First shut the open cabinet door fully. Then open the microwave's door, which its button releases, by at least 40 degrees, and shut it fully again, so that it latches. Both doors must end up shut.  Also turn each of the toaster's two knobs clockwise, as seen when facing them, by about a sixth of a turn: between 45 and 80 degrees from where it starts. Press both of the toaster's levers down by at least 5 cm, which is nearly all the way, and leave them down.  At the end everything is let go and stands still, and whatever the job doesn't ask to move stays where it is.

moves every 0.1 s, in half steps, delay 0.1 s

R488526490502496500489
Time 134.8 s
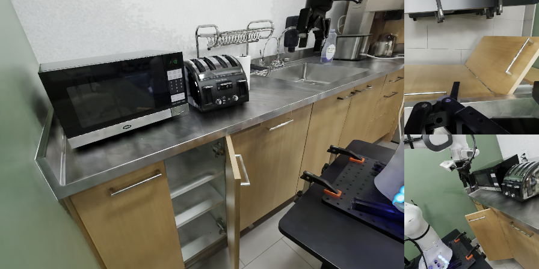C528 R582524423486596477420476445088e643440330

R476550477506490499489
R463572469508486500491
R467564469508486500500
R467566467510486500489
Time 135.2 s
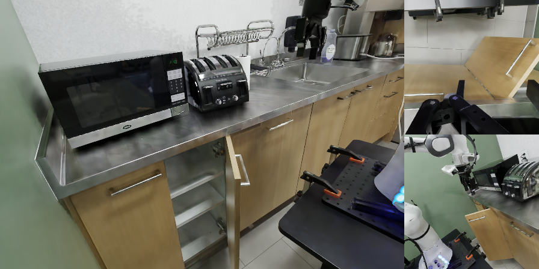C528 R579530420488597478422477442077e643440331

R467566467510484502489
R464574465512482502491
R471560468510484502500
R469562468510484502489
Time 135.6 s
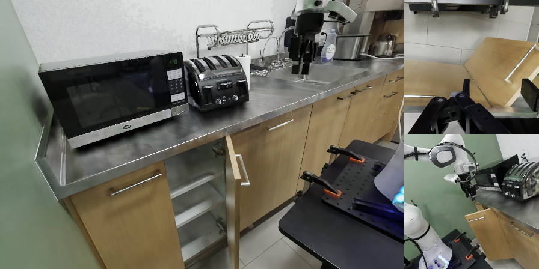C528 R574539416490598481425480437066e642440331

R467564467512484502489
R462572466512482502491
R469560470510486502500
R467564469508484501489
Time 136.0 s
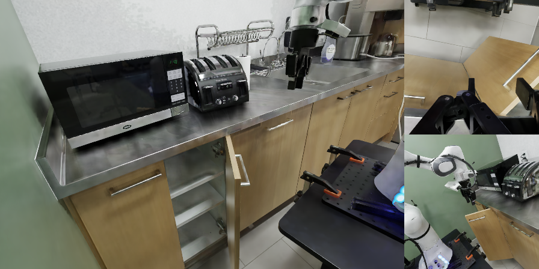C528 R570549412491598484430483431054e642439331

R465568471508484501489
R459576468510482502492
R465564471506486501500
R463568469506486501490
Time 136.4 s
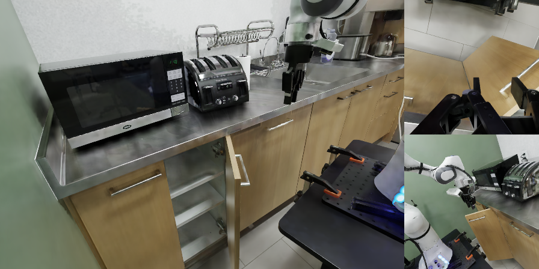C528 R565560407493599489435487425043e640438334

R461570468506486503489
R458578466507484503490
R465564471506486501500
R465568469506486501489
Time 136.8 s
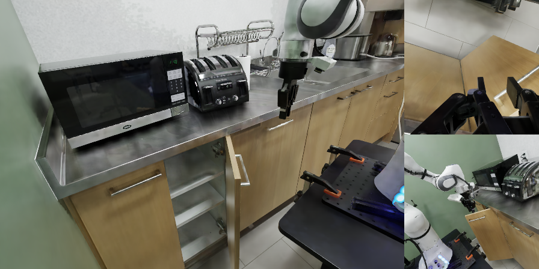C528 R560570402493599492440490420033e634437339

R461570470506486501489
R458578466508484501491
R465566471506486501500
R465570471506486499489
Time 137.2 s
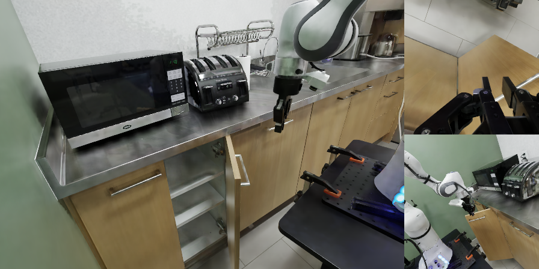C528 R555580397494600496446493416022e626436345

R463574471506486501489
R457582468508486501491
R465570471506488499500
R462574473504488499490
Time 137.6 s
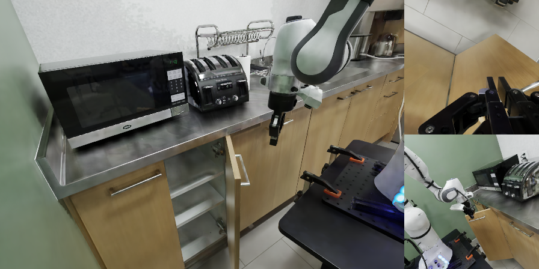C528 R550588394494600499452496413010e616436351

R458574474504490499490
R446580474506490499492
R451568479504492499500
R444572485504494499500
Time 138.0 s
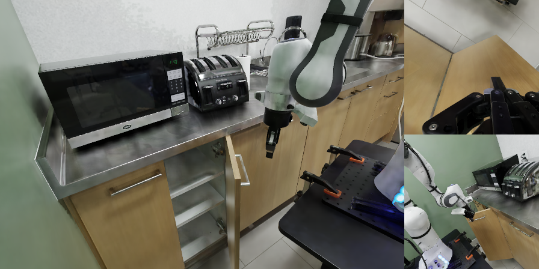C528 R546598389494600501458499409000e603439357

R438572496
R440564505
R442552507502502502500
R444538508502504502500
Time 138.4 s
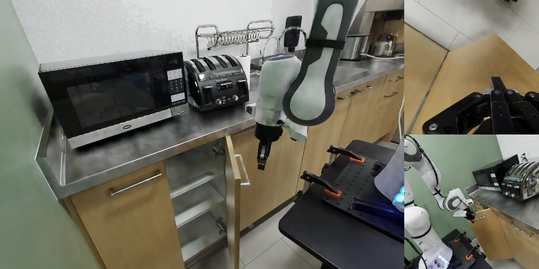C528 R538608386495600503461500408000e589445362

R444526508503506505500
R442518503503506505500
R427512500504516511500
R412510502505524517500
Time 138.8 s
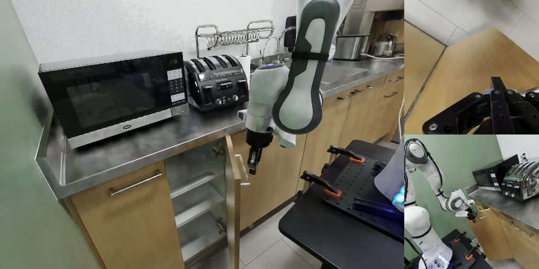C528 R532612386493600503459500409000e582449363

R399508505506530522500
R384506509505532525500
R379506516505534527500
R376506523505534529500
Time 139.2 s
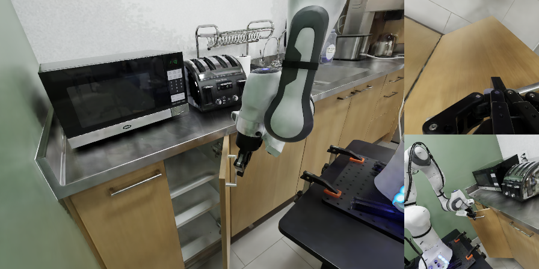C528 R520613386484599507448498415000e576453362

R378506532505534529500
R379506538505534529500
R383506547503532529500
R384504554503532529500
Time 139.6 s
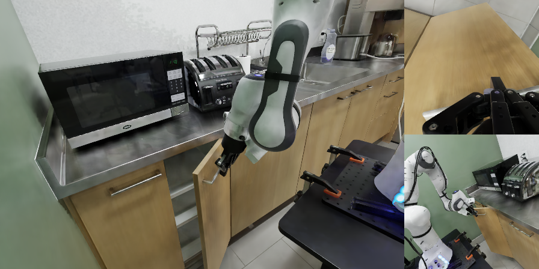C528 R505613389473596512436492424000e569458363

R389504561502530531500
R389502569504530531500
R404500569503526527500
R418500566504522523500
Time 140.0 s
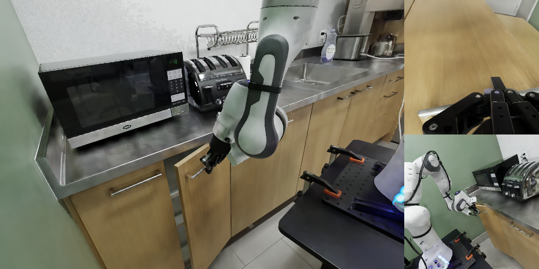C528 R492614395464592518428485432000e564464366

R434500561503518519500
R445500557501516516500
R460500539500512510500
R473500523499508508500
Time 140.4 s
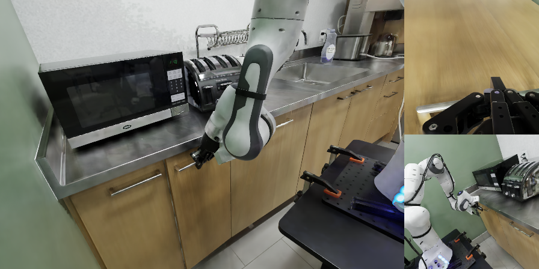C528 R484614403458588522425480437000e561469369

R482500511499504504500
R489500504
R503480482
R515462462
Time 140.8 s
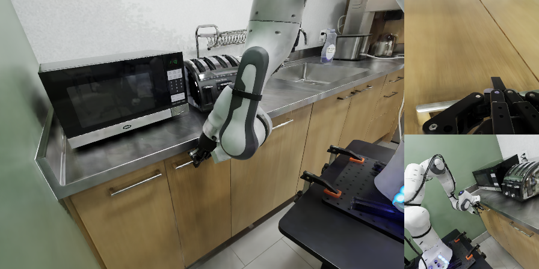C528 R482614405457588523424479438000e561470370

R526436448
R540414438
R541382455
R539358475
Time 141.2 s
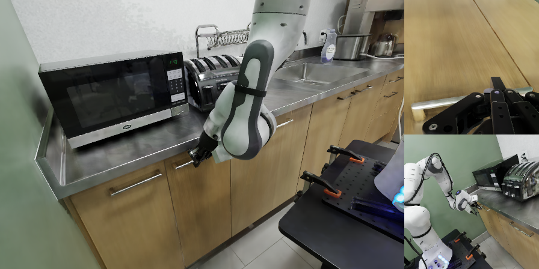C528 R483608399456587523424477439000e563466366

R537346499
R537342517501500496500
R533352539503498496500
R531366553507496497500
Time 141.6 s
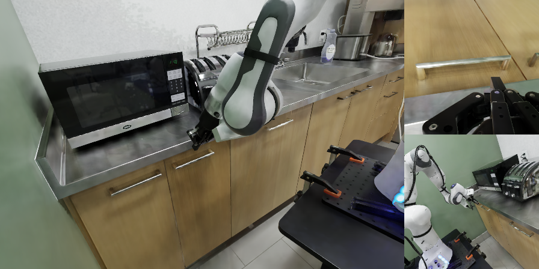C528 R484588401454585525424477440000e574453358

R524388576508494500500
R519406593512492500500
R514428596512492500500
R511440594513492498500
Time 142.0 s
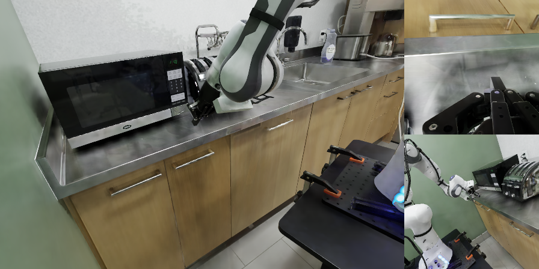C528 R485571413452582530424479438000e584446355

R503448584511492498500
R499462559507492497500
R497466548507492497500
R499470540505490497500
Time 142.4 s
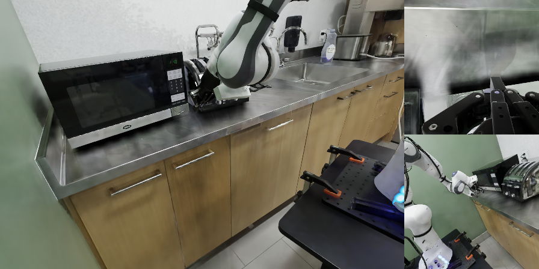C528 R485564425451580535425482437000e586445358

R499472536505490497500
R500474533505492497500
R501476527503492496500
R499480518503492496500
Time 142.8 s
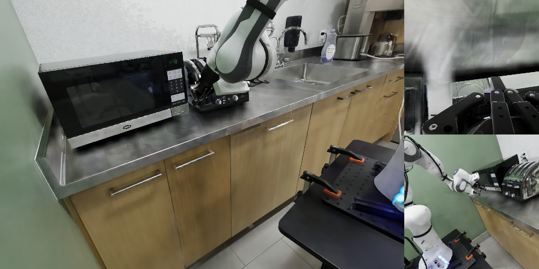C528 R485561431450578537425483436000e587445360

R501482516501492496500
R501484514501492496500
R501484514501492496500
R501484514501492496500
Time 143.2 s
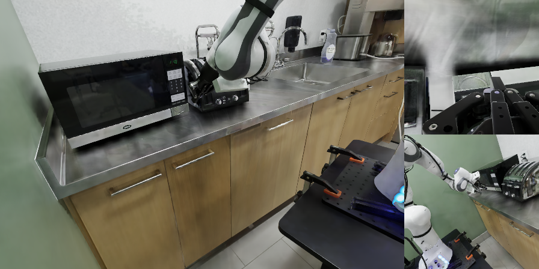C528 R485559434450577538426483435000e587445361

R500486508501492496500
R502490502501492496500
R502492498499492496500
R503494496499494496500
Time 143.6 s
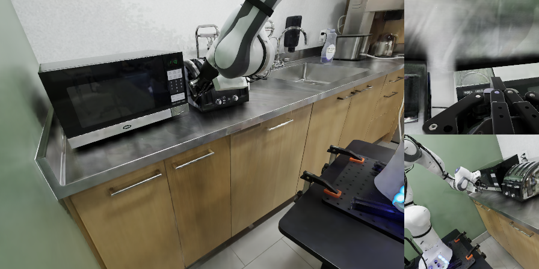C528 R484558436449577538426484435000e588445361

R503492496499494496500
R503492496501494496500
R502492498501494496500
R504494501
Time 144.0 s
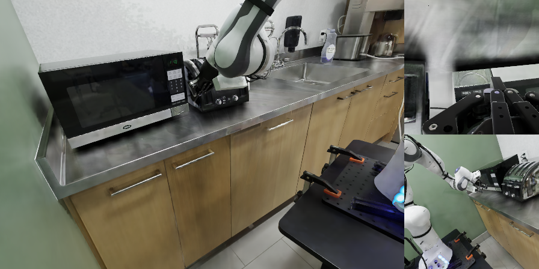C528 R484558436449577538427484433000e588445362

R506496501
R506498503
hold
hold
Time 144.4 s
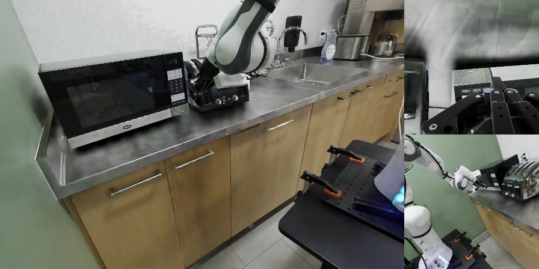C528 R484557436449578537428485432000e589445361

R500504498
R500504498
R500504498
R500504498
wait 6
R486520518
R475542536
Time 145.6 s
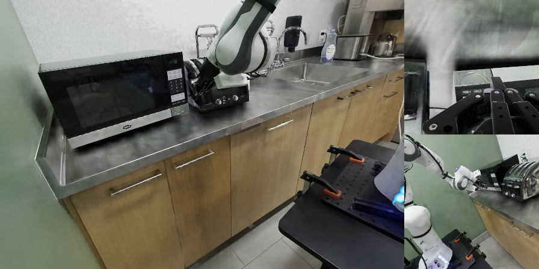C528 R485558436450578537428485432000e589445362

R469550547
R460560564
R450566572
R449562566
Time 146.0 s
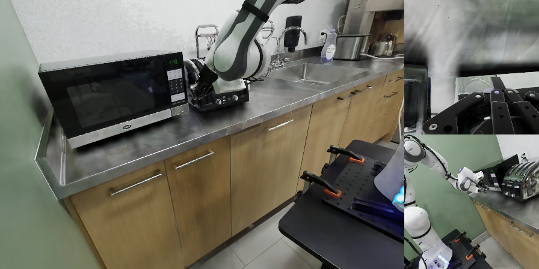C528 R483564440451579536428486432000e585448367

R444562569501500504500
R443558567
R449546557501500506500
R451536556501500506500
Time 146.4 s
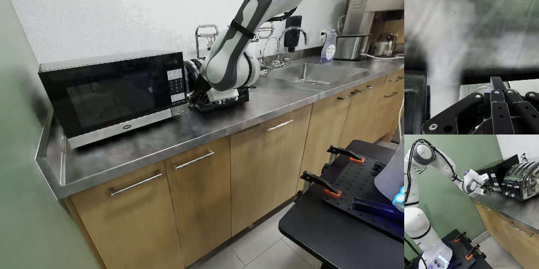C528 R479573448451580535428486432000e579455375

R454526550503500507500
R456518549503500505500
R460514541
R465512536
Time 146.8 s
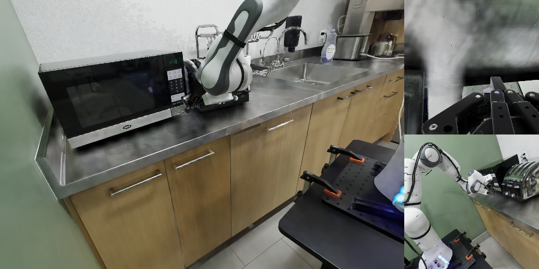C528 R474577453450579536428485432000e576460380

R469510533
R474510532
R478510530
R480510529
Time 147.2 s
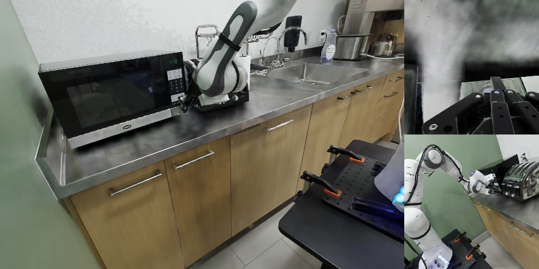C528 R471577456449578536428485432000e574463382

R480510529
R483510525
R486508520
R489508516
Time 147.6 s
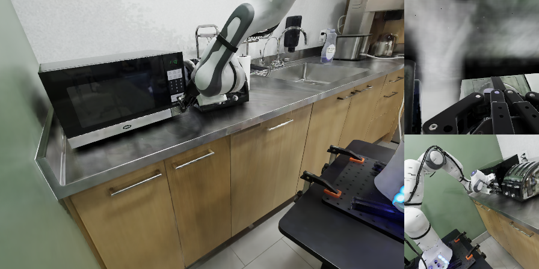C528 R470578458449578536428485432000e573464383

R491506517
R491506517
R491504517
R491504515
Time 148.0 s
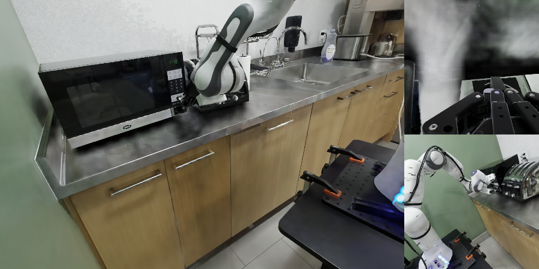C528 R469578459449578536428485432000e573465383

R494504511
R497504507
R499502504
R499498504
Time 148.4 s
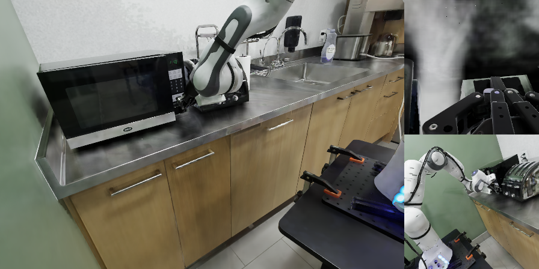C528 R468579460450579536428485432000e572466384

R499496504
R499496504
R499496504
R499496504
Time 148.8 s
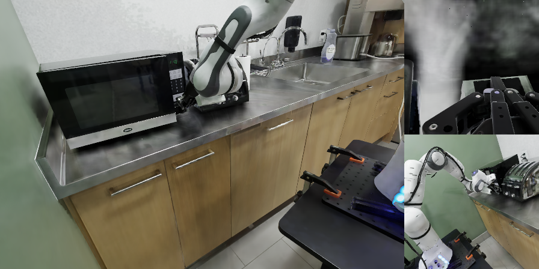C528 R468579460450579536428485432000e572466384

R499496504
R499496504
R499496504
R499496504
R517482485
R535468466
R545458454
R569440427
R588430402
R590412389494500499500
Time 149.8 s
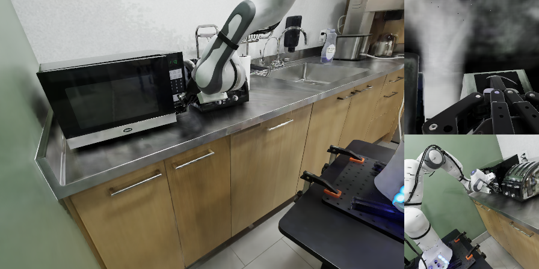C528 R471574458449578537428485432000e575462382

R576432400493502497500
R572426398489502496500
R559414403481506490500
R552396410476510489500
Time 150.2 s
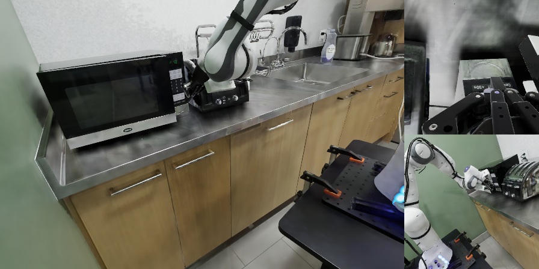C528 R477563451449577537429486431000e583452374

R536368415470512488500
R526352417466512487500
R522346425464514485500
R516348434466514484500
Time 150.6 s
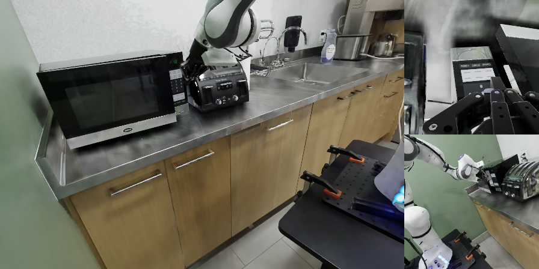C528 R478542444454584530426483434000e592444363

R509360441468514484500
R500372445470512484500
R477400459474512487500
R458424472478510488500
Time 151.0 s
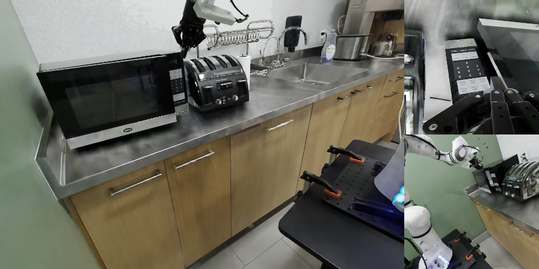C528 R478518439460589521422480440000e600440359

R435460490481508490500
R416490503485506491500
R413514506487506493500
R406524513489506496500
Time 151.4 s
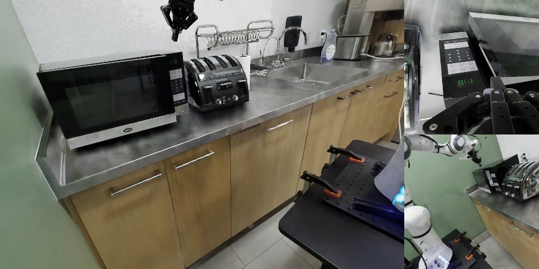C528 R471506441464592518421480442000e595442361

R403526516488506498500
R410520514488504500500
R415524510488504500500
R419528507488504500500
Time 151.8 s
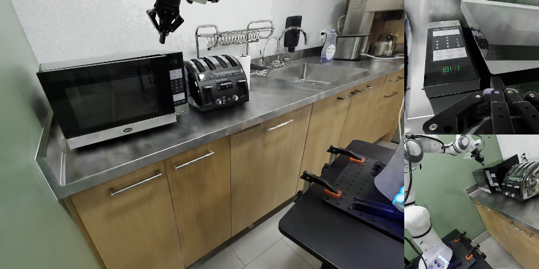C528 R459508446465592518420481443000e583449366

R440548495488502500500
R456564486488502500500
R474580475488502500500
R484584468487502502500
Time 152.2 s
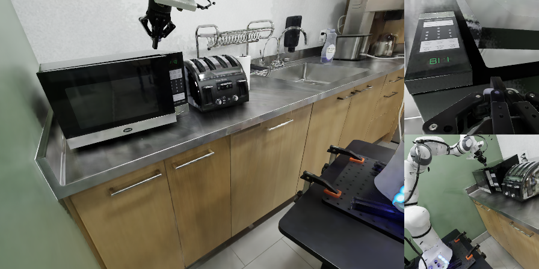C528 R452513450467593518419482443000e575456370

R498566445487506504500
R515550421485510505500
R530532394481516505500
R542518372479522504500
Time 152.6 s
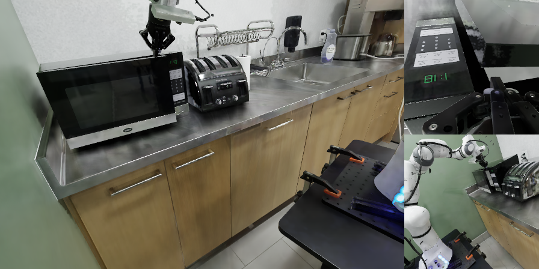C528 R451522449468593517418482445000e574457370

R546508376481520503500
R550506373481522503500
R557512372482526499500
R551516392484522499500
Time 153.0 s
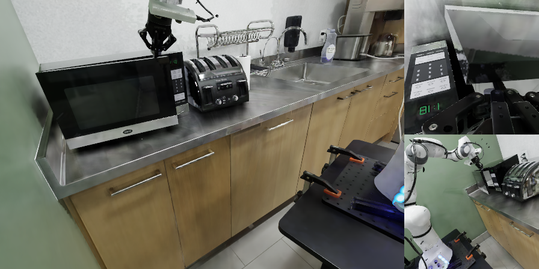C528 R454522436468594513414477454000e578452365

R550518387484524497500
R548518383484524497500
R546518397486522497500
R543518388486524497500
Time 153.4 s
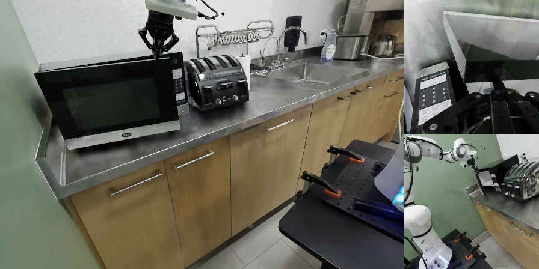C528 R457522425470595511410476464000e583448361

R543518382484526497500
R540518396486522497500
R538518387486522497500
R537518381485524495500
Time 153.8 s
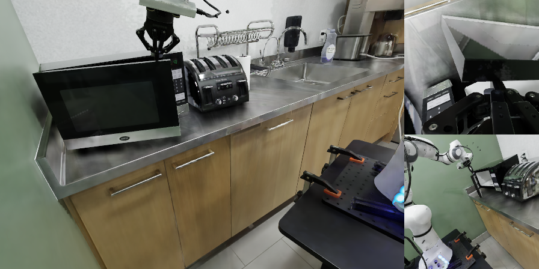C528 R459522414472595510407475474000e587445358

R533516398489520496500
R532516392487520495500
R531516388487522493500
R532518384485524493500
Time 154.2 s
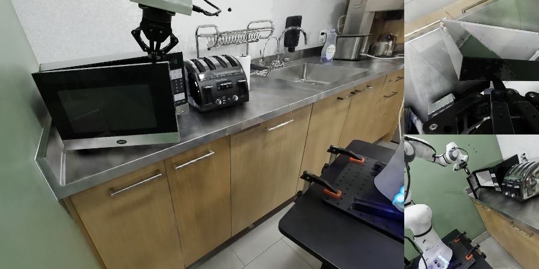C528 R459522404473596509405474483000e589444355

R531518380485524491500
R532492404487518492500
R535466435491512492500
R538442460493508495500
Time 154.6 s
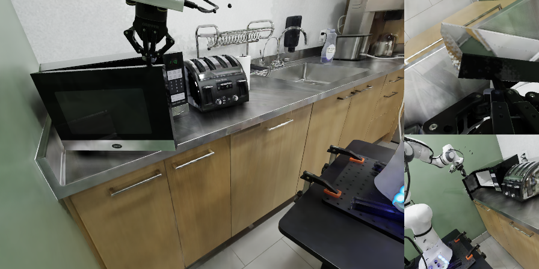C528 R459522393474596507404475492000e590443353

R535428476495506495500
R531448475495506495500
R529476475495506495500
R526502472495506493500
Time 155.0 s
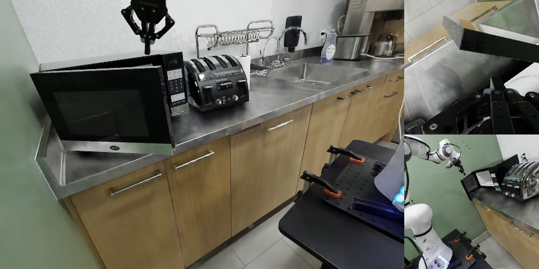C528 R460511393474596507404474494000e593442353

R524516472495504493500
R524518472495504493500
R522518472495504493500
R517516473495504495500
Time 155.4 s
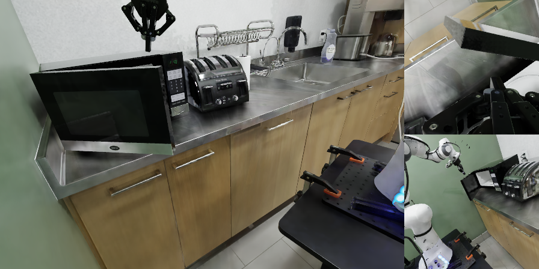C528 R461510392475597506403475495000e594441353

R515512476
R511506484
R510500492
R507496497
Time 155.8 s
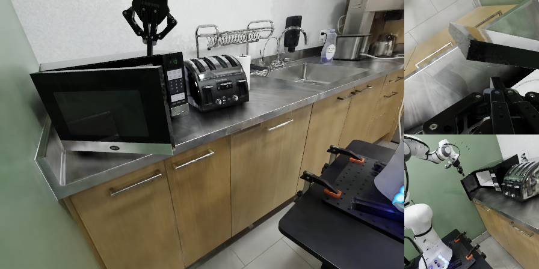C528 R462512389477597505403477497000e594441352

R504496501
hold
hold
hold
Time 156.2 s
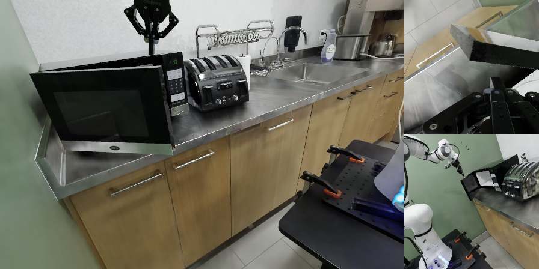C528 R463512389477597505403477497000e595441352

R496502501
R496500501
R496500501
R496500501
R496500501
R496500501
R497498473
R497496442
R496496432
R501496417
R506496412
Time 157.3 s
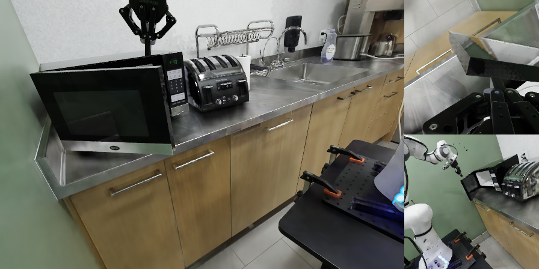C528 R462512382477597504403477496000e595441351

R511496431
R511512443
R512530457
R510558479
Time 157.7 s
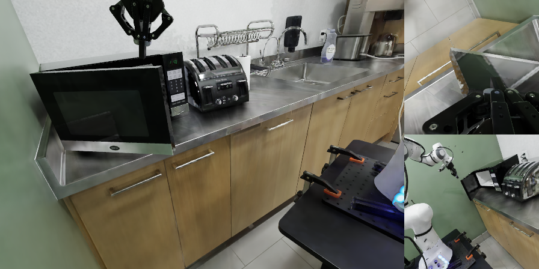C528 R462512371477597504403478496000e597440349

R509580498
R507564505
R511546537506498503500
R514528566507494505500
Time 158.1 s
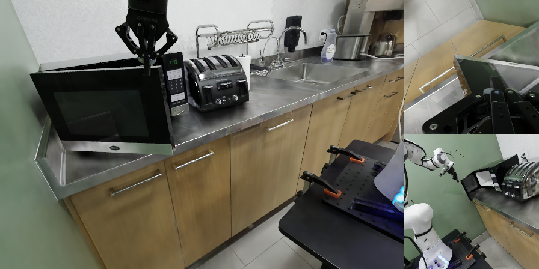C528 R464521369478597504403478496000e597440349

R512514567507492507500
R515508580509486508500
R519502585512480510500
R519498585512478510500
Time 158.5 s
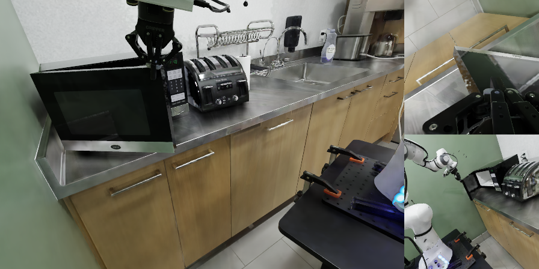C528 R465525378476597506403476493000e598440350

R520498591514474511500
R519498595516472511500
R516498588517474509500
R512498590517472509500
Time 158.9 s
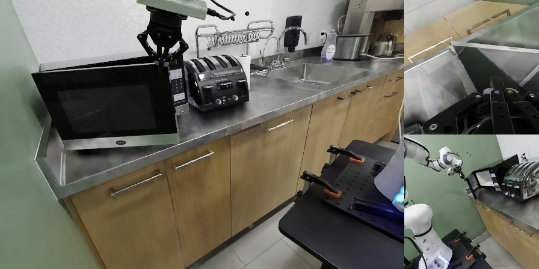C528 R467525390471595509405473483000e599439352

R505498591519472510500
R502498586519474510500
R496500589519474508500
R491502592519474508500
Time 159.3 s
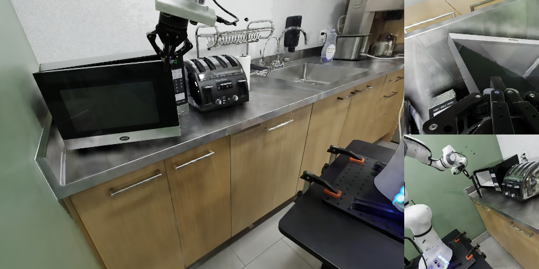C528 R468524405466593514409471469000e600439354

R485504589519474508500
R476506593519474508500
R470506596521474506500
R467504589519476506500
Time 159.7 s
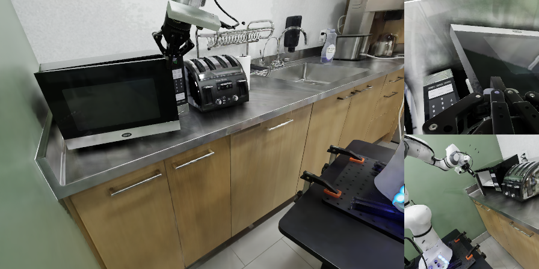C528 R468524417461590519415473456000e598440356

R458504594521478506500
R451502597521478506500
R452502595521480506500
R448502590522480504500
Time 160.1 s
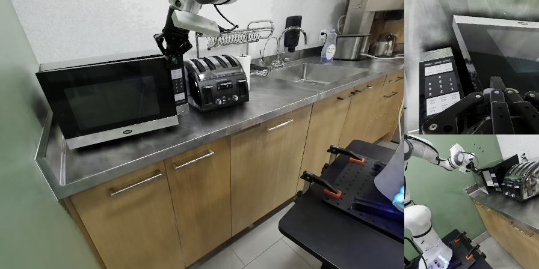C528 R465525428458588523419476446000e595442358

R450502584520482504500
R447500576518484503500
R448500572518484503500
R447500565514488503500
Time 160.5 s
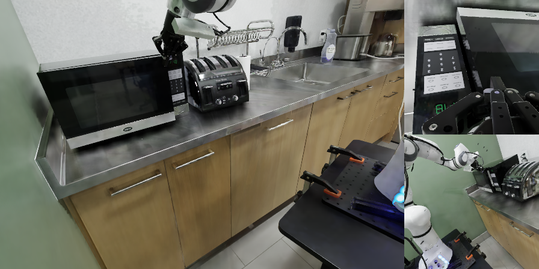C528 R461525440455585529424481438000e588445362

R448500561509490504500
R449498557507494503500
R448496561507494503500
R451496556506496503500
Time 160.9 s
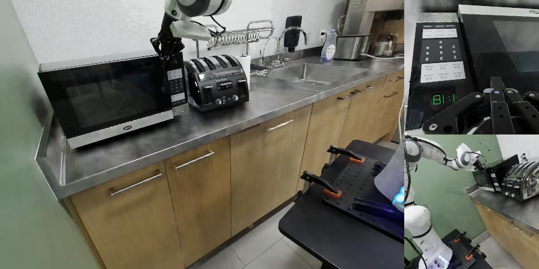C528 R458526444455584530426483435000e585447364

R454496550505496505500
R460496539503496505500
R466496530503496505500
R469494527504496503500
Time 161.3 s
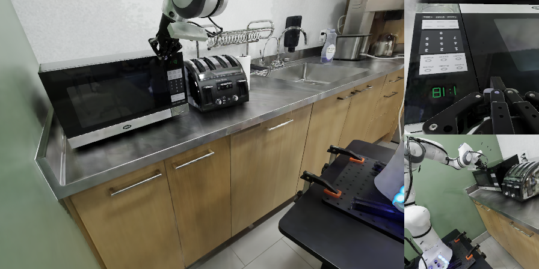C528 R455526448454583531426484434000e582449365

R468494529504496503500
R465494534504496503500
R462494538503496505500
R468494531503496505500
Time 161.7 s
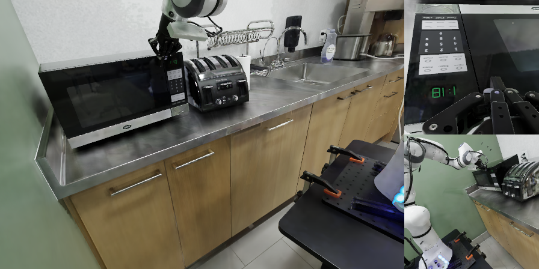C528 R455526448455584530426484435000e582449365

R473494525505496505500
R495502507505496505500
R518512491505496505500
R530514483505496505500
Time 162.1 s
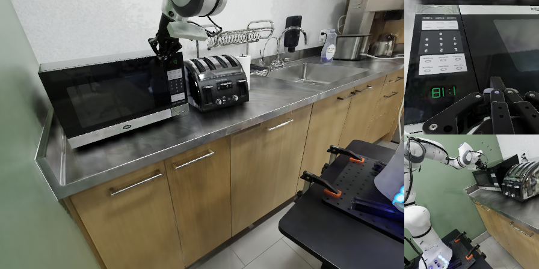C528 R455526448455584530426484435000e582449365

R553522467506496503500
R570522450
R565512455
R571512456505498497500
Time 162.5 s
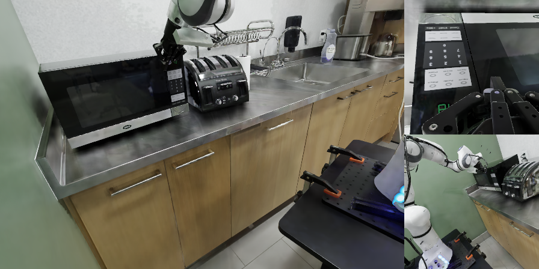C528 R460531444453583531427484434000e585447364

R574514463505502495500
R579524472508504489514
R581532479509506485500
R579538490512508480505
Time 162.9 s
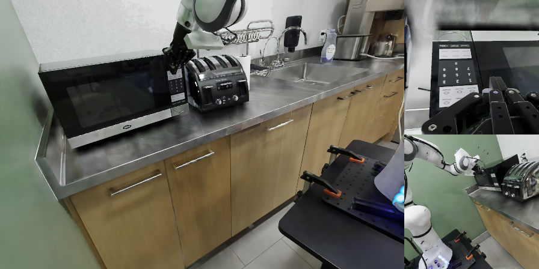C528 R469534440457584533426489434007e591444361

R578542498515510474500
R577550510518512467500
R578554521520514461500
R570552529522516459509
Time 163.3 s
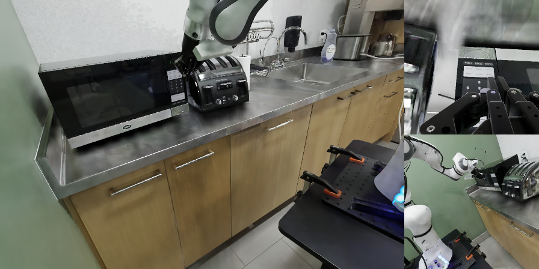C528 R480542440471586542423505437007e593443359

R562550538522516457509
R553552543524516458511
R544550549524514458500
R537548552526514458507
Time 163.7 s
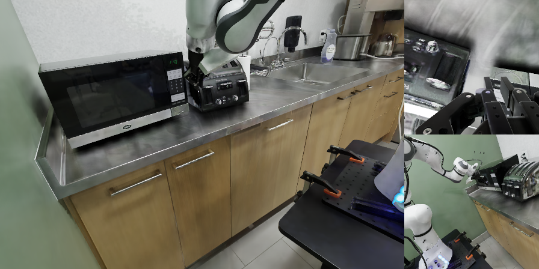C528 R491550443492586551422527443019e590444359

R537548554526514458500
R535548553526514458507
R535546553526514458500
R535546553528514458508
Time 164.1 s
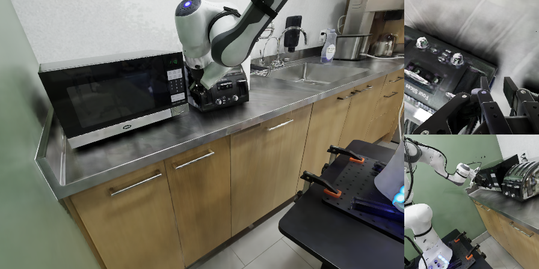C528 R499559449513580559426548452026e581448359

R535544553528514458500
R531542551528512460507
R526536548525510464500
R519528542522508468500
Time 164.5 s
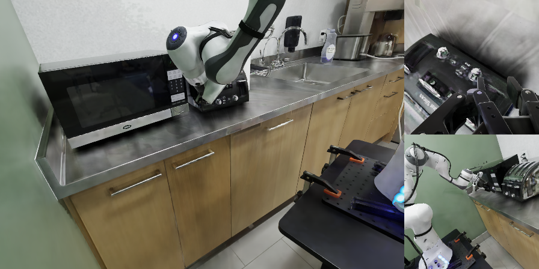C528 R507566454532569565435566463035e572455358

R508514532516506479500
R503508529515504483500
R503504525513504484500
R506502523513504484500
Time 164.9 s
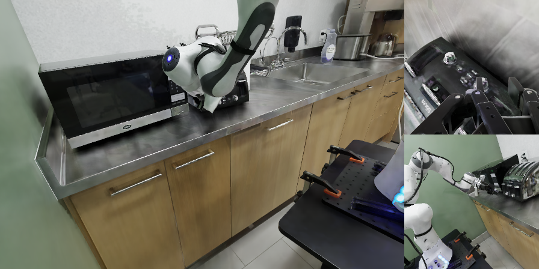C528 R510571458541561568441575469036e565461358

R504504521513504484500
R504506521511502486500
R503506519511502486500
R505506519511502486500
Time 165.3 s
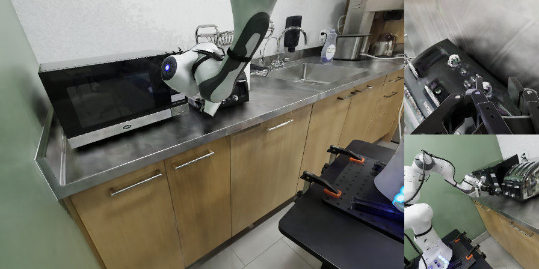C528 R512573460546556569445579473036e562465358

R501500516510502488500
R497496514510502492500
R494494511507500495500
R492492509507500495500
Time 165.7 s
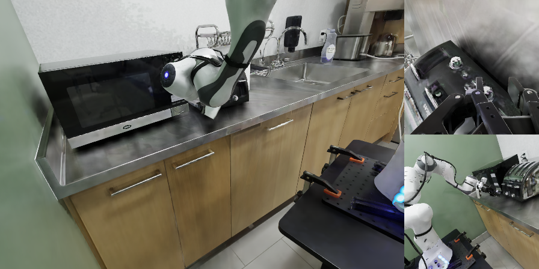C528 R513574461549553570448582475036e560467358

R494490509505500497500
R494490509505500497500
R495494507
R497496506
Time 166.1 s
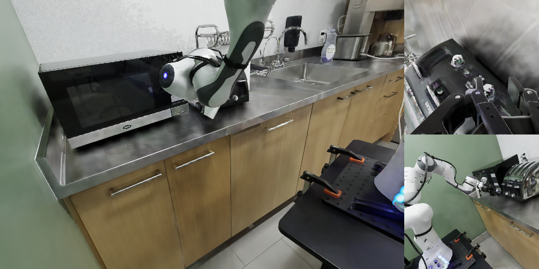C528 R512573461549551570448582476036e559468358

hold
hold
hold
hold
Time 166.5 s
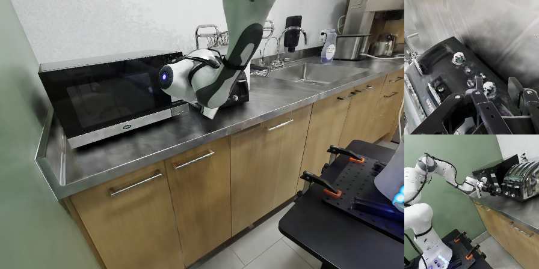C528 R512573462550550571449583477036e558469358

hold
R503506519
R505514538
R506522556
R505528570498500500500
R502530565
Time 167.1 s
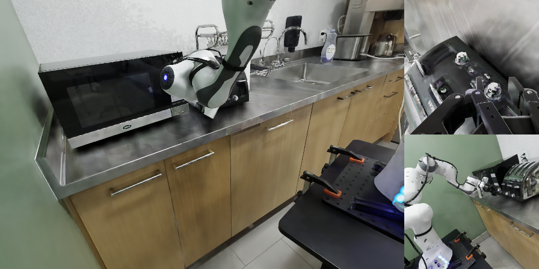C528 R514573466551549571449584479036e558470359

R498528557
R493524539496496501500
R489518526496496501500
R490514521496496501464
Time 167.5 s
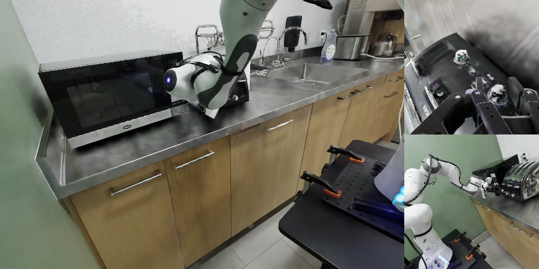C528 R515576473552548571449584481036e556474363

R490512519493496503464
R493510515493496503466
R499502518496498501476
R499502518492498509476
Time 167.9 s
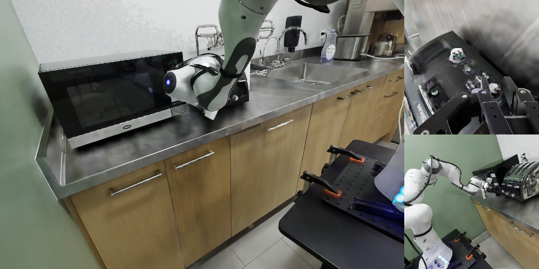C528 R514578473552548571450584480024e556474363

R499504518489498516476
R497504518482498531490
R497506518475498546490
R495506517471496558490
R495506517469496565490
R495506517469496565490
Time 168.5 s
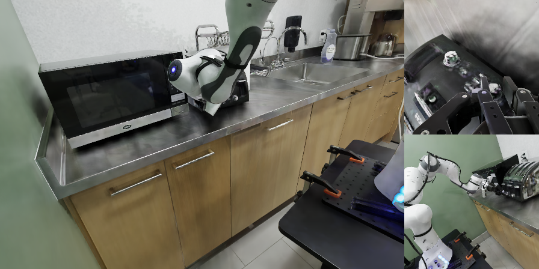C528 R514578473544560567438574474024e560469365

R493506517471496566490
R493506517471496566490
R493506517474496564490
R493506517474496560490
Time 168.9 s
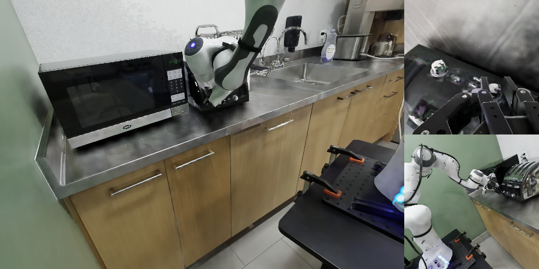C528 R513578472524578558420550467024e570460369

R493506517477496555490
R493506517480496551490
R491506517481496547490
R491506517484496544490
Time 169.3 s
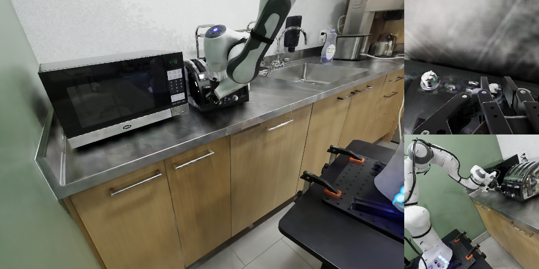C528 R513578472504587549411525463024e578455373

R491506517484496542490
R491506517487496538490
R491506517489496539490
R491506517491498535490
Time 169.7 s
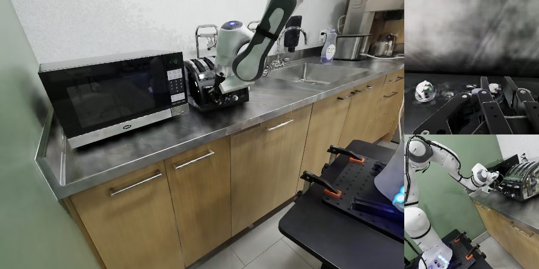C528 R512578472489590541408506461024e584453378

R491506517492498531490
R493504513496498524516
R494504511499498518516
R496502509500498512516
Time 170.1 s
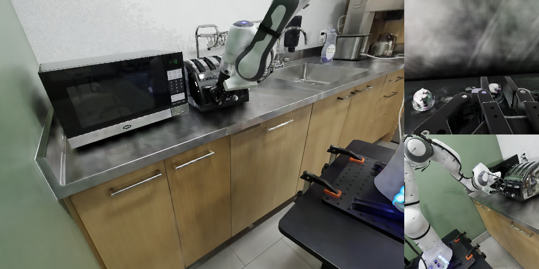C528 R512578472479590537408495461024e589452382

R498500502500498508510
R501482486500498508500
R507466473501498506500
R514462468500500500500
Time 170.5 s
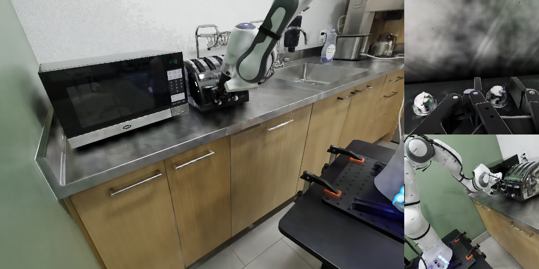C528 R513579473477590537408493461041e589453383

R522458468501500492500
R532462471502500476500
R537468476503502464500
R536472484503504462500
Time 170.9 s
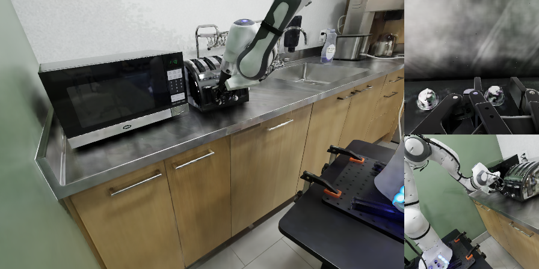C528 R515577470483591537409499459041e589451380

R527474495504504466500
R524478502508504467500
R525482507510504467500
R525486507513504466500
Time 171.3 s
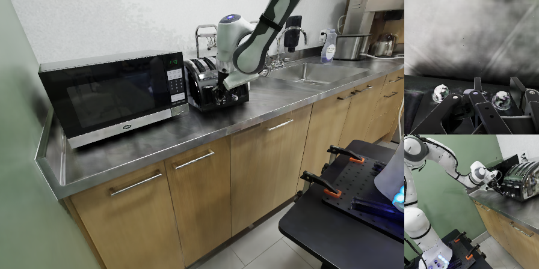C528 R519575468501592539411518459041e588450375

R523488508515502464500
R522492510520500461500
R520494512524500460500
R520496512526498460500
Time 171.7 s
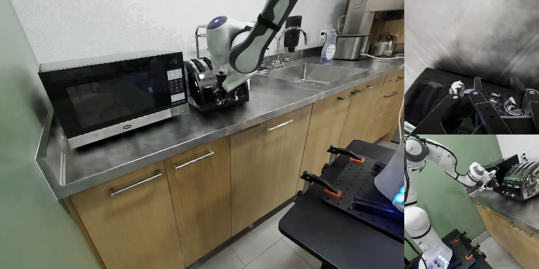C528 R524574468519587545417539461041e584451373

R518496512528498460500
R518496512527498462500
R518496512527498462500
R516498511525498466500
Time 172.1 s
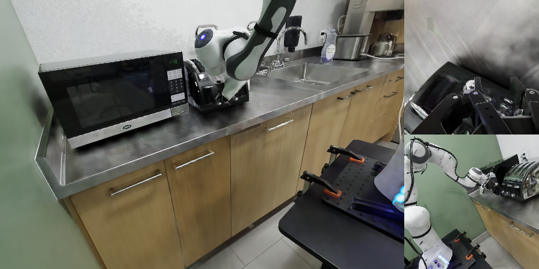C528 R528573469536575556428560466041e579453371

R516498511524496468500
R510498510519498475500
R511498508519498475500
R513498508519498473500
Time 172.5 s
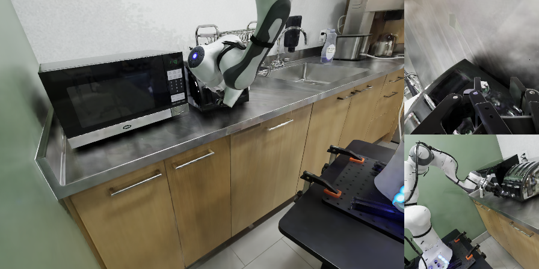C528 R531573470546561564440575472041e573457369

R509498506516498479500
R504502503510498488500
R500502502505498495500
hold
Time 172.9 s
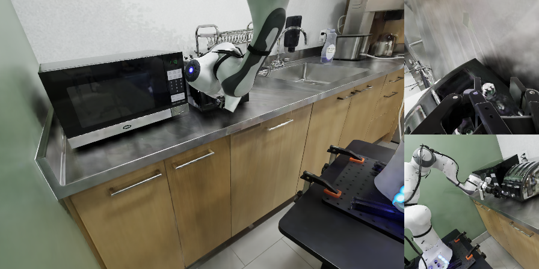C528 R533573471551551569449583477041e569460367

hold
hold
hold
hold
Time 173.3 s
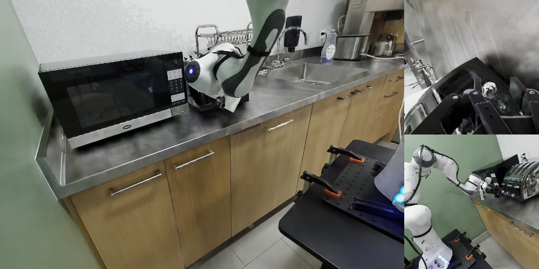C528 R533573472552550569450583477041e569460367

hold
hold
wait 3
R505508519
R507516536
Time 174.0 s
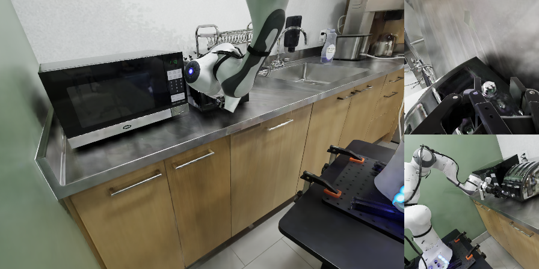C528 R532573471551550570450583477041e569460367

R508522554
R504530566
R500530563
R496528556
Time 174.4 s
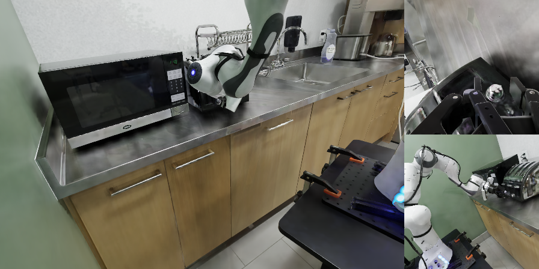C528 R535573476553549570450584479041e568462369

R492524541
R488518530
R488514522496496501460
R488512518496496501460
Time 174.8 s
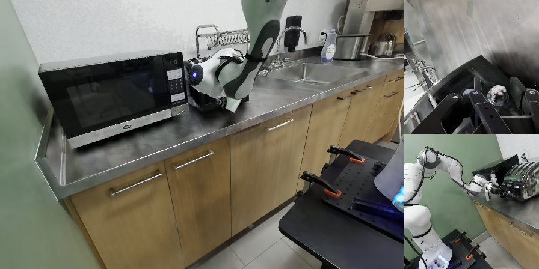C528 R536576482553549570449584480039e566465372

R489510514496496501462
R493506515496498501472
R495502515494498509476
R495504515491498517476
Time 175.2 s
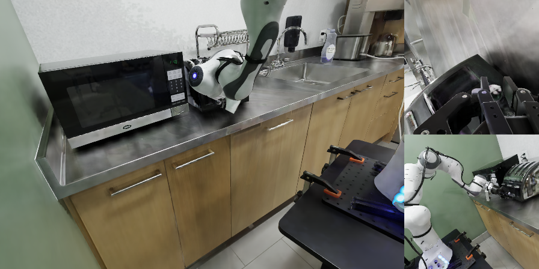C528 R535577482552549570449584479024e566465372

R493504515484498532476
R493506515477498545490
R493506515473498556490
R491506515470498562490
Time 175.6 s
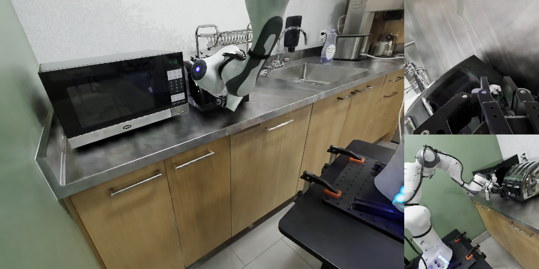C528 R535577482547557567441577476024e569462373

R491506515472498562490
R491506515472498562490
R491506515472498560490
R491506515472498560490
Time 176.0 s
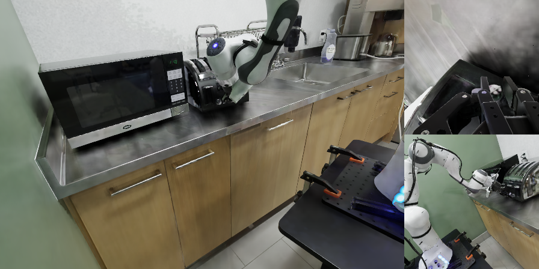C528 R534578481528575559423555468024e579455376

R491504515476498554490
R491504515478498551490
R491504515481498545490
R491504515482498543490
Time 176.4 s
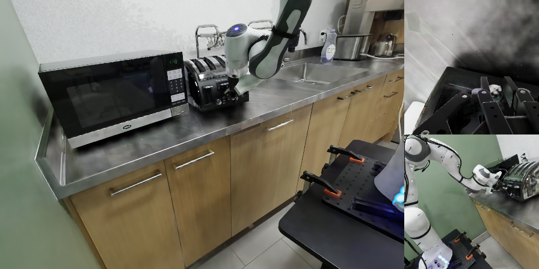C528 R534578481510585551413532463024e587452378

R491504515484498540490
R491504515485498538490
R491504515487498536490
R491504515487498536490
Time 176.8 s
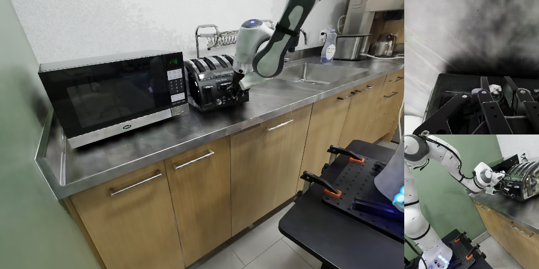C528 R533578481492590542408510461024e594450383

R491504515490498533490
R491504515491498529490
R492504513494498521516
R494502511497498516516
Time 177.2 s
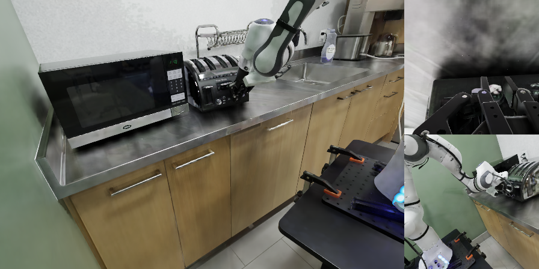C528 R533578481481591537408496461024e600450386

R497500507500498510516
R497496504500498508510
R504476489503498507500
R515458474
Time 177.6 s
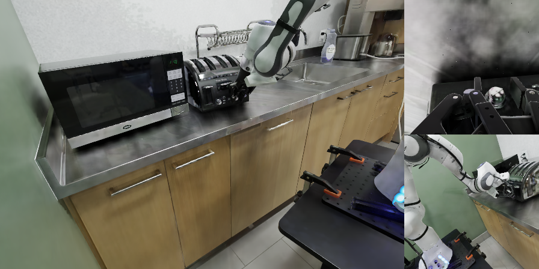C528 R533579481477591535408491461040e603450388

R530430481505500497485
R545406490504502489485
R554388506506502481472
R560382515506504477481
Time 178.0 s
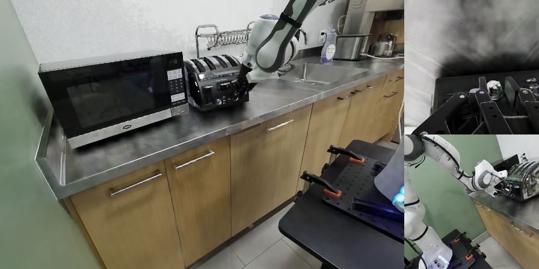C528 R535573480478591536408493461027e605448384

R552392526506502477475
R540404536504502478481
R521432539503502486491
R507456536501500492500
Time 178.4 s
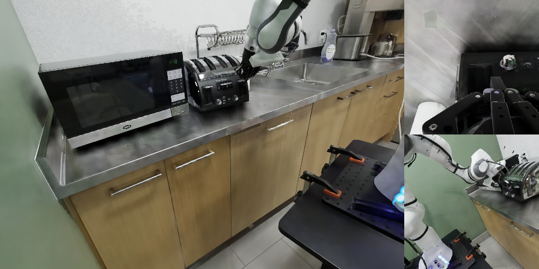C528 R542559483488592538407503463000e607443376

R500476531
R497486528
R495488528
R492490529
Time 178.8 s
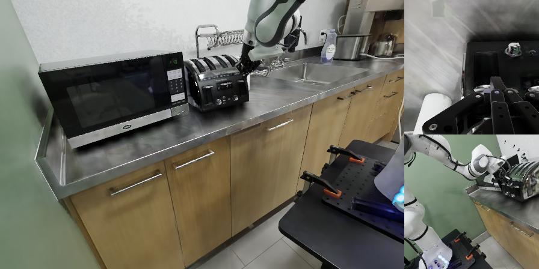C528 R542555486490591539407505464000e608443375

R492490529
R493490525
R496492520
R497494516
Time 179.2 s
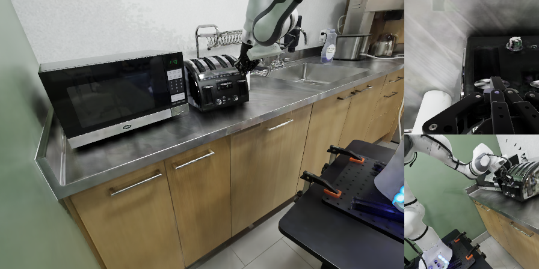C528 R541554488490591539407506464000e607443376

R498494512
R498494512
R500492512
R498494510
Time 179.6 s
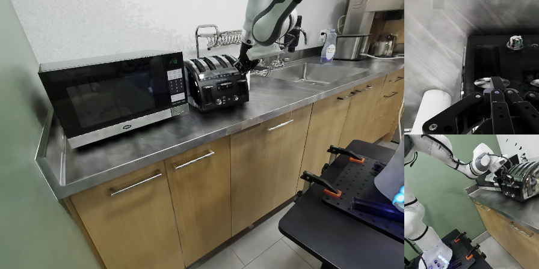C528 R541554489491591539407506464000e607443377

R499496508
hold
hold
hold
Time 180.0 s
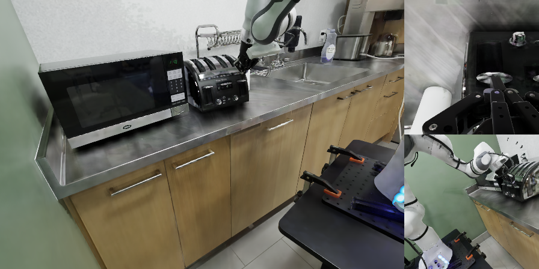C528 R541553490491592539407507463000e607444377

hold
hold
hold
hold
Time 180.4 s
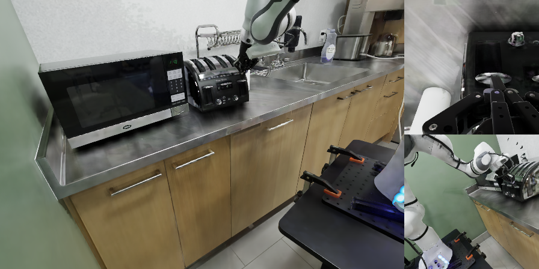C528 R541554490490592539407506463000e607444378

R500512498
R500526498
R500536498500498500500
R500544498
R500542500
R498540502
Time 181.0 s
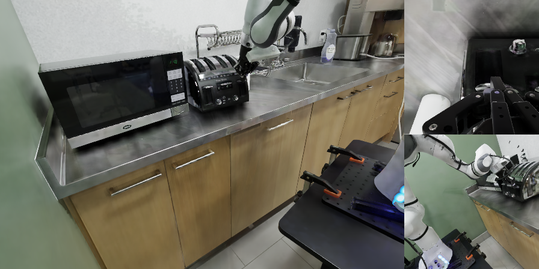C528 R541558489491593537407506463000e606445379

R498536500506498501500
R498534500506498501500
R500534498506500501500
R500534498506500503500
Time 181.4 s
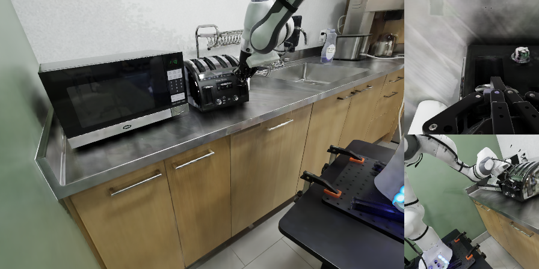C528 R541563489492593536408507461000e604446382

R501532496507502503500
R501532496506502503500
R501532494506502503500
R499530494506502503500
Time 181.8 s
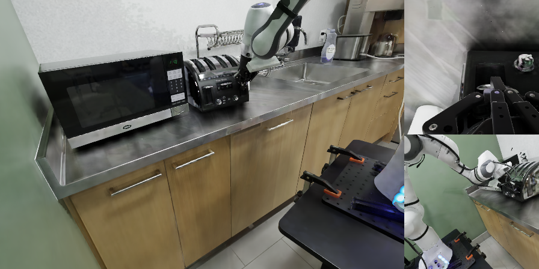C528 R542567489492593537408507461000e603448384

R499530494506502503500
R500530492505502505500
R499530494505502505500
R499530494505502505500
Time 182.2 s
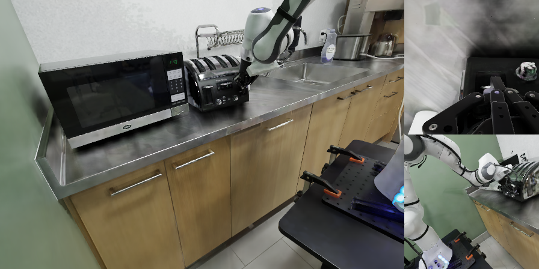C528 R542571489492593537408508461000e602449385

R499532496505502505500
R497534495505502505500
R497534495
R497534495
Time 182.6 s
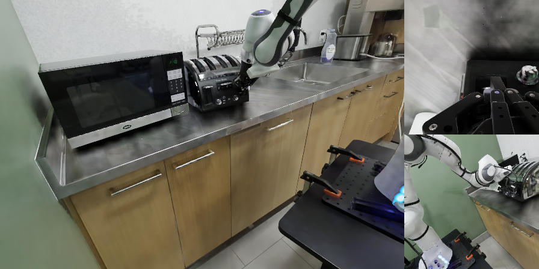C528 R542572489492592538408508462000e602449385

R507532475
R517532452
R521510441
R523486429
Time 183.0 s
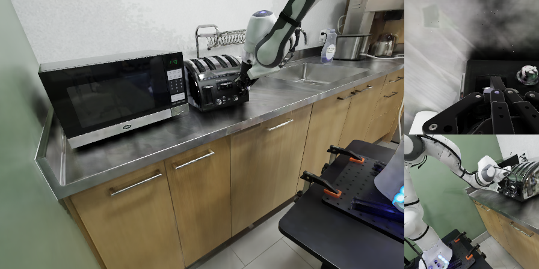C528 R542572488491591539408508462000e602448384

R497464430
R469436437502502502500
R440436440
R424446439
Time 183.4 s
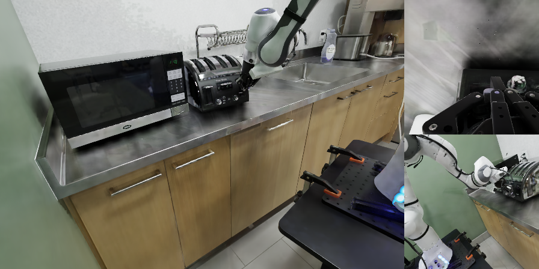C528 R541570482491592539408508461000e603446380

R436464449
R433470457500506500500
R431472465500506498500
R440474472502506498500
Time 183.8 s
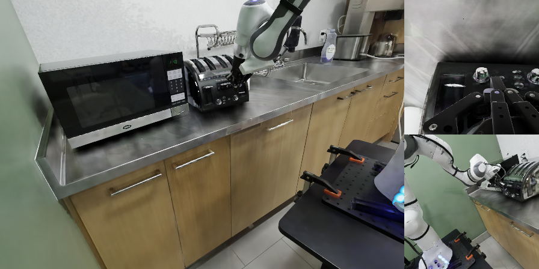C528 R530564475491592538408508460000e602444376

R432472473
R428474472502504498500
R439478478
R431478479504504499500
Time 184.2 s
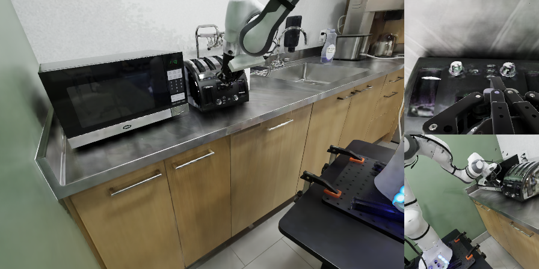C528 R522561471492592538408508461000e600444374

R428480480504506499500
R436484484504506499500
R438486492504506499500
R445486502504504499500
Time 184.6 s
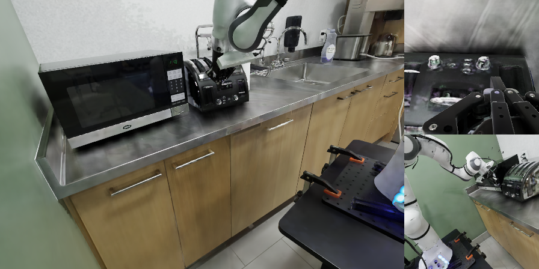C528 R511557466493592538408509461000e597445373

R451488509504504499500
R465492512
R474494518
R479496523
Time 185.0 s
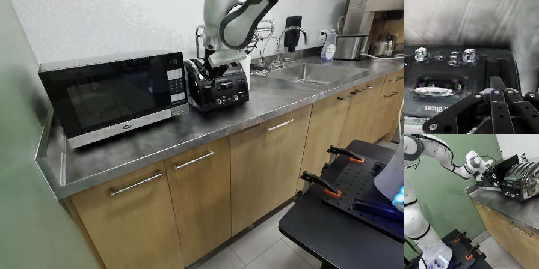C528 R504555466493592538408509461000e594446374

R483496523
R485496524
R486498522
R488498522
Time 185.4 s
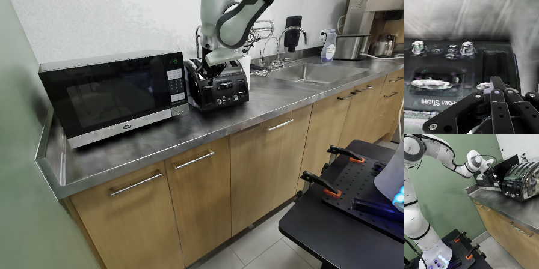C528 R502554468494592539408510462000e593448376

R488498522
R490498519
R495500513
R498500510
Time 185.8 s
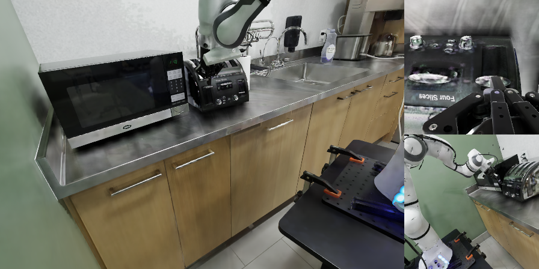C528 R501553470494592539408510463000e592449377

R499502508
R499502506
R501502506
R501500504
R499500504
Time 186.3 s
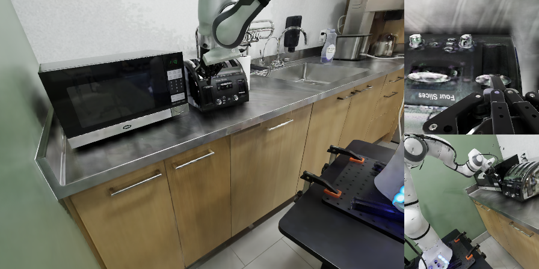C528 R501554471494592539408510463000e591449377

hold
hold
hold
hold
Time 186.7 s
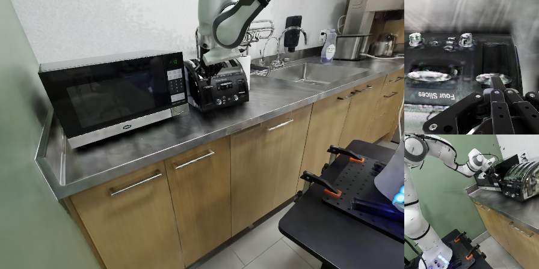C528 R501554472494592539408510463000e591449378

hold
hold
hold
R500514500
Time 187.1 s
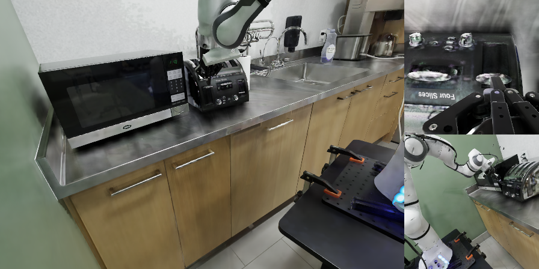C528 R501554472494592540408510463000e591449378

R500528502
R500538502
R498544502
R496542501
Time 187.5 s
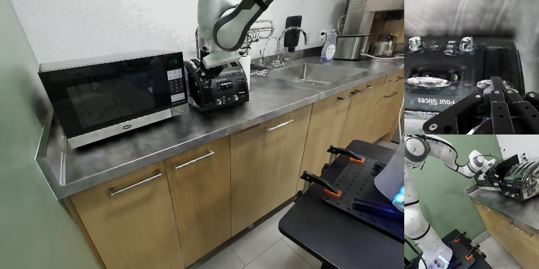C528 R501557471496592539407511464000e590450379

R493538503
R494536501
R496534501
R496534499
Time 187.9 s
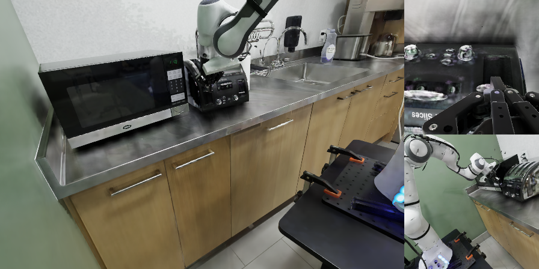C528 R501562471496592539407512464000e589452381

R498534500
R498534498
R501534496
R501532496
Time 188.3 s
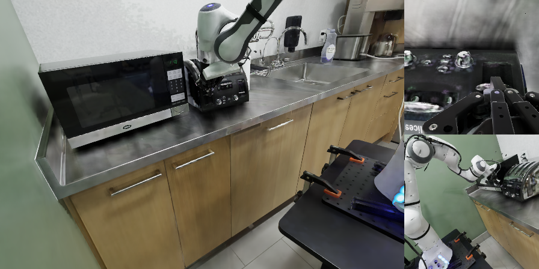C528 R501567471496592539407511464000e588453382

R501532494
R501532494
R501532492
R501532492
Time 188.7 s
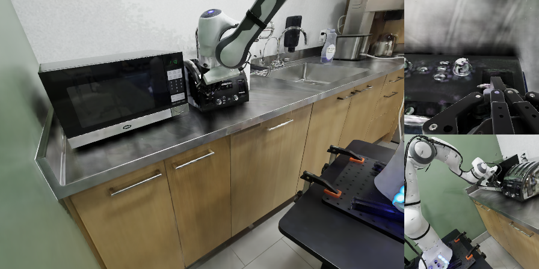C528 R501571471496592539407511464000e586454383

R501532494
R501530494
R501530494
R511528474
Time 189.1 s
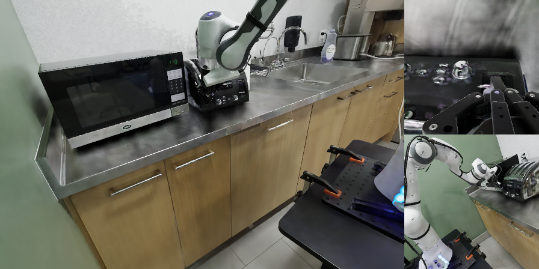C528 R501571471496592540407512464000e586455383

R519528453
R526508440
R531488431
R535456433498498502515
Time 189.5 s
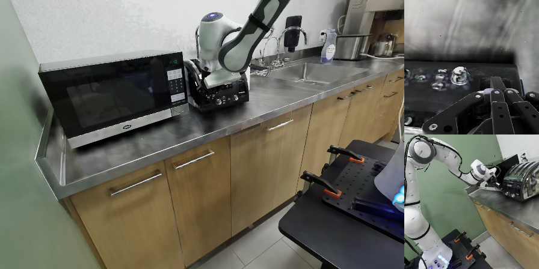C528 R502573468496592540407511464000e587453381

R533422441499498504515
R535406443501498504531
R538404438500500502522
R539412432496498501536
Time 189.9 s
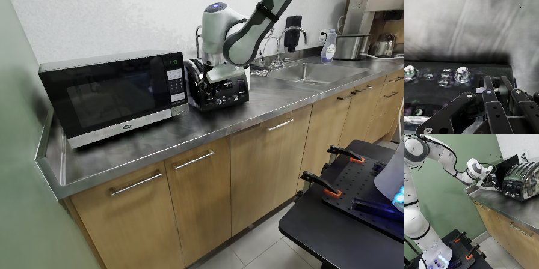C528 R504565463495591541407511464019e591449376

R538418428494498501530
R540422430494498501539
R539424432494496499531
R539424434494496499540
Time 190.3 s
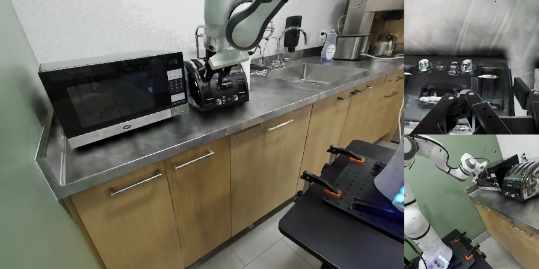C528 R506552457495591542407511465053e598443368

R537426434494496499531
R531448445494496501522
R525470456494496501513
R520490467494494501500
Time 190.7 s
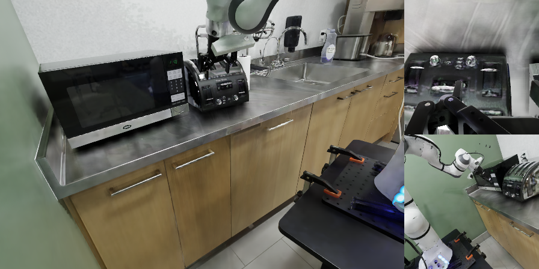C528 R509542451495591542407511465086e604440362

R517502475494494501500
R515504476494496501500
R512502478494496501500
R510498481496496501500
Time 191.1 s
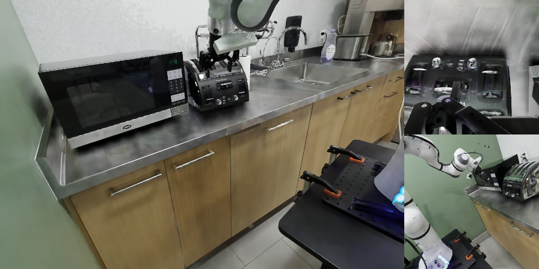C528 R510542450496591542407512465088e605439360

R506496489
R503496494
hold
hold
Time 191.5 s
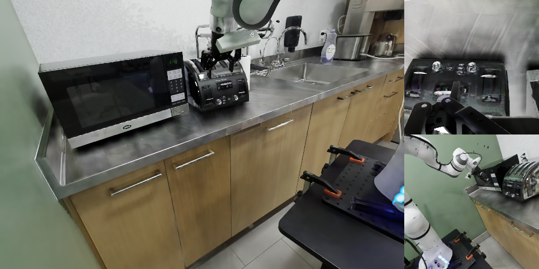C528 R512542447495592540408511463088e607438358

R497502504
R495502503
R495502503
R493502503
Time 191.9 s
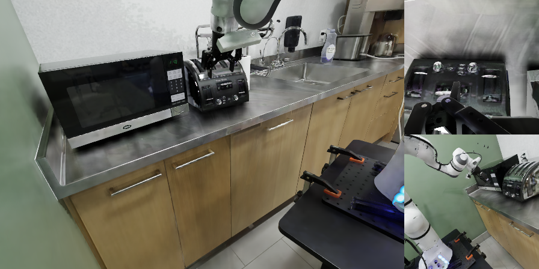C528 R512541447495592540408511463088e607438358

R495502503
R495502503
R497504504
R497504504
R498504502
R498502502
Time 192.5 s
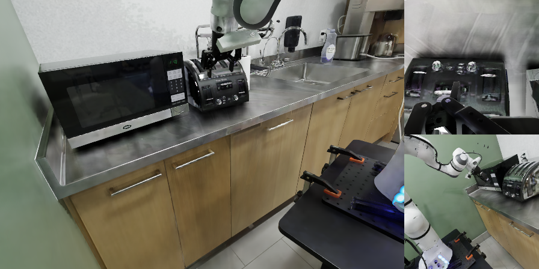C528 R512541447494592540408510463088e607438358

hold
hold
hold
hold
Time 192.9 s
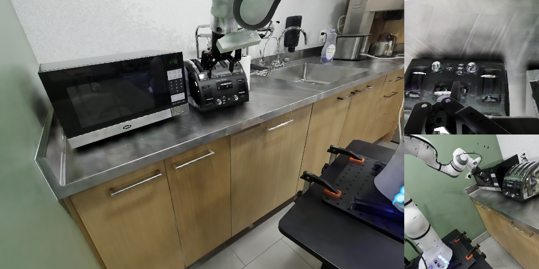C528 R512542447494592540408510463088e607438358

hold
hold
hold
hold
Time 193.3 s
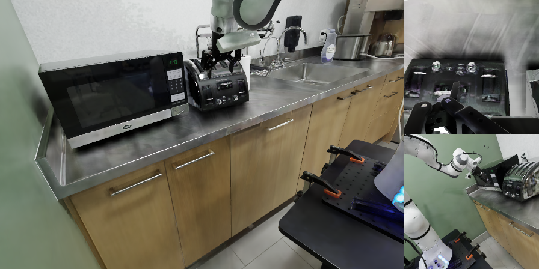C528 R512542447494592540408510463088e607438358

done
